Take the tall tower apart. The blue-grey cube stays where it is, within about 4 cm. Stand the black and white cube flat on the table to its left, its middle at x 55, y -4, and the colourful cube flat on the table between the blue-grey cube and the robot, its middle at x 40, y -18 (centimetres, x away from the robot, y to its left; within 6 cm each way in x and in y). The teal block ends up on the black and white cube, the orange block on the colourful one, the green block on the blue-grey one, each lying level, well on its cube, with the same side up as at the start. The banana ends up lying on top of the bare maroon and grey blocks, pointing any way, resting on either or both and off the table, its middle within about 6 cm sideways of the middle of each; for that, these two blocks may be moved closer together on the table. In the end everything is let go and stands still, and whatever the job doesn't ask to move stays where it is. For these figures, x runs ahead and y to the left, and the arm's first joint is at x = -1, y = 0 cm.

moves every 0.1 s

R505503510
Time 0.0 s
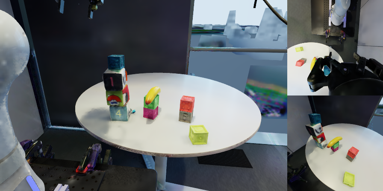C523 R449505403482596479402484511088e428431302

R510505520
R517509532502500498500
R522510542503499497500
R524510542504499497500
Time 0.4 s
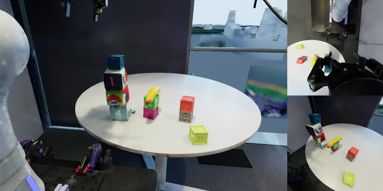C523 R452508410484597482402485511088e429430308

R526510544504499496500
R527511545504498495500
R527510544505498495500
R528512544505498494500
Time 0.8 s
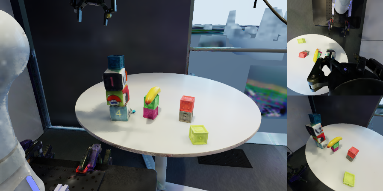C523 R457511421487598486401488511088e430430316

R529513544505498494500
R529513543505498494500
R529515543505498494500
R529517543505498494500
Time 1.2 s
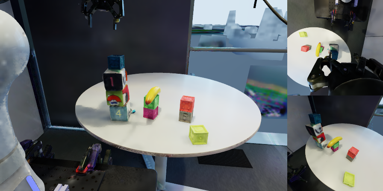C523 R463516433491599493401492510088e431430324

R528518541504498494500
R526520538504498494500
R524520533503498495500
R521518528503498496500
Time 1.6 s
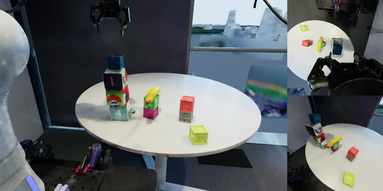C523 R469524444496600498400497509088e433431333

R519515523502498496500
R517510519502498497500
R514508514501498497500
R512507511501498498500
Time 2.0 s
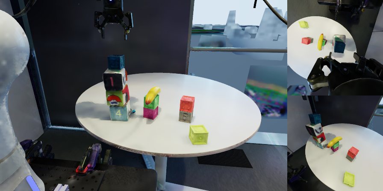C523 R471528448498600499400498509088e433432338

R511507508
R510507507
R510508507
R510508507
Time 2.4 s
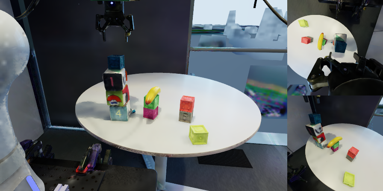C523 R472530450499600500400499508088e434433340

R509507506
R508504505
R507501504
R507499504
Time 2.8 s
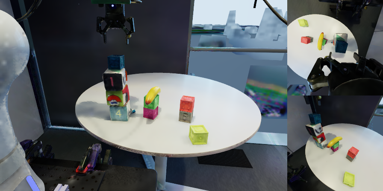C523 R473532450499600500400499508088e434433341

R507498503
R506498503
R504499502
R502500502
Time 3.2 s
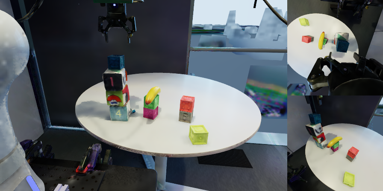C523 R474532451500600500400499507088e434433342

hold
hold
hold
hold
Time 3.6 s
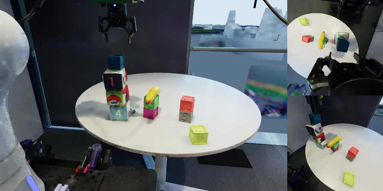C523 R475532451500600500400500507088e434433342

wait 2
R497509498500504500500
R496518497500507500500
R494526495500510500500
R492532492500513500500
R492534492500510500500
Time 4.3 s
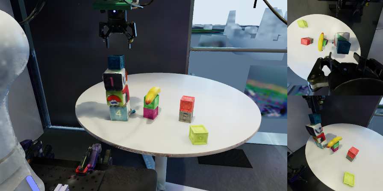C523 R474538451500600499401500514088e435434344

R492533494501507500500
R492532494501505500500
R491532493501504500500
R491523494501504500500
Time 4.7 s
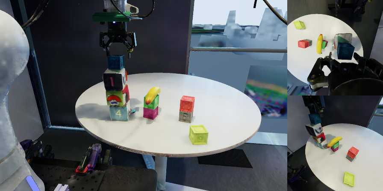C523 R474547449501600499401501516088e435434346

R491514495501503501500
R491506497501503501500
R491501498501503501500
R492500499501503501460
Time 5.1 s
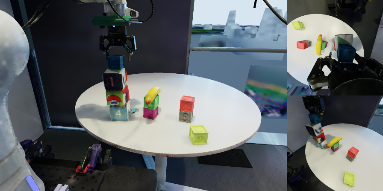C523 R474550449500600499401501517086e435435346

R492500499501503501460
R493500498501502500460
R494500498501502500460
R496499497500501500460
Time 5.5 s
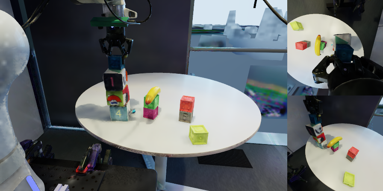C523 R473550449500600500402500519051e435435346

R498498497500501500460
R499498497500500500460
R500499498500500500460
R500499498500500500460
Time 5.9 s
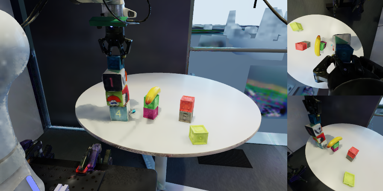C523 R472550448500600500402500519048e434434345

hold
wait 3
R501488502
R500476503
R491467514
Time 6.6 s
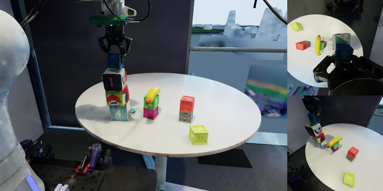C523 R472547449500600501402500519048e434434344

R483463524
R475475533
R472490539
R472503541497499500490
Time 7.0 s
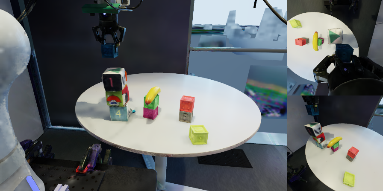C523 R464539456500600503402499519048e433434345

R475517543496500500490
R477525543496500500490
R478529544496500500490
R485523534
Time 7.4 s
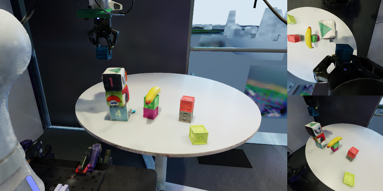C523 R456544466501600501402500518048e432437354

R486525534
R486527534
R483532538
R487526532
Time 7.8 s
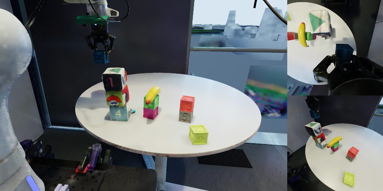C523 R452549472501600500402501518048e431441360

R487531532
R487535532
R485539534
R489532528
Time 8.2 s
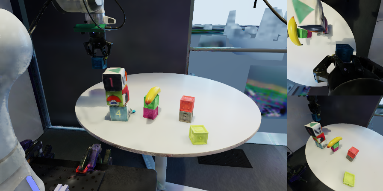C523 R447558479501600500402501518048e430446368

R489536528
R490539527
R489544529
R492536524
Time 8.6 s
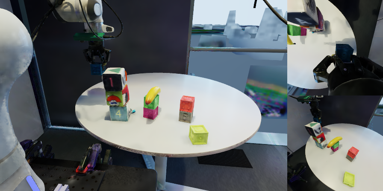C523 R443568484501600500402501518048e429452375

R493540523
R493543522
R492548522
R494539518
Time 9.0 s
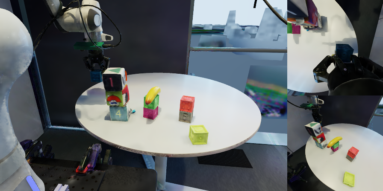C523 R442577487501600500402501518048e429457380

R495543517
R497545516
R497548515
R498539513
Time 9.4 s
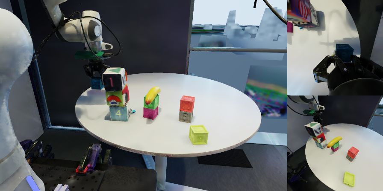C523 R440589489501600500402501518048e428464385

R498538512
R499534511
R499532510
R500525509
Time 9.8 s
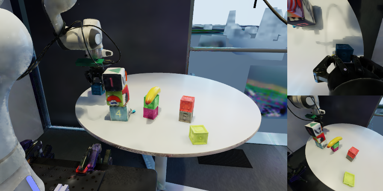C523 R440597489501600499402501518048e428469388

R500524508
R500521508
R500521508
R499518508
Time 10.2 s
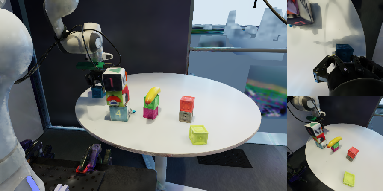C523 R440601490501600499402501518048e428471390

R499518508
R499518507
R500518507
R500519507
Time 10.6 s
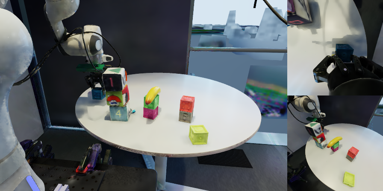C523 R440603490501600500402501518048e428472391

R500517507
R500514507
R500512507
R500510507
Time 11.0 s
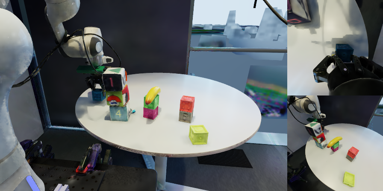C523 R440605490501600500402501519048e428474392

R500509506
R500507504
R501504502
hold
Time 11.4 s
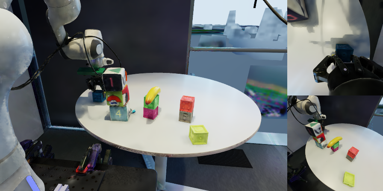C523 R440608492501600500402501519048e428477393

R501498499
R500497498
R500497498
R499498497
R499498497
R500498497
R500498497
R500498497
R500498497
R500498497
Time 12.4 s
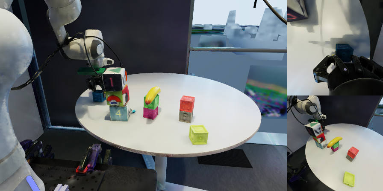C523 R440608492500600500402500519048e429477393

R500498497
R500498498
R500498498
R500499498
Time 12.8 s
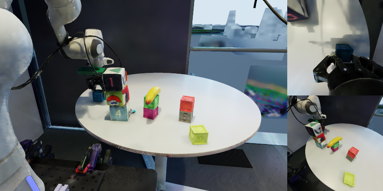C523 R440607492500600500402500519048e429477393

R501500498
R501500498
hold
hold
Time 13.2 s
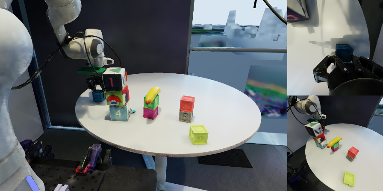C523 R440607491500600499402500519048e429476393

hold
hold
hold
R500500501501500500526
R500500501501500500526
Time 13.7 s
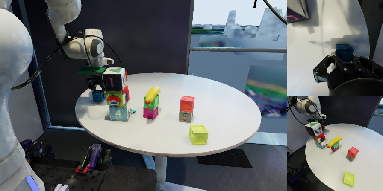C523 R440607491500600499402500519048e429476393

R500500501501500500526
R500501501501500500518
R500501501501500500509
hold
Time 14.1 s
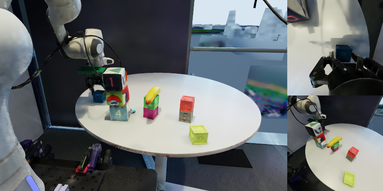C523 R440607491500600499402500519073e429476392

hold
hold
hold
hold
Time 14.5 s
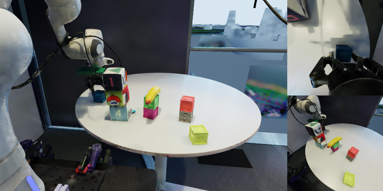C523 R440607491500600500402500519073e429475392

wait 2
R499488501
R499476501
R501456497
R503440492
R508430481498499500514
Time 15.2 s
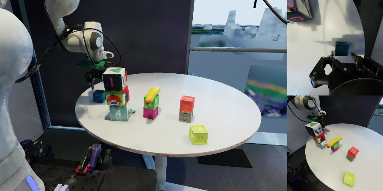C523 R440599493500600502402500519073e429471390

R512426473497499500514
R518429463497498499511
R522433456497498499500
R525439450497498499500
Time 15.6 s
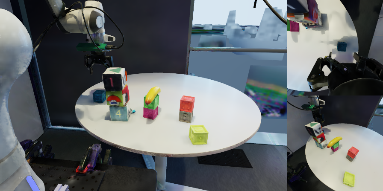C523 R444575487499600503401498517087e430456379

R527443446497498499500
R530447442497497498500
R531449440497497498500
R532452438497497498500
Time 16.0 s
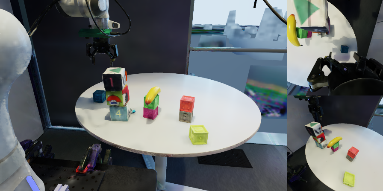C523 R452560473498600502401498515087e432444365

R533455436498497498500
R531462440498497498500
R529469444498498498500
R526474449498498498500
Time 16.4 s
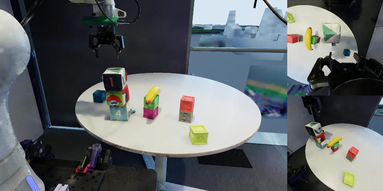C523 R461549458498600502401498513087e433436350

R518483464498498498500
R517488468498499498500
R517492471498499498500
R518494471497499498500
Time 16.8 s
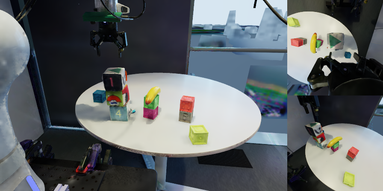C523 R465546449498600502401498512087e433433342

R519494474498499498500
R517494477498499498500
R513494484
R511497488
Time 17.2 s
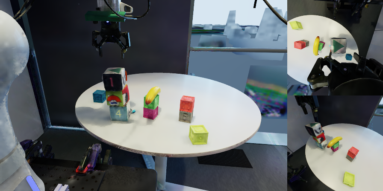C523 R468545443498600501401498511087e433432338

R509500491
R510503492498500497500
R511504493499500497500
R512505494
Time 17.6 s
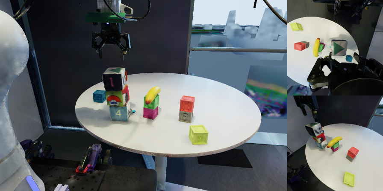C523 R468547441498600500401498511087e433432337

R512505495
R511502497
R510499498
R510497500
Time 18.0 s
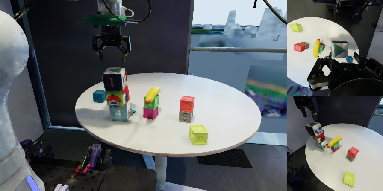C523 R469549440498600500401498511087e434432337

R509496501
R510496501
R509496501
R508497501
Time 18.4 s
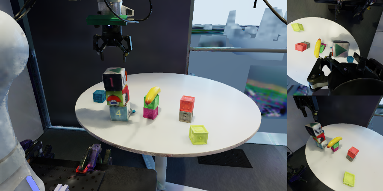C523 R471548440499600500401499510087e434432337

R505497501
R502498502
R500499502
R499500502
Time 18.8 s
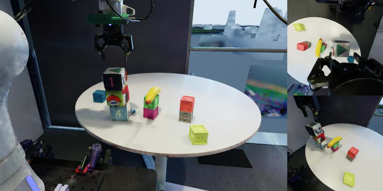C523 R472548439500600500401500510087e434432337

R499500502
R499500502
R499500502
hold
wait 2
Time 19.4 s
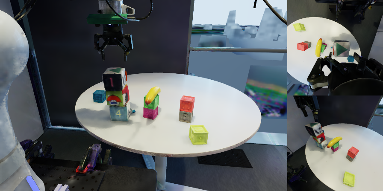C523 R471547440500600501401500511087e434432337

hold
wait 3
R499512501
R498523502499501500500
R498522502
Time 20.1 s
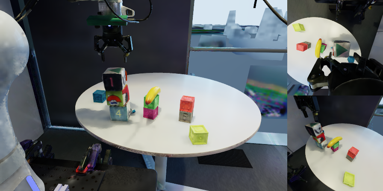C523 R471550440500600500401500511087e434432338

R498526502
R499525501
R499524501
R498518500
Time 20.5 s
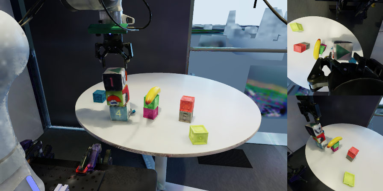C523 R471556440501600499401501511087e434433342

R497515499
R496513498
R496512497
R496513497
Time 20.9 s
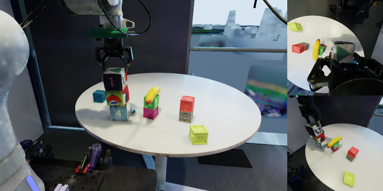C523 R471560440502600498401502511087e435434344

R495513497
R495513497
R495512497
R495509498
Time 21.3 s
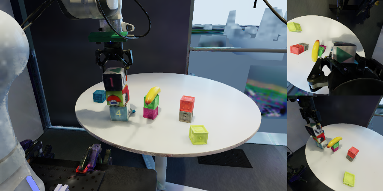C523 R471562440502600498401502511087e435434345

R496506498502501502500
R496503499502501502500
R496502499502501502500
R496502499502501502500
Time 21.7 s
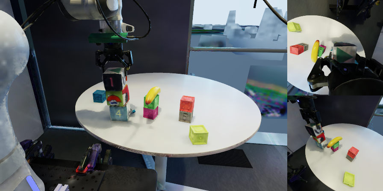C523 R471563440502600498401502511087e435434346

R496502499502501502500
R496502499
R497501498
R498500498
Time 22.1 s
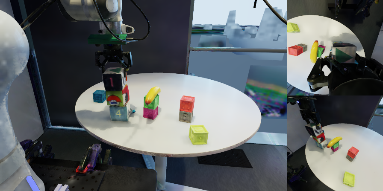C523 R471564440501600499401501513087e435434346

R499499499
R499498499
R499497499
R499498499
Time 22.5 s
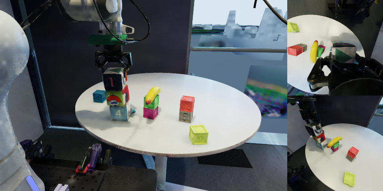C523 R470564439500600500401500513087e435434346

R499498499
hold
hold
hold
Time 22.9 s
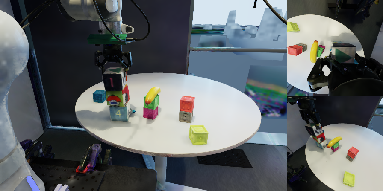C523 R470564439500600500401500512087e435434345

hold
hold
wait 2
R501500500500500500460
R501500500500500500460
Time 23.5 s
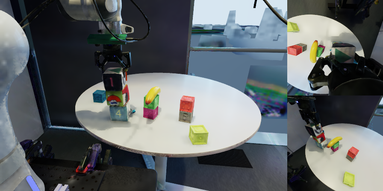C523 R470564439500600500401500512078e435434345

R501500500500500500460
R501500500500500500460
R501501500500500500460
R501501500500500500460
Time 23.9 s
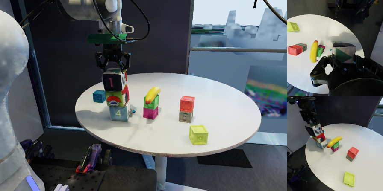C523 R470564439500600500401500512068e435434345

R501501500500500500460
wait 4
R500488500
R500475500
R499456501500504500490
R498441501499508500490
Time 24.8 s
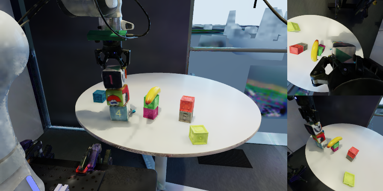C523 R470559440500600501401499513068e434433342

R496440503499516500490
R494446503499522499490
R491460505498526499490
R489470506497527498490
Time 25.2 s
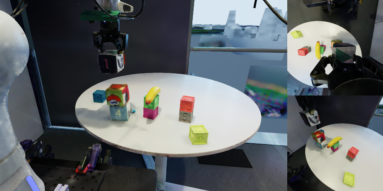C523 R467544441498600503405497531068e433431335

R487479509497528498490
R485485512497529498490
R483491514497529498490
R481496515497529498490
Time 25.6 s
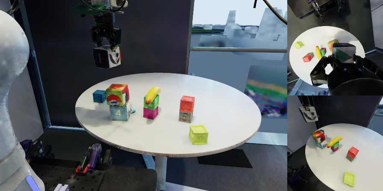C523 R462540444498600503417496556068e432431334

R481502516496529498490
R482508516496529498490
R484513517496529498490
R485516518497529498490
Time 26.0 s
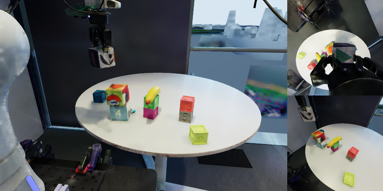C523 R456542447498600502435497576068e431432337

R486518519497529498490
R487519520498529498490
R488521520498529498490
R488522519499529498490
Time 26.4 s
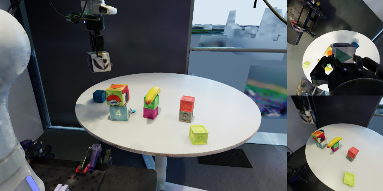C523 R452547450498600500455499589068e431433341

R488523518499529498490
R488524518499529498490
R489525517499529498490
R490526517499529498490
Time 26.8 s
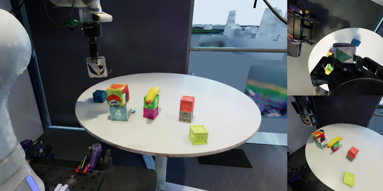C523 R448554452499600500483500599068e430435347

R491532516500528499490
R491538516500527499490
R493545513500521499490
R495550510499514499490
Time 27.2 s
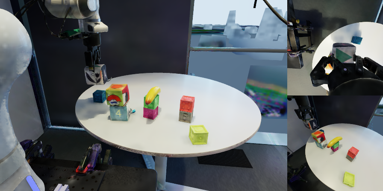C523 R446564455499600501505500600068e430437353

R497553507499509499490
R498539506499506499490
R498539506499504499490
R498540506500504499490
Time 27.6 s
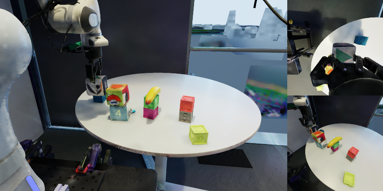C523 R446577455499600500509500600068e430441361

R497545506500503499490
R497537505
R497538505
R497535505
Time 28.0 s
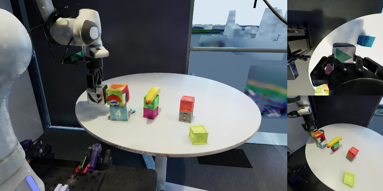C523 R446588455499600500511500599068e430446367

R498532506
R498527506
R498524507
R498520508
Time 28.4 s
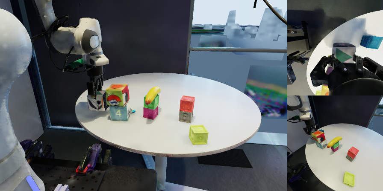C523 R446595455499600500511501599068e431449372

R498518508
R499516509
R499515508
R499514508
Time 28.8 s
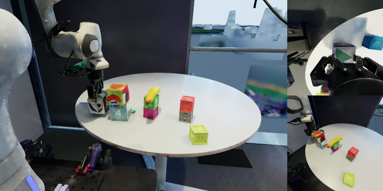C523 R446599455499600500512501599068e431451374

R499514508
R499513508
R499510508
R499507508
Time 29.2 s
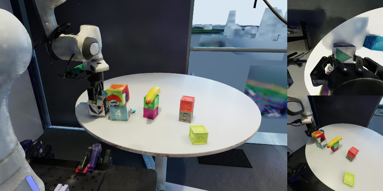C523 R446601455500600499512501599068e431452375

R499505508
R499504508
R499504506
R499504504
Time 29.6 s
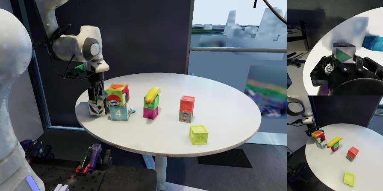C523 R446602456500600500512500599068e431453376

R499502502
R499501500
hold
R500501498
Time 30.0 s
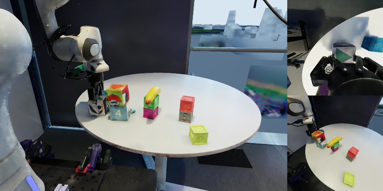C523 R445602457500600500512500599068e430454377

R501501497
R501500497
R501500497
R501500497
R501500497
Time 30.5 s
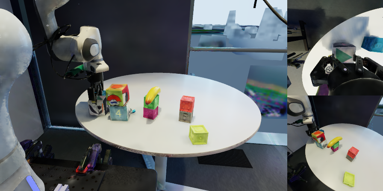C523 R445603457500600500512500599068e430454377

R501500498
R501500498
R501500498
R501500498
R500500498
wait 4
R500500499500500500520
R500500499500500500520
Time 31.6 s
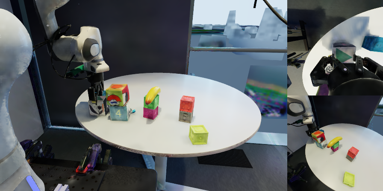C523 R445603457500600499512501599072e430454377

R500500499500500500520
R500499501501500500512
R500497503
R500497504
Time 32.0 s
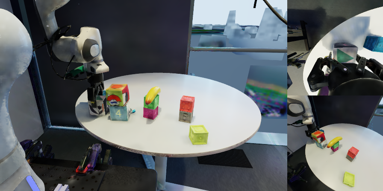C523 R445603456500600499512501599088e430454377

R500497504
R500497504
R500497504
R500497503
R500498502
R499498501
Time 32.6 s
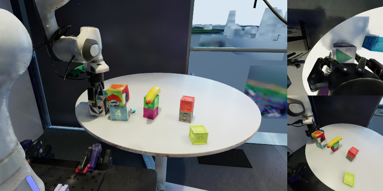C523 R446603457500600500512500599088e430454377

R499486500
R499475500
R499458503
R498445503
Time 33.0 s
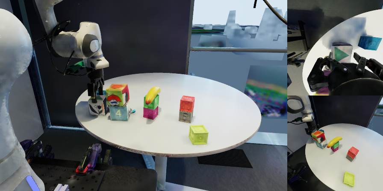C523 R445596459500600502512498599088e430451374

R496449513498502500500
R495458524497503499500
R494471530497503499500
R494487537497504499500
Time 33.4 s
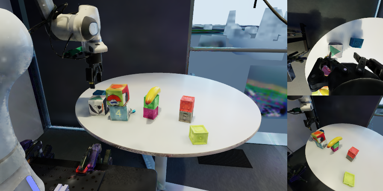C523 R443582466498600503513497599088e429448370

R495499542497505498500
R497508547496505498500
R497518547496505498500
R498524545496505498500
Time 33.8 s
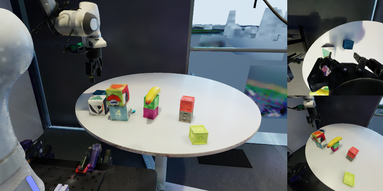C523 R441580478499600503515498599088e428452375

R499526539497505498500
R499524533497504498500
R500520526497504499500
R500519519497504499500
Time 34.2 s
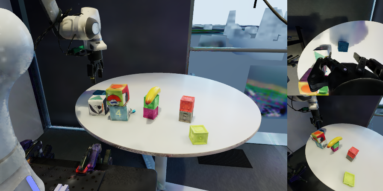C523 R440585487499600502517498599088e427460382

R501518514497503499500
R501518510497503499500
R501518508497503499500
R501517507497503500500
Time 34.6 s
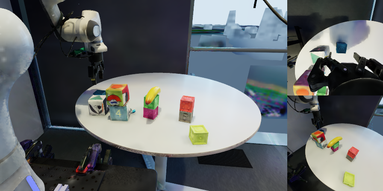C523 R440587490500600502517498599088e427463385

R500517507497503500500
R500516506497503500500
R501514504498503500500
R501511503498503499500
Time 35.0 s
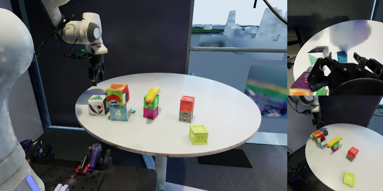C523 R440590491500600502517498599088e427465386

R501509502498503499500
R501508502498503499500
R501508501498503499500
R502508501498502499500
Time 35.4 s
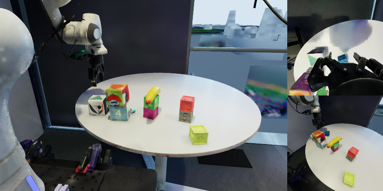C523 R439590491500600501518499598088e427466387

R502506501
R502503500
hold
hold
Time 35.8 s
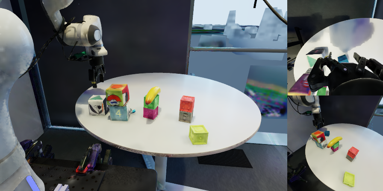C523 R440592491500600500520500598088e427468388

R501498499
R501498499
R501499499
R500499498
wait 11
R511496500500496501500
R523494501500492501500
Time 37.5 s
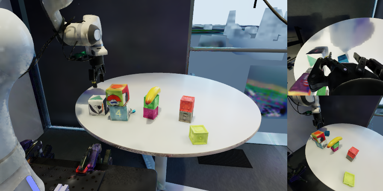C523 R440592491501600500518500598088e427468388

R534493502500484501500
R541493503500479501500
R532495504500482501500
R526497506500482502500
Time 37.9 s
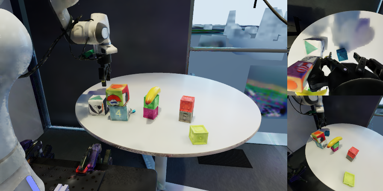C523 R452590491502600500504500600088e431467387

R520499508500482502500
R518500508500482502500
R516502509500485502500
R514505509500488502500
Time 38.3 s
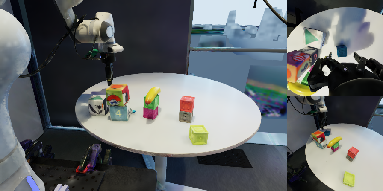C523 R457589491502600499490501599088e434467387

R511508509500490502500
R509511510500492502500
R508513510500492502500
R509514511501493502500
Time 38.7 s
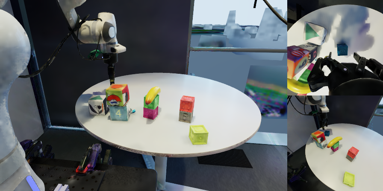C523 R459590490502600499484501599088e435468387

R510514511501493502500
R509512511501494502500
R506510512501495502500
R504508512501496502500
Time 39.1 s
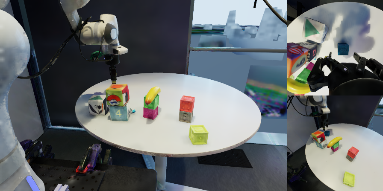C523 R461591490502600499482502598088e436469388

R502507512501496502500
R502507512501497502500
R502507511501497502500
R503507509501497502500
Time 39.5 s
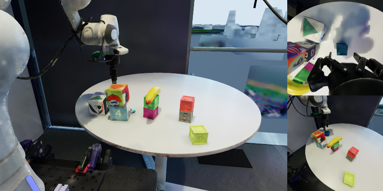C523 R461592492501600499480501598088e437470389

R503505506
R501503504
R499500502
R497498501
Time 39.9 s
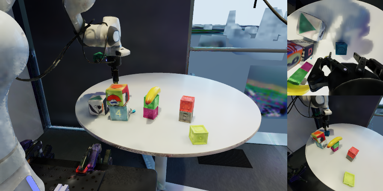C523 R462594493500600500478500598088e439472390

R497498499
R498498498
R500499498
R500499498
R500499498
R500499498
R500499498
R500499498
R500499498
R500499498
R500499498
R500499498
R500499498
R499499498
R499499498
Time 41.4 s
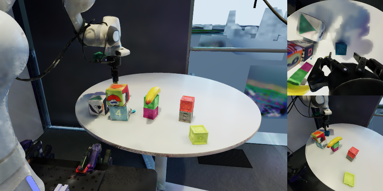C523 R462593493500600500478500598088e439472390

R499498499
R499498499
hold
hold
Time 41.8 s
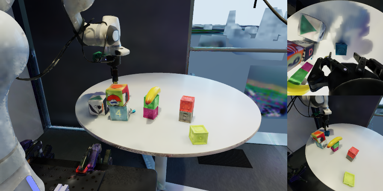C523 R462593493500600500478500598088e438472389

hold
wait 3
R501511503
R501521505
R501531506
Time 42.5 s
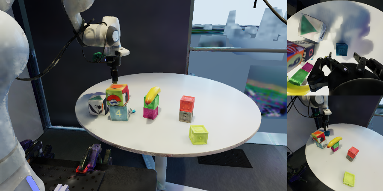C523 R461594492500600499478501598088e438472390

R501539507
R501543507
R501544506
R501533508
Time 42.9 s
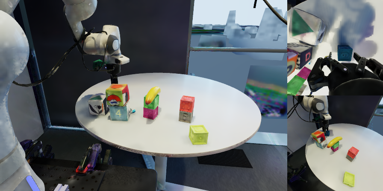C523 R461604490500600498479502598088e438476392

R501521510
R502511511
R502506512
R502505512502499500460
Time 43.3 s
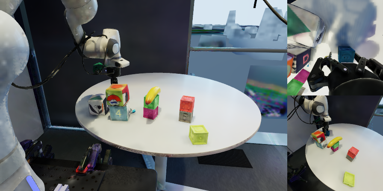C523 R461607490500600498479502598088e439478393

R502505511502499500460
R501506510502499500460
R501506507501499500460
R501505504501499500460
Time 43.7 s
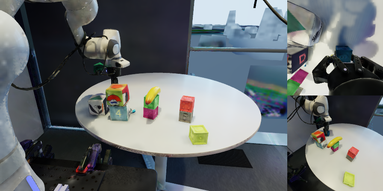C523 R461608493500600500478500598051e439480393

R500503502500500500460
R500503501500500500460
R500503501500500500460
R500503501500500500460
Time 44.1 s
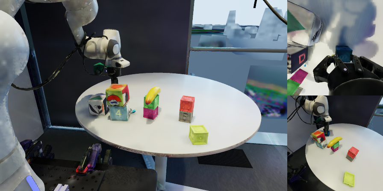C523 R461608493500600500478500597048e439480393

R500503501
R500503501
R500503501
R500503501
R500491501
R500479501
R498460494
R495444485499502500490
R490429472498505500490
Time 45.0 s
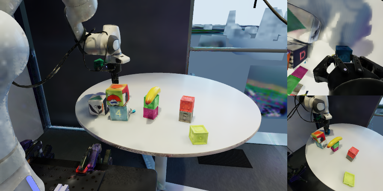C523 R462600495500600502478498597048e438476392

R485422460497509500490
R486439460497508501490
R483442453497510501490
R483443447496512501490
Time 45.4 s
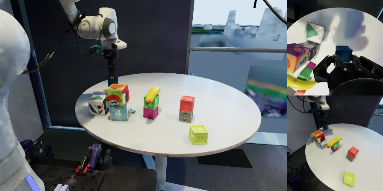C523 R459584492500600503482497598048e436465385

R481440441496514500490
R483452449497512500490
R482449446497512500490
R480450440497513500490
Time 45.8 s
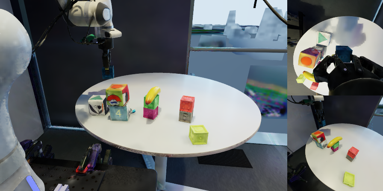C523 R455569483500600502493498600048e432452375

R478448433497514500490
R482459442497510500490
R482471440497509500490
R483483439497509499490
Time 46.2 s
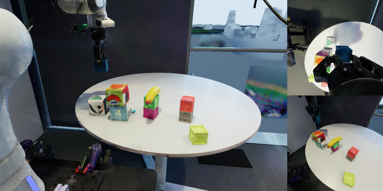C523 R450558474499600502502498600048e430443364

R486506443497510498490
R488523449498510498490
R492527460499508498490
R495535469499507498490
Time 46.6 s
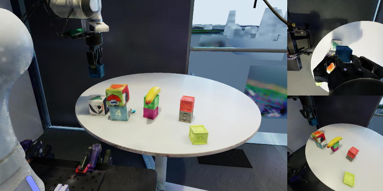C523 R446564462498600500510500599048e429440359

R497538477499506498490
R498540483499505498490
R498530487499504498490
R497527489499503499490
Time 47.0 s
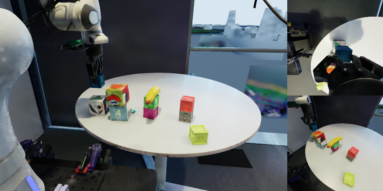C523 R446575459500600500513500599048e429442363

R496523491500503499490
R496521491
R496520491
R495517490
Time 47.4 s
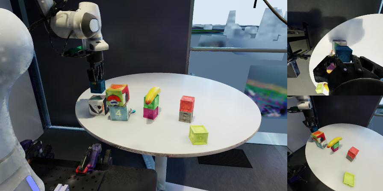C523 R447581459500600500513500599048e429445366

R495514491
R494509491
R494507491
R494507491
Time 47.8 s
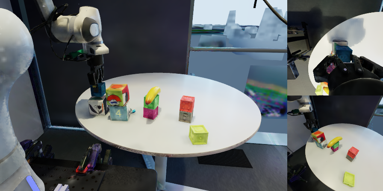C523 R447585459501600500514500599048e429446368

R494508491
R494509491
R494507491
R493504491
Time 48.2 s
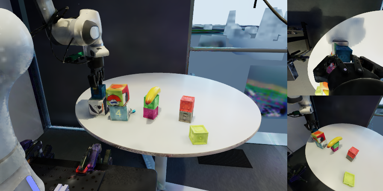C523 R447587459501600500514500599048e428447369

R493501491
R493499492
R493499492
R493499492
R494499492
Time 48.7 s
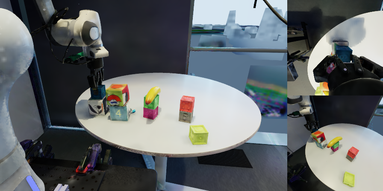C523 R446588459501600500514500599048e428447369

R495498492
R497497492
R498497494
R500497496
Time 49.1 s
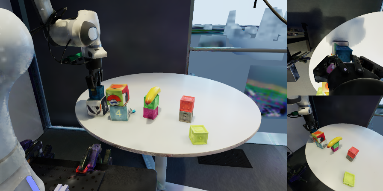C523 R445588457500600500515500599048e428446369

R501497498
R502498500
R502499502
R502499502
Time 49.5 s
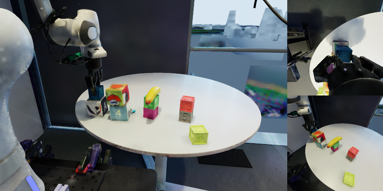C523 R445587457500600500515500599048e428446368

R502500502
R502500502
R502500502
R502500502
R502500502
R502500502
R502500502
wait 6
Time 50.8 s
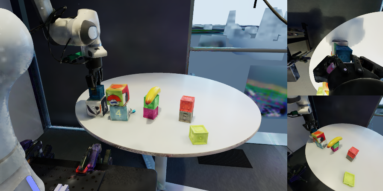C523 R445587457500600500515500599048e428446368

R500501500499500500526
R500501500499500500526
R500501499499500500526
R500502499499500500518
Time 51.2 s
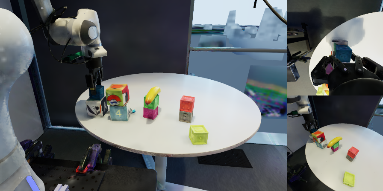C523 R445587457500600500515500599064e428446368

R500502499499500500509
hold
hold
hold
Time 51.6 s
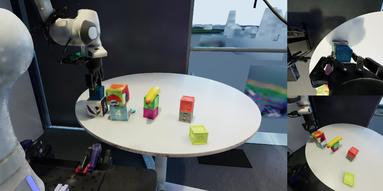C523 R445587457500600500515500599073e428446368

hold
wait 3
R500487500
R500475500
R501464499500494500500
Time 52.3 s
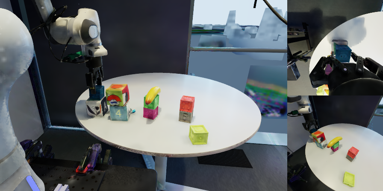C523 R446585458501600499514501599073e429446367

R502455496501488501500
R503457493501482501500
R505463491501477501500
R506470489501474501514
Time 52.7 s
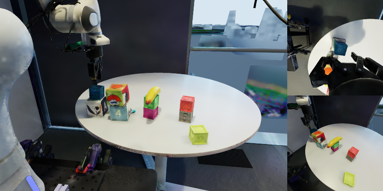C523 R447575458501600499499501600075e429442362

R506477488500473501514
R505480487500472501511
R505482486500472501500
R506482486501472502500
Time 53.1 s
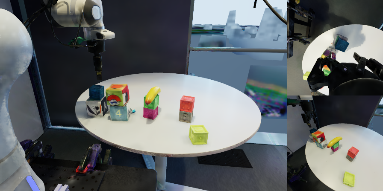C523 R451570457501600499474501597087e430440359

R506483485501472502500
R507484484501472502500
R508485483501472501500
R508486483501472501500
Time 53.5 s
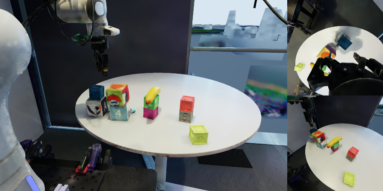C523 R455566455501600499450501587087e432439356

R508487483501472501500
R509488483500472501500
R509489483500471501500
R510491483501471501500
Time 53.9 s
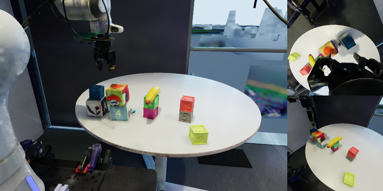C523 R459564453501600499430502571087e433437354

R510492483501472501500
R510494483501472501500
R510495483501472501500
R510496484501471501500
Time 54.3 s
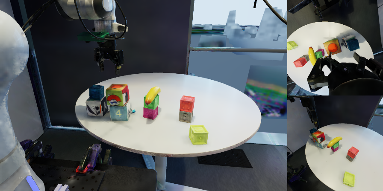C523 R464563450501600499414502551087e434437352

R510497484501471501500
R510499485502472501500
R510500485502474501500
R507500488502479501500
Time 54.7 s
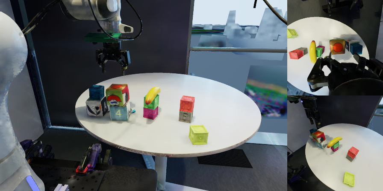C523 R468564447501600498405501530087e435437351

R504502490503485501500
R501503493503489501500
R499505494503491500500
R499506496504492500500
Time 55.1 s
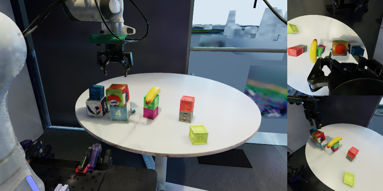C523 R471565445500600497402501520087e436437351

R500507497504492500500
R501508497504493500500
R500506498503494501500
R499505499503495501500
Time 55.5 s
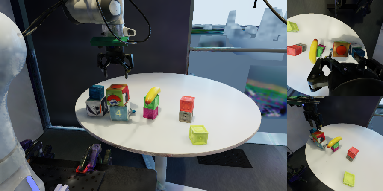C523 R472567443500600497401501515087e436437351

R498503501503496501500
R497503502503497500500
R496502502503497500500
R496502502503497500500
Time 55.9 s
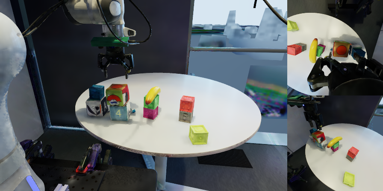C523 R472567443501600498401501513087e437437351

R497502501503498501500
R498501500
hold
hold
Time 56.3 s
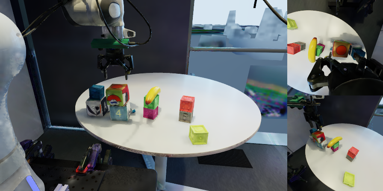C523 R472568444500600500401500512087e437437351

R498498500
R498498500
R499498499
R499498499
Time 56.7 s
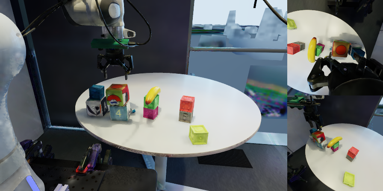C523 R471568444500600500401500512087e437437351

R500498499
R500498499
hold
hold
hold
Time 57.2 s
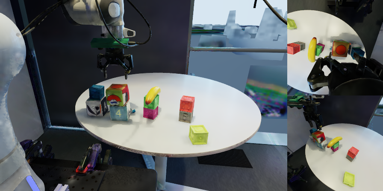C523 R471568444500600500401500512087e437437351

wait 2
R502511500500504500500
R503521502500508500500
R504520502500508499500
R504526504499507499500
R503528505499505499500
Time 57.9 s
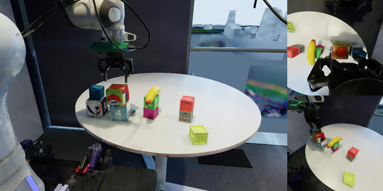C523 R471572443499600500401499516087e437437352

R503528506500504499500
R503522506500503499500
R502520505500503499500
R501517504
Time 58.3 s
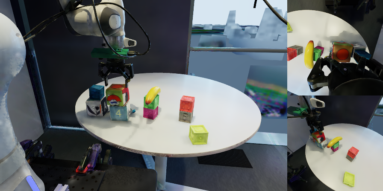C523 R472577443499600500401499517087e438439355

R501516504
R501517503
R500517503
R500517503
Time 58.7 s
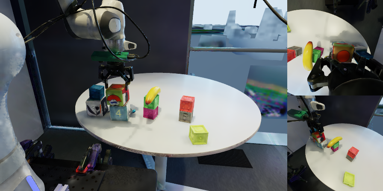C523 R472580442499600500402499518087e438440357

R500516504
R500512504
R500510505
R500508505
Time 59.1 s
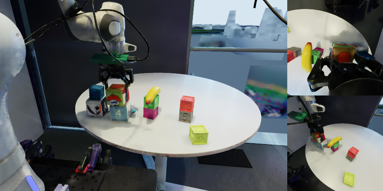C523 R472582442499600500402499518087e439440358

R500507505
R500507505
R500507505
R500506505
R500505504
R500502504
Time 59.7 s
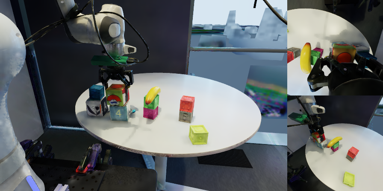C523 R471583442500600500402500519087e439441359

R500500504
R501499504
R500499502
hold
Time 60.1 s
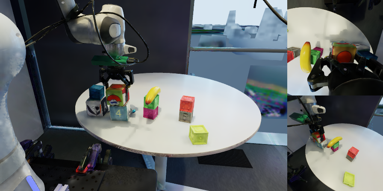C523 R472583443500600501402500520087e439441360

hold
hold
hold
R501499498
R501499498
R501499498
R501499498
R501499498
R501499498
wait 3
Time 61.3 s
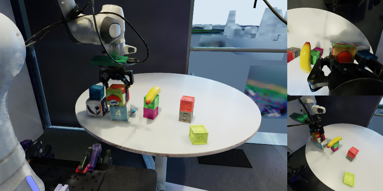C523 R472584443500600500402500520087e439441360

hold
hold
R500499500500500500460
R500499500500500500460
R500499500500500500460
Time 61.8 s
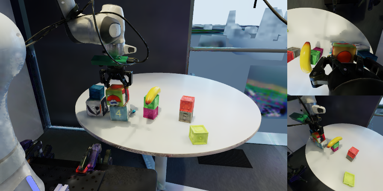C523 R472583443500600500402500520073e439441360

R500500499500500500460
R500500499500500500460
R500500499500500500460
R500500499500500500460
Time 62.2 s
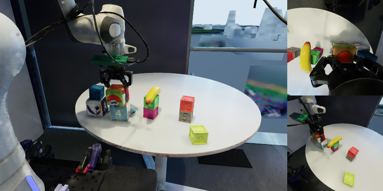C523 R472583443500600500402500520072e439441359

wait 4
R500488499
R500476498
R504460489
R508447481
R512455468
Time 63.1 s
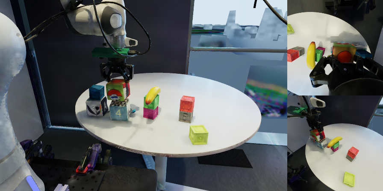C523 R473576442500600499402500519072e438439355

R514467458
R513481452
R514498450
R514508451
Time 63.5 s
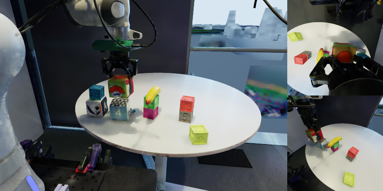C523 R478569428500600498402500522072e437434343

R515514454502497500490
R515522461503497499490
R515528465503497499490
R514532469503497499490
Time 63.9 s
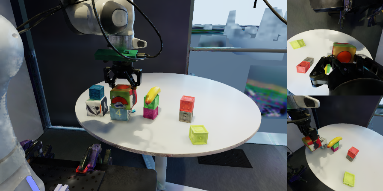C523 R482575416499600498402500521072e438433340

R511539479503498499490
R509545488503498499490
R507548495
R506547500
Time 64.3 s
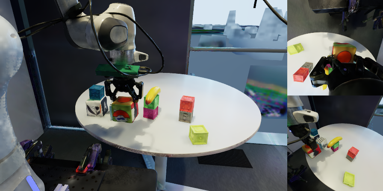C523 R483586410500600499402500520072e440435345

R506542503
R505535505
R505524507
R506519508
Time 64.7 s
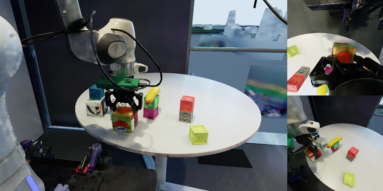C523 R483595409500600498402500520072e443439353

R507516508
R507516508
R506514507
R506514507
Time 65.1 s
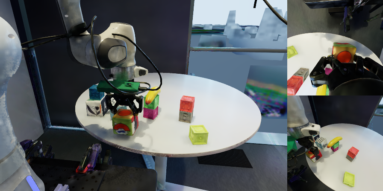C523 R483598409500600498402500520072e444440356

R506514507
R506514507
R506515507
R506512507
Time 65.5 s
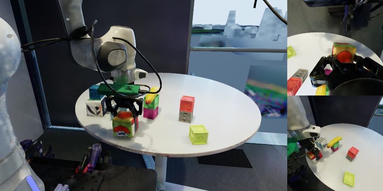C523 R483600409500600498402500520072e445441358

R506509507
R506507507
R505505507
R505505507
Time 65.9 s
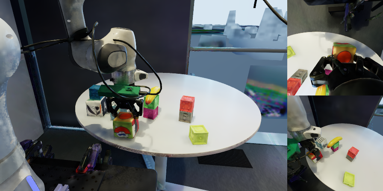C523 R484601410500600499402500520072e445442359

R504505505
R503504503
R502502502
hold
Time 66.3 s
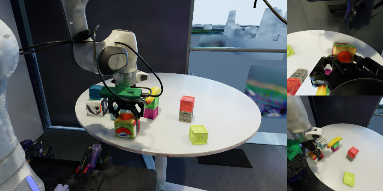C523 R485603411500600500402500519072e447443360

hold
hold
hold
hold
R499499499499500500516
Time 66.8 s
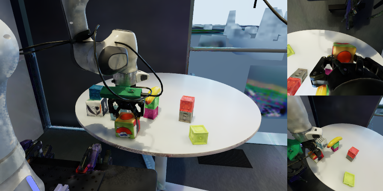C523 R485603411500600500402500519072e447443360

R499499499499500500516
R499499499499500500516
R499499499499500500509
hold
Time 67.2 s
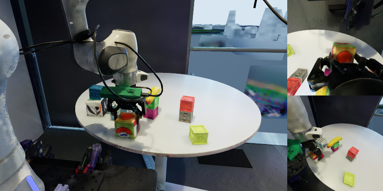C523 R485603411500600500402500519088e447443360

hold
hold
hold
hold
hold
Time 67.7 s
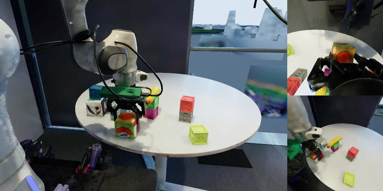C523 R484603411500600500402500519088e446443360

hold
R500487500
R500474500
R504455507501502500500
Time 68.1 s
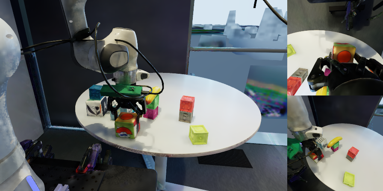C523 R485600411500600499402501519088e445442358

R507439512
R515432523502504500500
R522432531502505500500
R529441539501506500500
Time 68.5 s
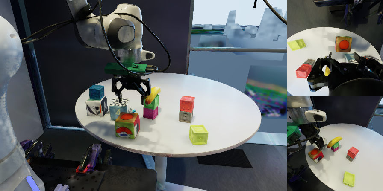C523 R489584417500600500402500522088e442437349

R534450544500507500500
R534465544500506500500
R533476542499505500500
R531485541499505500500
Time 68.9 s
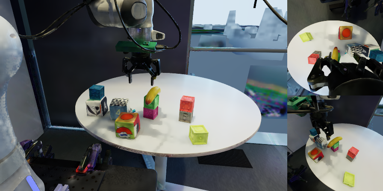C523 R500567429501600501404500528088e442436348

R523497530499504501500
R522503530499503501500
R521507529500503501500
R520507529500503501500
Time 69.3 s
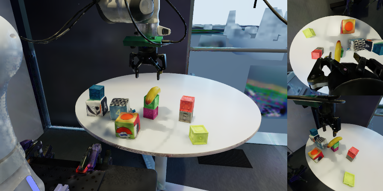C523 R506565437502600500405502531088e444439353

R519507528500503502500
R516507525500503502500
R513510521501502502500
R509513517501502502500
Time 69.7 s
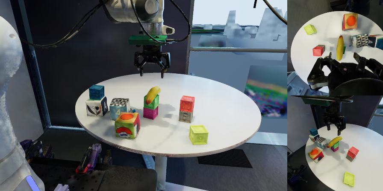C523 R510565442502600499405503532088e446442358

R507515513501501503500
R505516512501501503500
R505516511501501503500
R504515512
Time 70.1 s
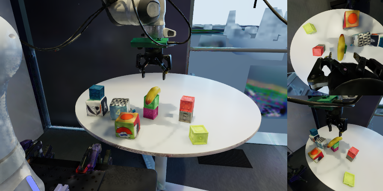C523 R512568443502600498406503533088e447444361

R503513511
R502511510502500502500
R501509508502500502500
R500507508502500502500
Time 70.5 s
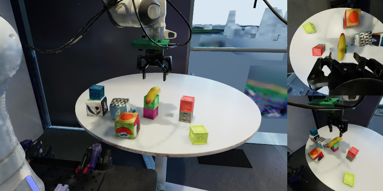C523 R513569444502600498406503533088e448445362

R500507508502500502500
R500507507502500502500
R500507506502500502500
R500505505
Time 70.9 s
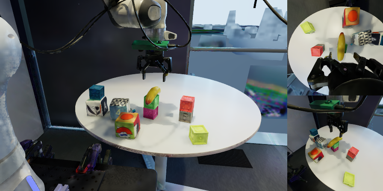C523 R512570445501600499406501535088e448446363

R501503504
R501501503
hold
hold
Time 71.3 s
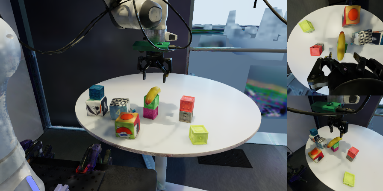C523 R513571446500600500406500534088e449447364

hold
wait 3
R500509502500499500500
R501518505500498500500
R501526504
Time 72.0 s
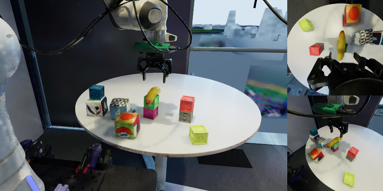C523 R513573447500600500405500533088e449447365

R502532503
R501534500
R500533498
R500523498
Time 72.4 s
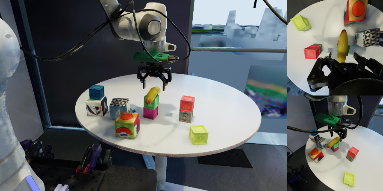C523 R513582447500600500405500532088e451451368

R500513499
R500504499
hold
R499498500500500500460
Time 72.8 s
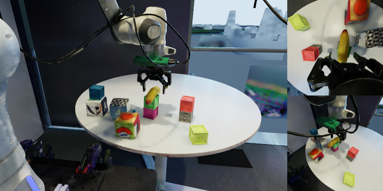C523 R513585447500600500405500532088e452452370

R499498500500500500460
R499498500500500500460
R499498500500500500460
R499498499500500500460
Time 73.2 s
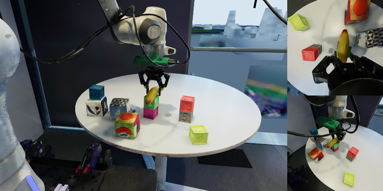C523 R513585447500600500405500532049e452452370

R500498499500500500460
R500498499500500500460
R500498499500500500462
R500498499500500500463
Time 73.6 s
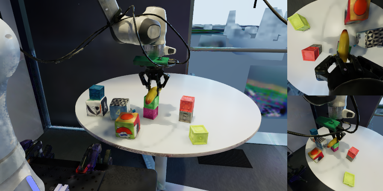C523 R513585447500600500405500532036e452452370

R499499499500500500464
R499499499500500500464
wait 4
R499489499
R499477500
R495466513499502497490
R491459524498504493490
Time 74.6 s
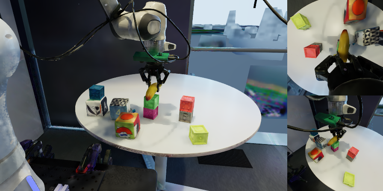C523 R512579449501600502405501532036e450450368

R487467536497506489490
R485480543496508487490
R487492544496509487490
R491506544496510486490
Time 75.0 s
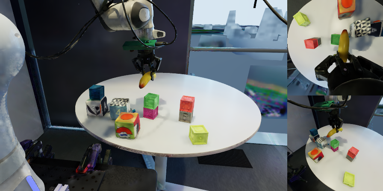C523 R506571461511599501408510537036e445450370

R497517545495510485490
R500523544495510484490
R502532542495510484490
R503539539495510483490
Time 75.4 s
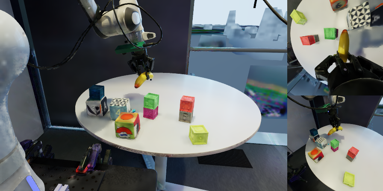C523 R502574470521598498412519543036e441455377

R505540534496509483490
R507545525496508484490
R509547518497507486490
R511546514498505487490
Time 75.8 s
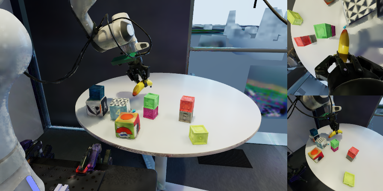C523 R500588476531595493419531549036e436467387

R512542512499503490490
R511536512500502492490
R510529511500501493490
R509519511500501494490
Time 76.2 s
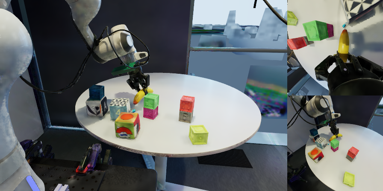C523 R501599476534594491421534550035e436474391

R508516511500501494490
R508514510501501495490
R507514510501501495490
R507513509501500495490
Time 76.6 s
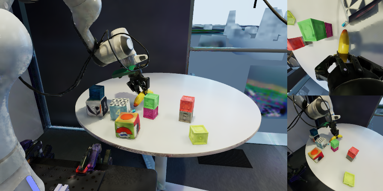C523 R502602477535593491421534551035e436476392

R507513509500500495490
R507513509500500495490
R507514509500501495490
R507514508501501496490
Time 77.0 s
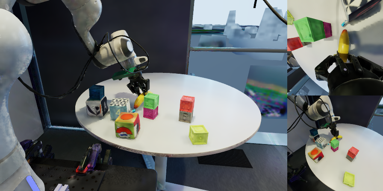C523 R502604477535593491421535550035e436478393

R507511508501501496490
R506509508501500496490
R506506509501500496490
R506505509501501496490
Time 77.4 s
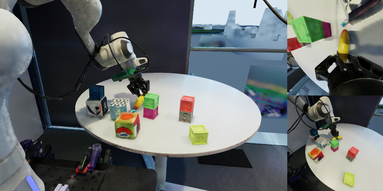C523 R502605477535593491421535550035e436479393

R506505508501501496490
R506505508501501496490
R506505506500500496490
R504504505500500497490
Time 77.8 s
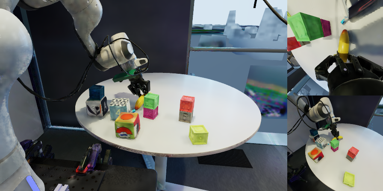C523 R503606478537592491422536551035e436481394

R502502503
hold
hold
hold
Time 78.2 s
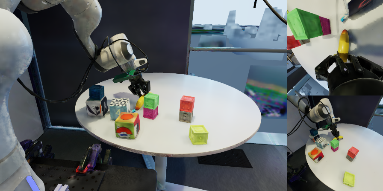C523 R504607479539592491423537551035e435482395

hold
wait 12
R499500498500500500540
R499500498500500500540
R499499498500500500540
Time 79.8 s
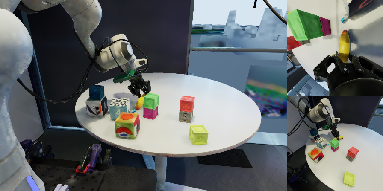C523 R504607479539592491423538551049e435482395

R499498500500500500540
R499497502500500500534
R499497502500500500524
R499497502500500500515
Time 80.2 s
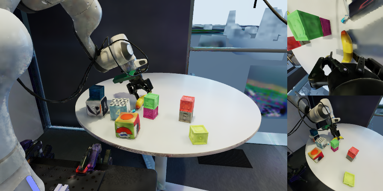C523 R504607478539592491423538551085e435482395

R499498502500500500506
hold
hold
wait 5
R500488500
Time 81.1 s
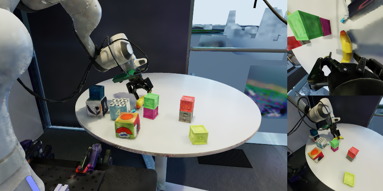C523 R503606479539592491423538551087e435481394

R500475500
R507459495500499501500
R513447489500499502500
R526445475501497507500
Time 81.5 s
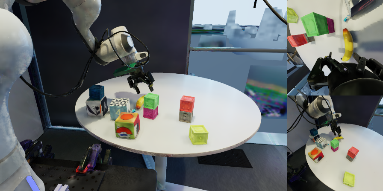C523 R505598479539592491423538552087e435477393

R536448462501494511500
R540459457501493514500
R536470458502494515500
R528477463503494515500
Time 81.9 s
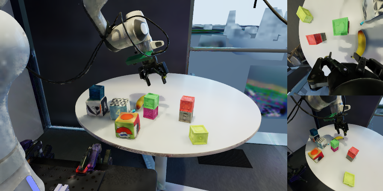C523 R519584469533594492419532550087e443466385

R514487476502494512500
R512489478502494512500
R514490478503494512500
R521489475503494513500
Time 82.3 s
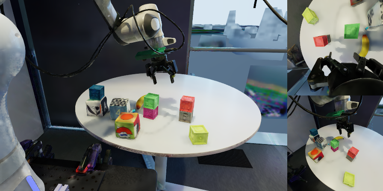C523 R527579461523597494414523546087e450460379

R518490479503495511500
R521490478503495511500
R522491478504494511500
R526492476504494512500
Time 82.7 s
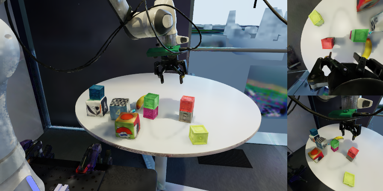C523 R535576453514599495411515544087e456458374

R521493482504495510500
R523496483504495509500
R522499486504495508500
R521501488504495508500
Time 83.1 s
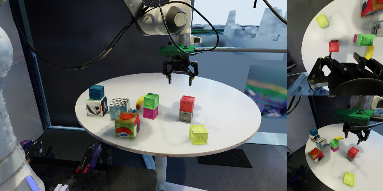C523 R541575446508600497409508542087e461458371

R521502489503496507500
R519503493503496506500
R515507498503497505500
R511511502504497504500
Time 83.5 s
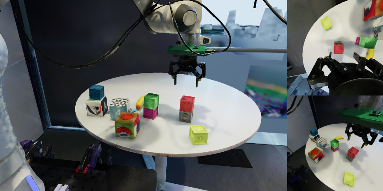C523 R547574440503600497408504540087e465458368

R509514505503498503500
R509515505503498502500
R510515506503498502500
R511514505504498502500
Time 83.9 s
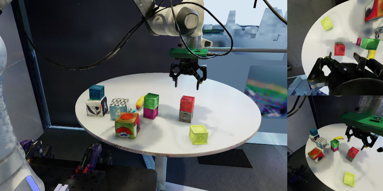C523 R547577439501600496408502539087e466459369

R511513505504498502500
R511511506504498501500
R509508508504498501500
R508507509504498501500
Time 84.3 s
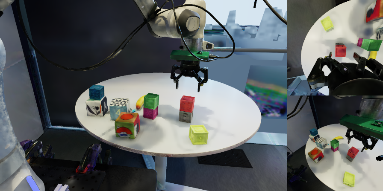C523 R548579438500600496408502539087e467460369

R507506510504498501500
R508506509504498501500
R508506509504499501500
R508506507503499500500
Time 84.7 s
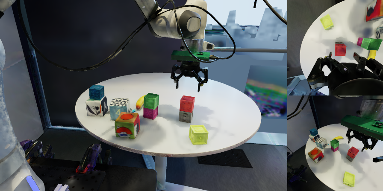C523 R549579439500600498408500539087e467461369

R506504505
R503503504
R501501503
hold
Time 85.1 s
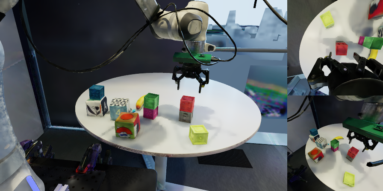C523 R550581440500600499407500538087e469463370

hold
R499498499
R499499498
R499499498
R499499498
R499499498
R499499498
R499499498
R499499498
R499499498
R499499498
R499499498
R499499498
R499499498
R500508499500501500500
R502518500500502500500
R502527500
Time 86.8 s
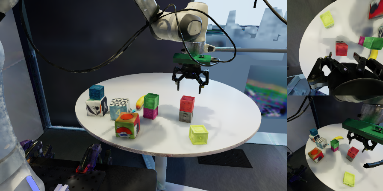C523 R550581440500600500407500538087e469463370

R503534502
R501539501
R500541501
R500531502
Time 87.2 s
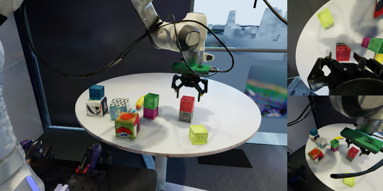C523 R550590439500600499408501539087e470466372

R500520504
R501510506
R501504507
R501503506501501500460
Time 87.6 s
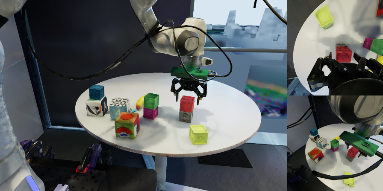C523 R549594439500600499408500539085e471468373

R502503505501500500460
R503503503501500500460
R503503502500500500460
R502502501500500500460
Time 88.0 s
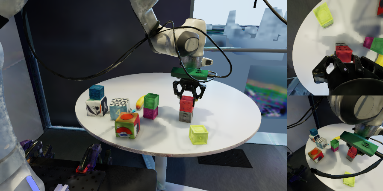C523 R550595439500600500408500539053e471468373

R501501501500500500460
R500501500500500500460
R500501500500500500460
R500501500500500500460
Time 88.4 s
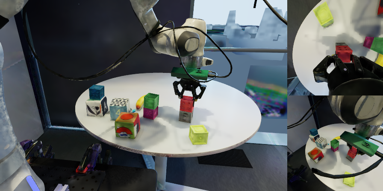C523 R550595440500600500408500539047e471468372

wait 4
R499488499
R497475498
R482460491
R466446483499499501490
R452447476498498501490
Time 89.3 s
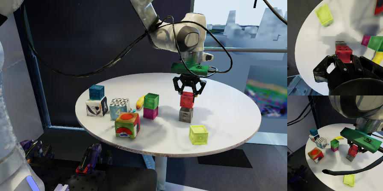C523 R549588441501600502408500539047e469464371

R442452470498497501490
R439460465497497501490
R451471466497498500490
R453477465497498499490
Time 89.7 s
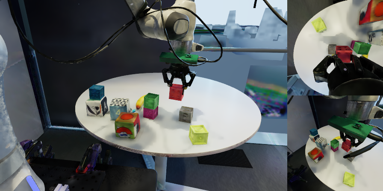C523 R536579437499600502407498536047e461453365

R454480465498498499490
R449481464498498498490
R458482469498498498490
R455483469498498498490
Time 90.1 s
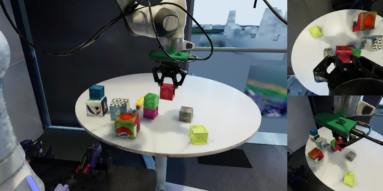C523 R525577432498600501406498534047e456447360

R453484468499498498490
R449485466499498498490
R457486469
R456488469499498498490
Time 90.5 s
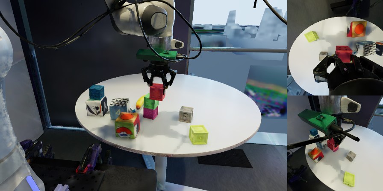C523 R515575428498600500405498532047e451442355

R454489468
R449491466500498498490
R457492471
R455495470500498498490
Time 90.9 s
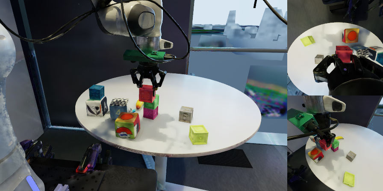C523 R505575423499600500405499530047e446438349

R454498470500498498490
R450501469500498499490
R457500473
R463504476
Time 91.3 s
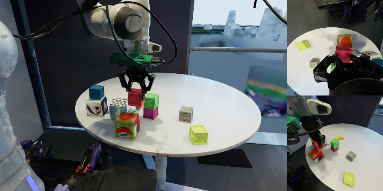C523 R493577417499600500404499528047e442435345

R469507478
R473510480500499498490
R478507483
R483507486
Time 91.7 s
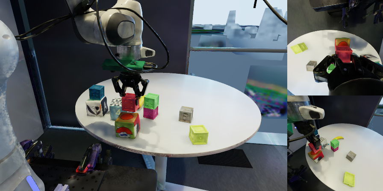C523 R488581414499600500404499528047e441435344

R488507489
R490508491
R491507492
R491508492
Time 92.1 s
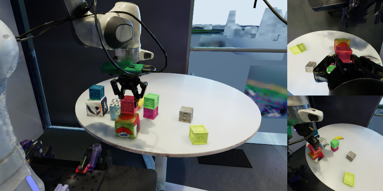C523 R487583413500600500404500527047e442435345

R491509493
R491510493
R491510493
R491508493
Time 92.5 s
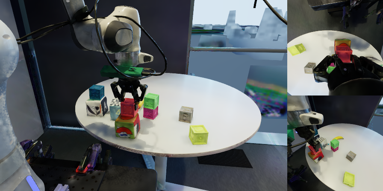C523 R487586413500600500404500527047e442436347

R491505493
R491502494
R491500494
R491499494
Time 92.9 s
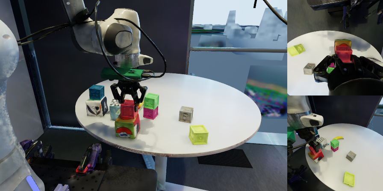C523 R487588413500600499404501527047e443437348

R492498494
R494497495
R496496496
R498495497
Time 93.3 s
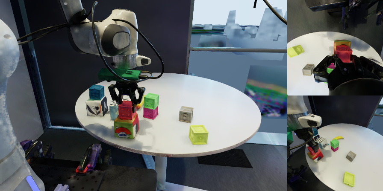C523 R485588412500600500404500527047e442436348

R500496498
R501497499
R501498499
hold
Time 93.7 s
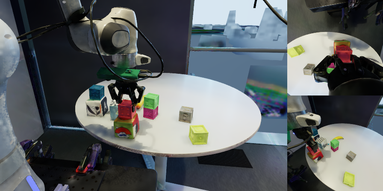C523 R485587412500600500404500527047e442436347

hold
hold
hold
R500501500500499501526
R500501500500500501526
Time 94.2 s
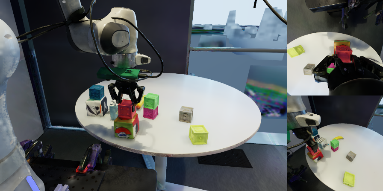C523 R485587412500600500404500527047e442436346

R500501500500499500526
R501501500500499500519
R501501500500499500509
hold
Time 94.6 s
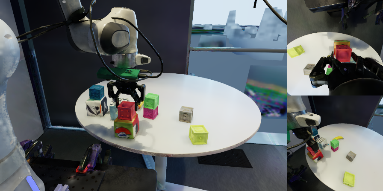C523 R485587412500600500404500528074e442436346

hold
hold
hold
hold
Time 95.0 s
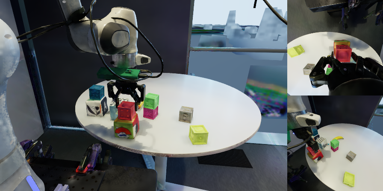C523 R485587412500600500404500527074e441436346

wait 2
R501489500
R501478500
R502464502
R504452504
R512452514499502500514
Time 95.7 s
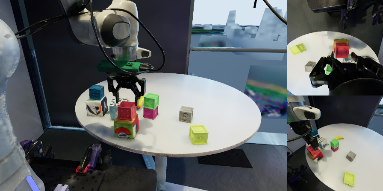C523 R486579413499600501404499527075e440434342

R519458523499504499514
R522469526499505499510
R526482531498506499500
R529491534497507499500
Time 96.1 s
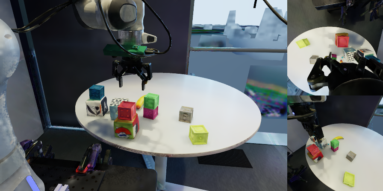C523 R490570420499600503404498528088e439433339

R531498538497507499500
R533505541497508499500
R533510544497509500500
R532512543497509500500
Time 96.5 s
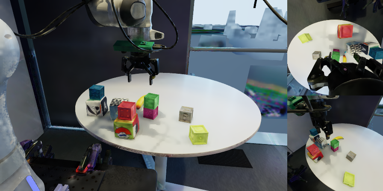C523 R499568431500600502406500533088e443437348

R531516541497508500500
R528519537498508500500
R524519532498507501500
R520518526498506501500
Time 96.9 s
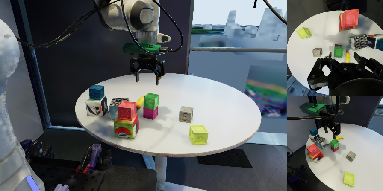C523 R505572440500600502407500538088e447442357

R517514521498506501500
R512513517498505500500
R509512513498504500500
R506512510498504500500
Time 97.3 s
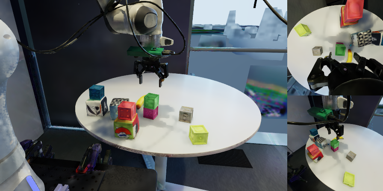C523 R508575444500600501408500539088e449445362

R505512509499504500500
R505511509499504501500
R505511509499504500500
R505510509499503500500
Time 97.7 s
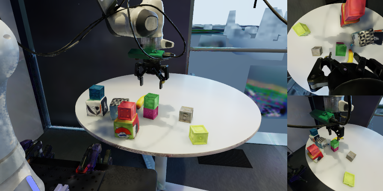C523 R509578445500600500408500540088e450447364

R504508508499503500500
R503506507500503500500
R502504506500503500500
R502503506500503500500
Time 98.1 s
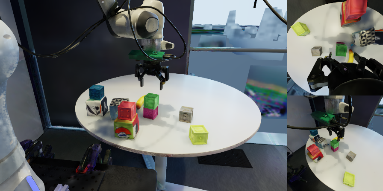C523 R510579445500600500408500540088e450448365

R502502506500503500500
R502502506500503500500
R502503505
R501503503
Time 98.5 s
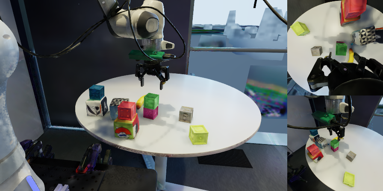C523 R510579446500600500409500541088e451449366

R501502501
hold
hold
hold
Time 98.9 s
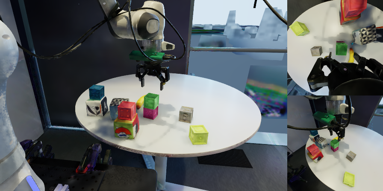C523 R510580447500600500409500542088e451450367

R499499499
R499499498
R499499498
R499499498
R499499499
R500499499
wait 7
R501508501
R502518503500501500500
R502528503
R502537503
R502541503
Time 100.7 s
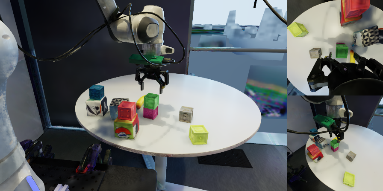C523 R510585446500600498409500542088e452451368

R501543503
R502532504
R502521505503501500500
R502511506503502500500
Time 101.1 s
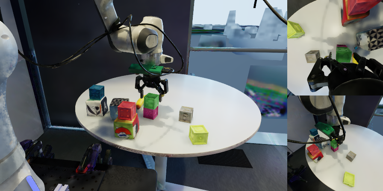C523 R509593445500600497409501542088e454455372

R502505507503502500500
R502504508503501500460
R502505507503501500460
R502505506503501500460
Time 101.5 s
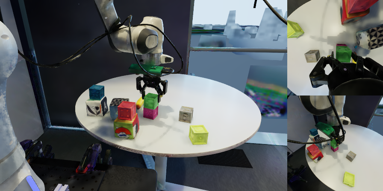C523 R510593446500600499410500543068e454455372

R502505503502500500460
R501504502501500500460
R501502501500499500460
R500503500500499500460
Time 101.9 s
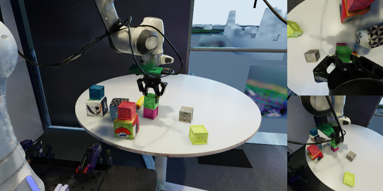C523 R510594447500600500410500544048e454455372

R500503500500499500460
R500503500500499500460
R500503500
R500503500
R500503499
R500503499
R498491499
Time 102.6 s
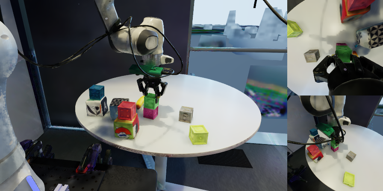C523 R510594447500600500410500544048e454455372

R495478499500498500490
R478465498500492500490
R460452496499486500490
R447451492499483500490
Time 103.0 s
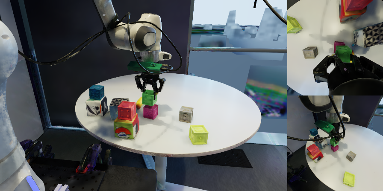C523 R506589449500600502407499537048e452453370

R441454486498482500490
R442460481497483500490
R458470478497487499490
R459477477497487499490
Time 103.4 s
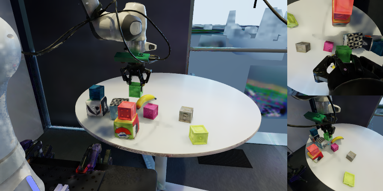C523 R492581450499600502403499523048e446446365

R458482478497487499490
R454484479497485499490
R463485482498488499490
R468491483499491498490
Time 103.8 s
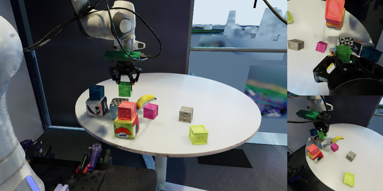C523 R480580448498600501401498510048e442443362

R475497484499493498490
R479501484499494498490
R485505486499496498490
R491505488500497498490
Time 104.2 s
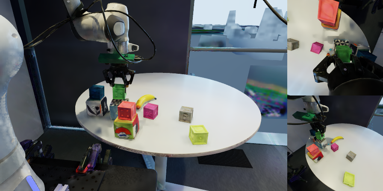C523 R474582447498600500400498506048e441443361

R496505490
R499503492
R499503493
R499504494
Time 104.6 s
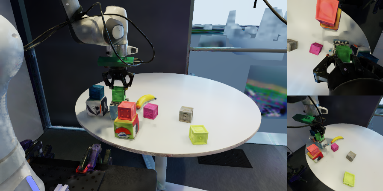C523 R473585446498600501400498506048e441443362

R499504494
R499505494
R499503494
R499501495
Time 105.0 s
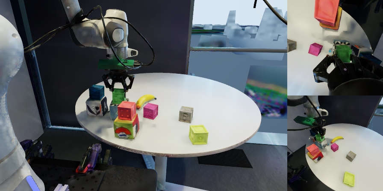C523 R473587446499600501400499505048e442444363

R498498495
R498497495
R498496495
R498496495
R498496495
R499496495
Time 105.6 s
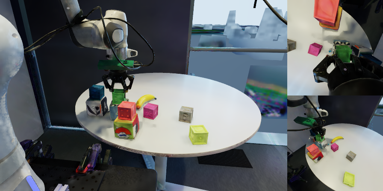C523 R473588446499600501400499505048e441444363

R499496495
R500495495
R501495496
R501496498
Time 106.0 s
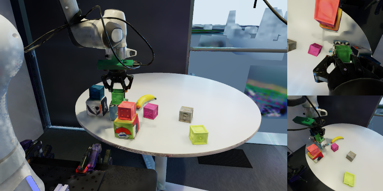C523 R473587444500600500400500504048e441444363

R501497499
hold
hold
hold
hold
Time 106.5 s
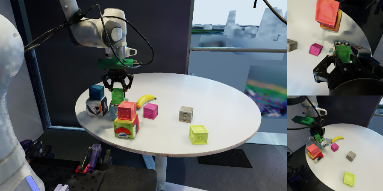C523 R473586444500600501400500504048e441443362

R500501501499501500526
R500501501499501500526
R500501501499500500526
R500501501499500500518
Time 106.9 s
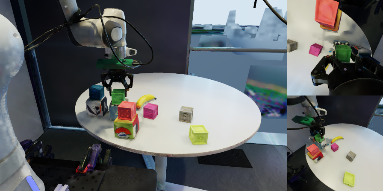C523 R473586444500600500400500505069e441443362

R501501501499500500509
hold
hold
hold
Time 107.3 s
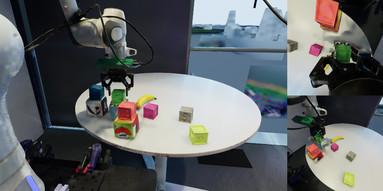C523 R473586444500600500400500505073e441443362

hold
hold
R500502501
R500502501
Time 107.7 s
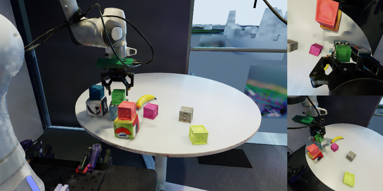C523 R473586444500600500400500505073e441443362

R500490500
R500477500
R504463500
R508451500501501500500
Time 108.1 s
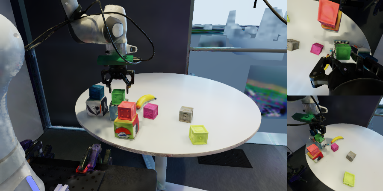C523 R474582445500600499400500505073e440442361

R520454499501505500514
R531461498501509500514
R538472497501511500511
R543485498501513501500
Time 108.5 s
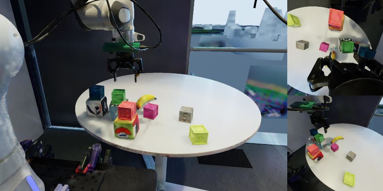C523 R483571446501600499401501513087e440440356

R545495500501514501500
R546502502501515501500
R532505504501511502500
R530515506501511502500
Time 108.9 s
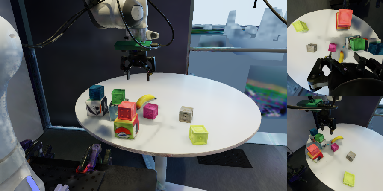C523 R496570445502600499403502525087e444442358

R530521507501512503500
R534527508501514503500
R527522508501511502500
R522527508502510502500
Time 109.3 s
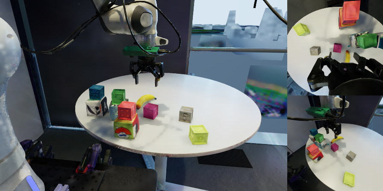C523 R505576445502600498407502536087e448446363

R515529508502509502500
R512531508503508502500
R512529508503507501500
R511524508503506501500
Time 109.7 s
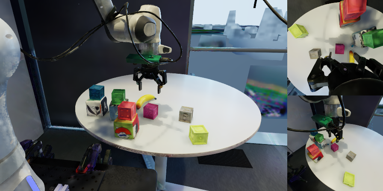C523 R508584445501600497409502542087e450450368

R509520507504505501500
R506516507504503501500
R504514506504502501500
R503512506504502501500
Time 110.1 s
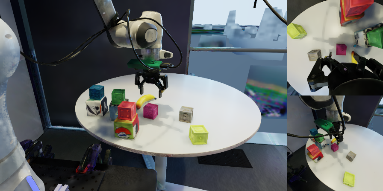C523 R509589445501600497410502544087e452453371

R502512506504502501500
R502512506504502501500
R502512506504501501500
R501509506504501501500
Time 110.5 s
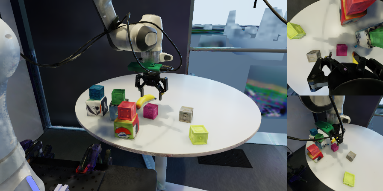C523 R510592445501600497410502544087e452454372

R501506506504501501500
R501503506504501501500
R500502506504501501500
R500502506504501501500
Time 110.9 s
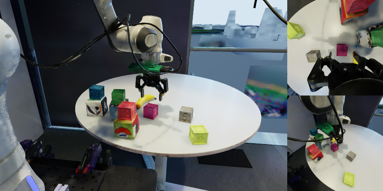C523 R510593446501600498411502545087e453455372

R500502504503501501500
R500502502
hold
hold
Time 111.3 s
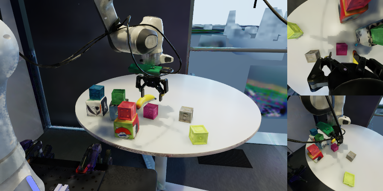C523 R510593447501600500412501547087e453455372

hold
hold
hold
R500508501
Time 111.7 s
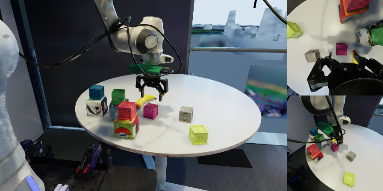C523 R510593447500600500411500546087e453456373

R501516503
R502516503
R502519503500499500500
R502519503
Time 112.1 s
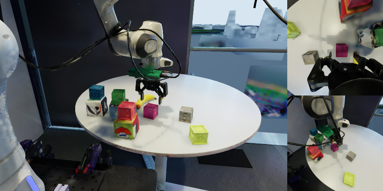C523 R510598447500600500411500545087e454458374

R502517503
R502512503
R502510503
R502509502
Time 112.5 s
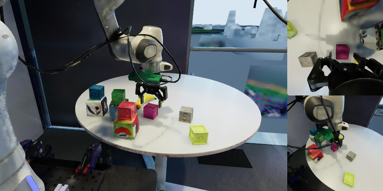C523 R510602447500600500411500545087e455460376

R501509501
R501510501
R501510500
R501509500
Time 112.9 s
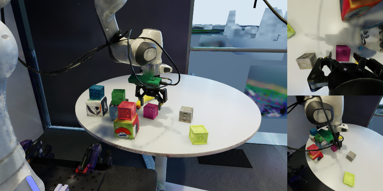C523 R509605447500600500411500545087e456461377

R501506501
R501503501
R501501502
R501500502
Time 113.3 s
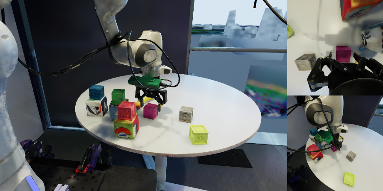C523 R509606446500600500411500545087e456462377

R501500502
R501500502
R501500502
hold
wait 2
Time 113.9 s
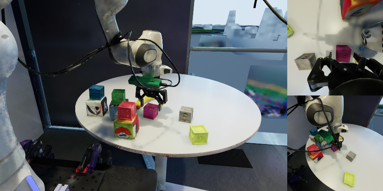C523 R510606447500600500411500545087e456462377

hold
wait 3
R500500499500500501460
R500500499500500501460
R500500499500500500460
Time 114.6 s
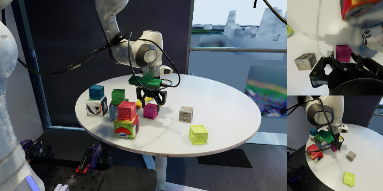C523 R510606447500600500411500545068e456462377

R500500499499500500460
R499499500499500500460
R499500500499500500460
R499500499500500500460
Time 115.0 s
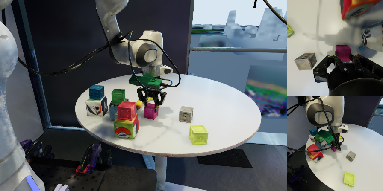C523 R510606447500600500411500545048e457462377

R499501499499500500460
R499500499499500500460
hold
hold
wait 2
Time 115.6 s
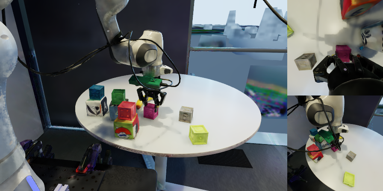C523 R510606447500600500411500545048e457462377

R503490496
R507480494
R519475485
R529472477
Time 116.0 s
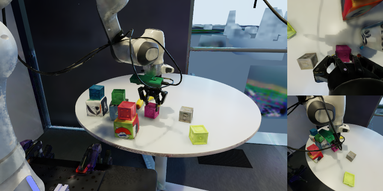C523 R512604446499600499411500545048e457461376

R534472471
R537479466
R538486464
R535491465
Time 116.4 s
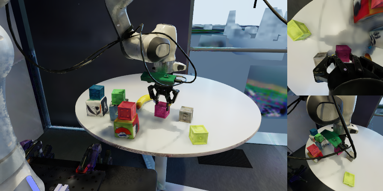C523 R524600438500600499411500546048e460459373

R524493472
R519497477
R515501481
R513503483
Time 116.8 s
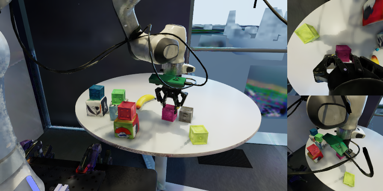C523 R530600432500600499411500546048e463460371

R513505485
R512505487
R509503492
R507504495
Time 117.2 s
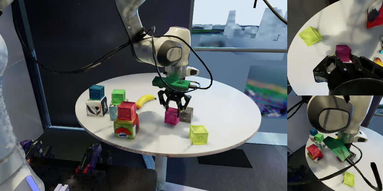C523 R532602428499600498411500545048e465460370

R506505498
R506507499503499499490
R507508499503499499490
R508509500503500498490
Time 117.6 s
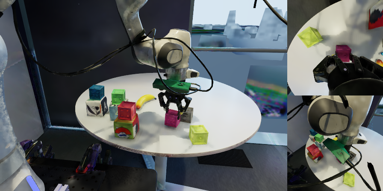C523 R533604427499600497411500545048e466461371

R507506501503500498490
R506503503503500499490
R506501504503500499490
R506499504504500499490
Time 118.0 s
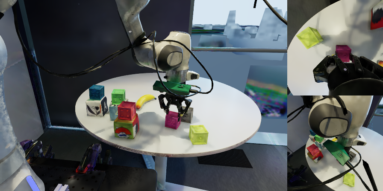C523 R533605426499600497411500545048e466462371

R506499504504500499490
R505499504503500499490
R504499502
R503499501
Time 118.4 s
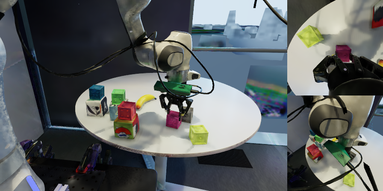C523 R534605427500600499411500545048e467462371

hold
hold
hold
hold
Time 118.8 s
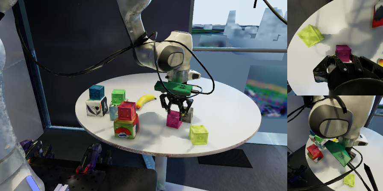C523 R534605427500600500411500545048e467462370

R499500500500500500524
R499500500500500500524
R499500500500500500524
R499500500500500500516
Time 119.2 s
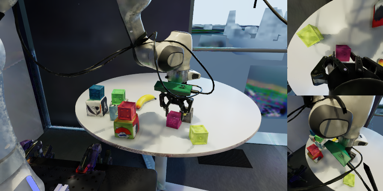C523 R534605428500600500411500545068e467462370

R499500499500500500507
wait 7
R500488499
R500476500
R498462502
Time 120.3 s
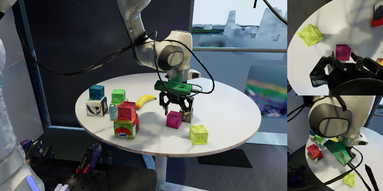C523 R535603428500600501411500545071e467461370

R495451503
R486452511499500501516
R478457518498500501516
R475467520497501500512
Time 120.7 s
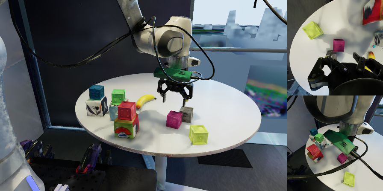C523 R532592434500600504410498543086e463456367

R472477525496502500500
R473483528496502500500
R475487529495502499500
R477489532495503499500
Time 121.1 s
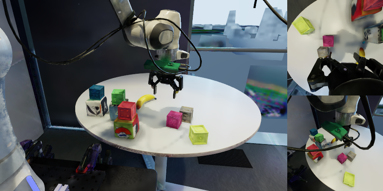C523 R523587444499600504410498543088e458455369

R478491535495503499500
R480494535496503499500
R481499537496503499500
R481503538496502499500
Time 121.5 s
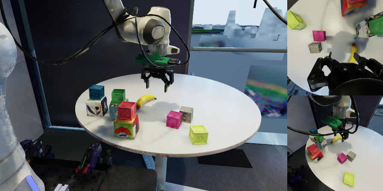C523 R515585455499600504410497544088e455456372

R481506539495502499500
R481508540495502498500
R481510541495503498500
R482511540496503498500
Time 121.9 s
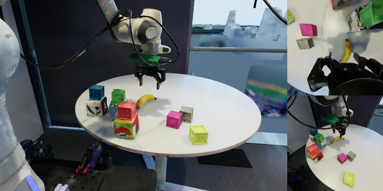C523 R507586467498600503410497544088e453460377

R484515537496503498500
R487516532496503498500
R491516527496502498500
R494514523496502498500
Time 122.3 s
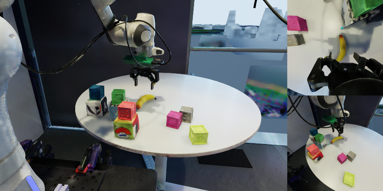C523 R501590476498600504410497544088e452466382

R496511518496502498500
R499511514496503498500
R500510510496503498500
R501510507496502498500
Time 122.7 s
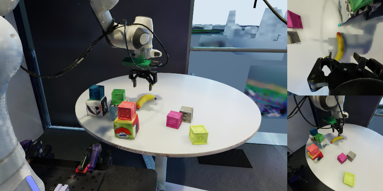C523 R499594480498600503410497544088e451470385

R501510506496502498500
R501510505496502498500
R500510506496502498500
R500508505496502498500
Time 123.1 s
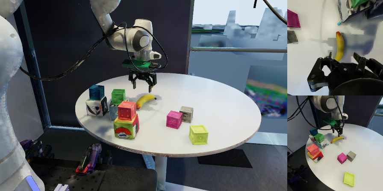C523 R499596481498600503410497544088e452472386

R501506504496502498500
R502503503496502498500
R503501502497502498500
R503500501497502498500
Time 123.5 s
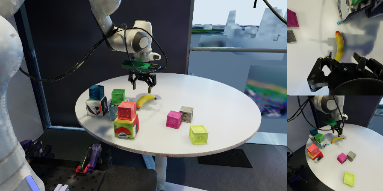C523 R499597481498600503410497544088e452473387

R502500501497502498500
R502500501497502498500
R501501501498502499500
hold
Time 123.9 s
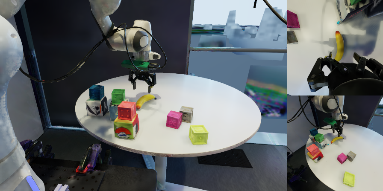C523 R499597482499600501411499546088e452474387

R502501499
R502500499
R502500499
R501499499
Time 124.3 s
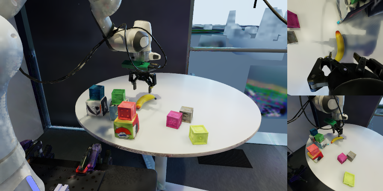C523 R499598482500600500412500547088e452475388

hold
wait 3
R501508502
R503516504
R503516505
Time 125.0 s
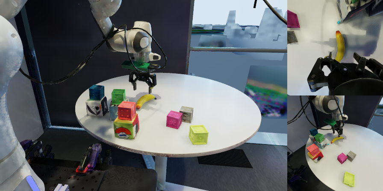C523 R499599482500600500411500546088e452476388

R503520505
R503520505
R503519505
R503514505
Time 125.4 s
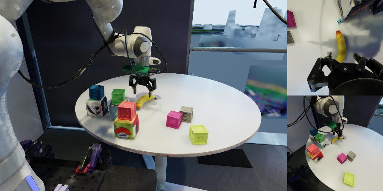C523 R499604481500600498411501546088e452479390

R502512505
R502510505
R502510504
R502511504
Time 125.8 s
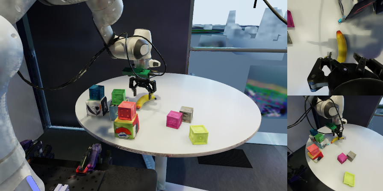C523 R499607481500600498411501546088e453481390

R501512504
R501511503
R501508504
R501505505
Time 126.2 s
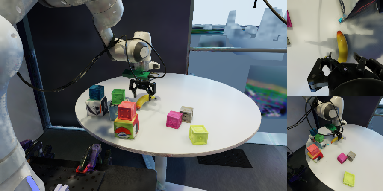C523 R499609480500600497411501546088e453482391

R501503505
R501502505
R501502505
R500502504
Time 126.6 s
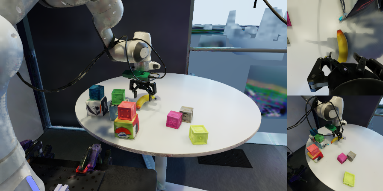C523 R500610481501600499411501546088e453482391

R499502502
R498501501
hold
hold
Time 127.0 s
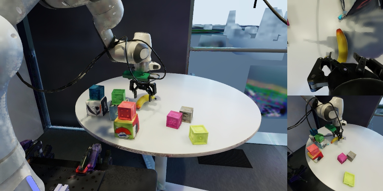C523 R500610482500600500412500547088e453483391

hold
hold
hold
hold
hold
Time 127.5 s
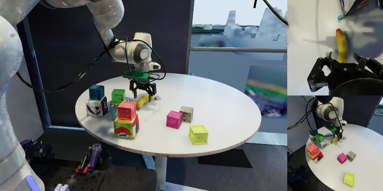C523 R500610482500600500412500547088e453483391

R500499499499499500460
R500499499499499500460
R500499499499499500460
R500499499499499500460
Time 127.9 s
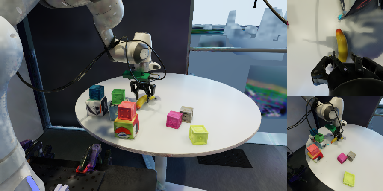C523 R500610482500600500411500546058e453483391

R500499499499499500460
R500499499499500500460
R500499499499500500460
R500499499499500500465
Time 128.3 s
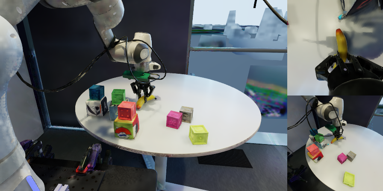C523 R500610482500600500411500546033e453483391

R500500499499500500467
R500500499499500500467
R500500499500500500467
hold
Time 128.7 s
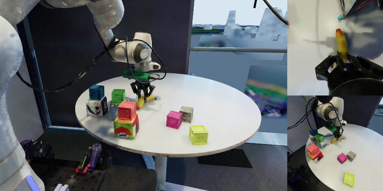C523 R500610482500600500411500546033e453482391

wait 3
R502487497
R504474496
R515460482500504500490
R525449469500507500490
R530452459499510500490
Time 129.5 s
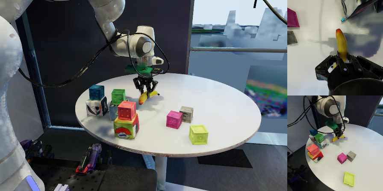C523 R505601479501600500413500549033e454477388

R529459455500511500490
R525468456500512501490
R514480467500510501490
R514484469500510501490
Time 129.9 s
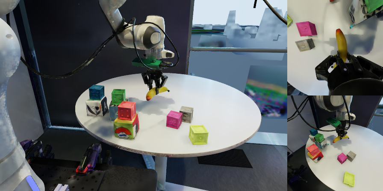C523 R514592469501600500417501556033e455468382

R516485468500511501490
R521483465501512501490
R517485471501511500490
R518485470501511500490
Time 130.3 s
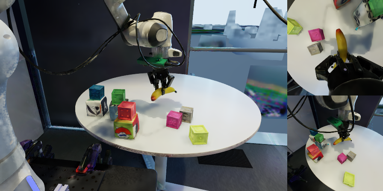C523 R521589459500600499422501563033e457464378

R519486469501512500490
R522487466501513500490
R518489473502511500490
R520492472502511500490
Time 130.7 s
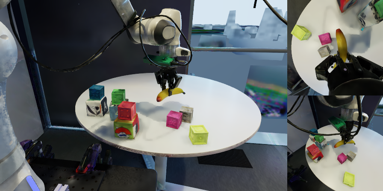C523 R529586450500600498428501570033e458461375

R521494471502511500490
R525496468502511500490
R520497474502509499490
R518504479502507499490
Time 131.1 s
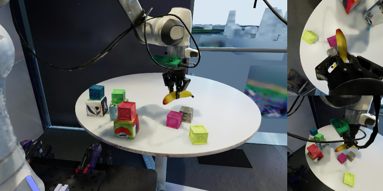C523 R536586441499600498434501575033e461459372

R513510484502505499490
R512513488502504499490
R509511492502503498490
R508514498503502498490
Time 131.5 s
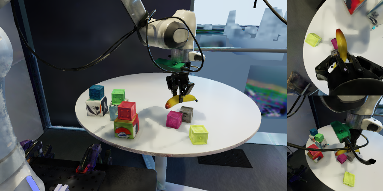C523 R538588436498600498437501578033e462459371

R506516502503501498490
R505517504503501498490
R505515504
R505513505
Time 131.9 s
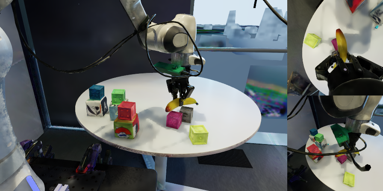C523 R538592435499600498438501578033e463461372

R504513505
R504513506
R504513506
R504512506
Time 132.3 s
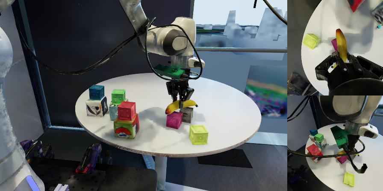C523 R538594435499600498438501578033e463462373

R504509506
R505507506
R505505506
R505504506
R505504506
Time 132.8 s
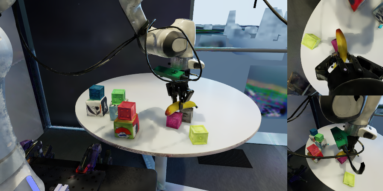C523 R538595435499600498438501578033e464462373

R505504506
R504504505
R502503503
R501502502
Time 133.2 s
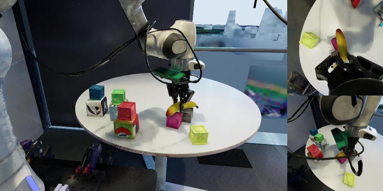C523 R539596436500600500438500578033e464463373

hold
hold
hold
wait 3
R501499501499500500529
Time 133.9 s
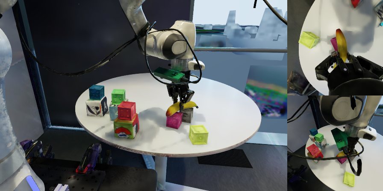C523 R539596436500600500438500578033e464463373

R500499500499500500529
R500499500499500500529
R500500499499500500520
R499500499499500501511
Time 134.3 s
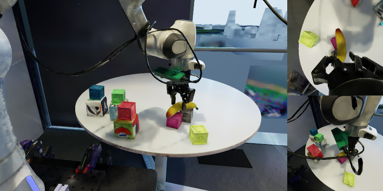C523 R540596437500600501438500578060e464463373

hold
hold
hold
hold
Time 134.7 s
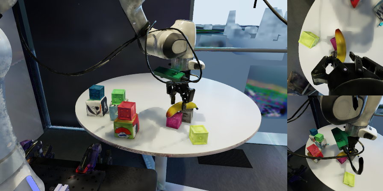C523 R539596437500600500438500578061e464463373

hold
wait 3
R501487499
R501474499
R501452499500500499526
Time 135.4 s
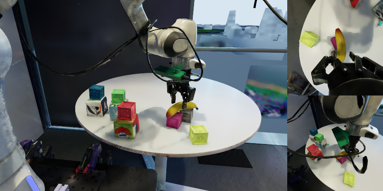C523 R540594437499600500438500578063e464462373

R499433498500500499526
R496421497500500499522
R493416496500500500513
R491429495
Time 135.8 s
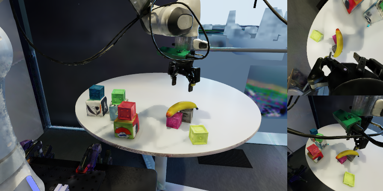C523 R542573438499600501437499577087e461455368

R491444494
R492468494
R493485495
R494496495498502499500
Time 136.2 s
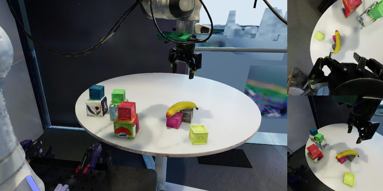C523 R541563438499600502436498577087e458450363

R494499496498502498500
R495499496498502498500
R495499496
R495499497
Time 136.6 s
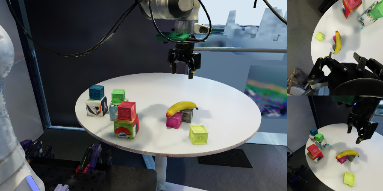C523 R540563437499600500437500578087e458450364

R496498497
R498498497
R499497498
R500497499
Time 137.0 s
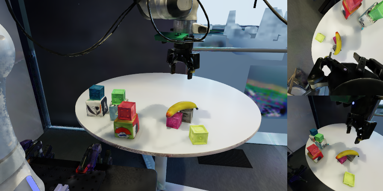C523 R539563436500600499438501578087e457449363

hold
hold
R501501502
R501502502
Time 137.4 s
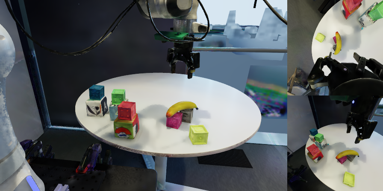C523 R539562436500600500438500578087e456449363

R500502502
R500502501
R501501501
hold
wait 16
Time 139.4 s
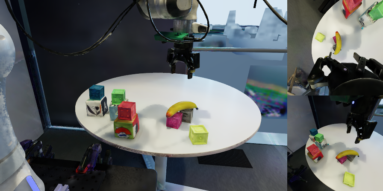C523 R539562436500600500438500578087e457449363

done
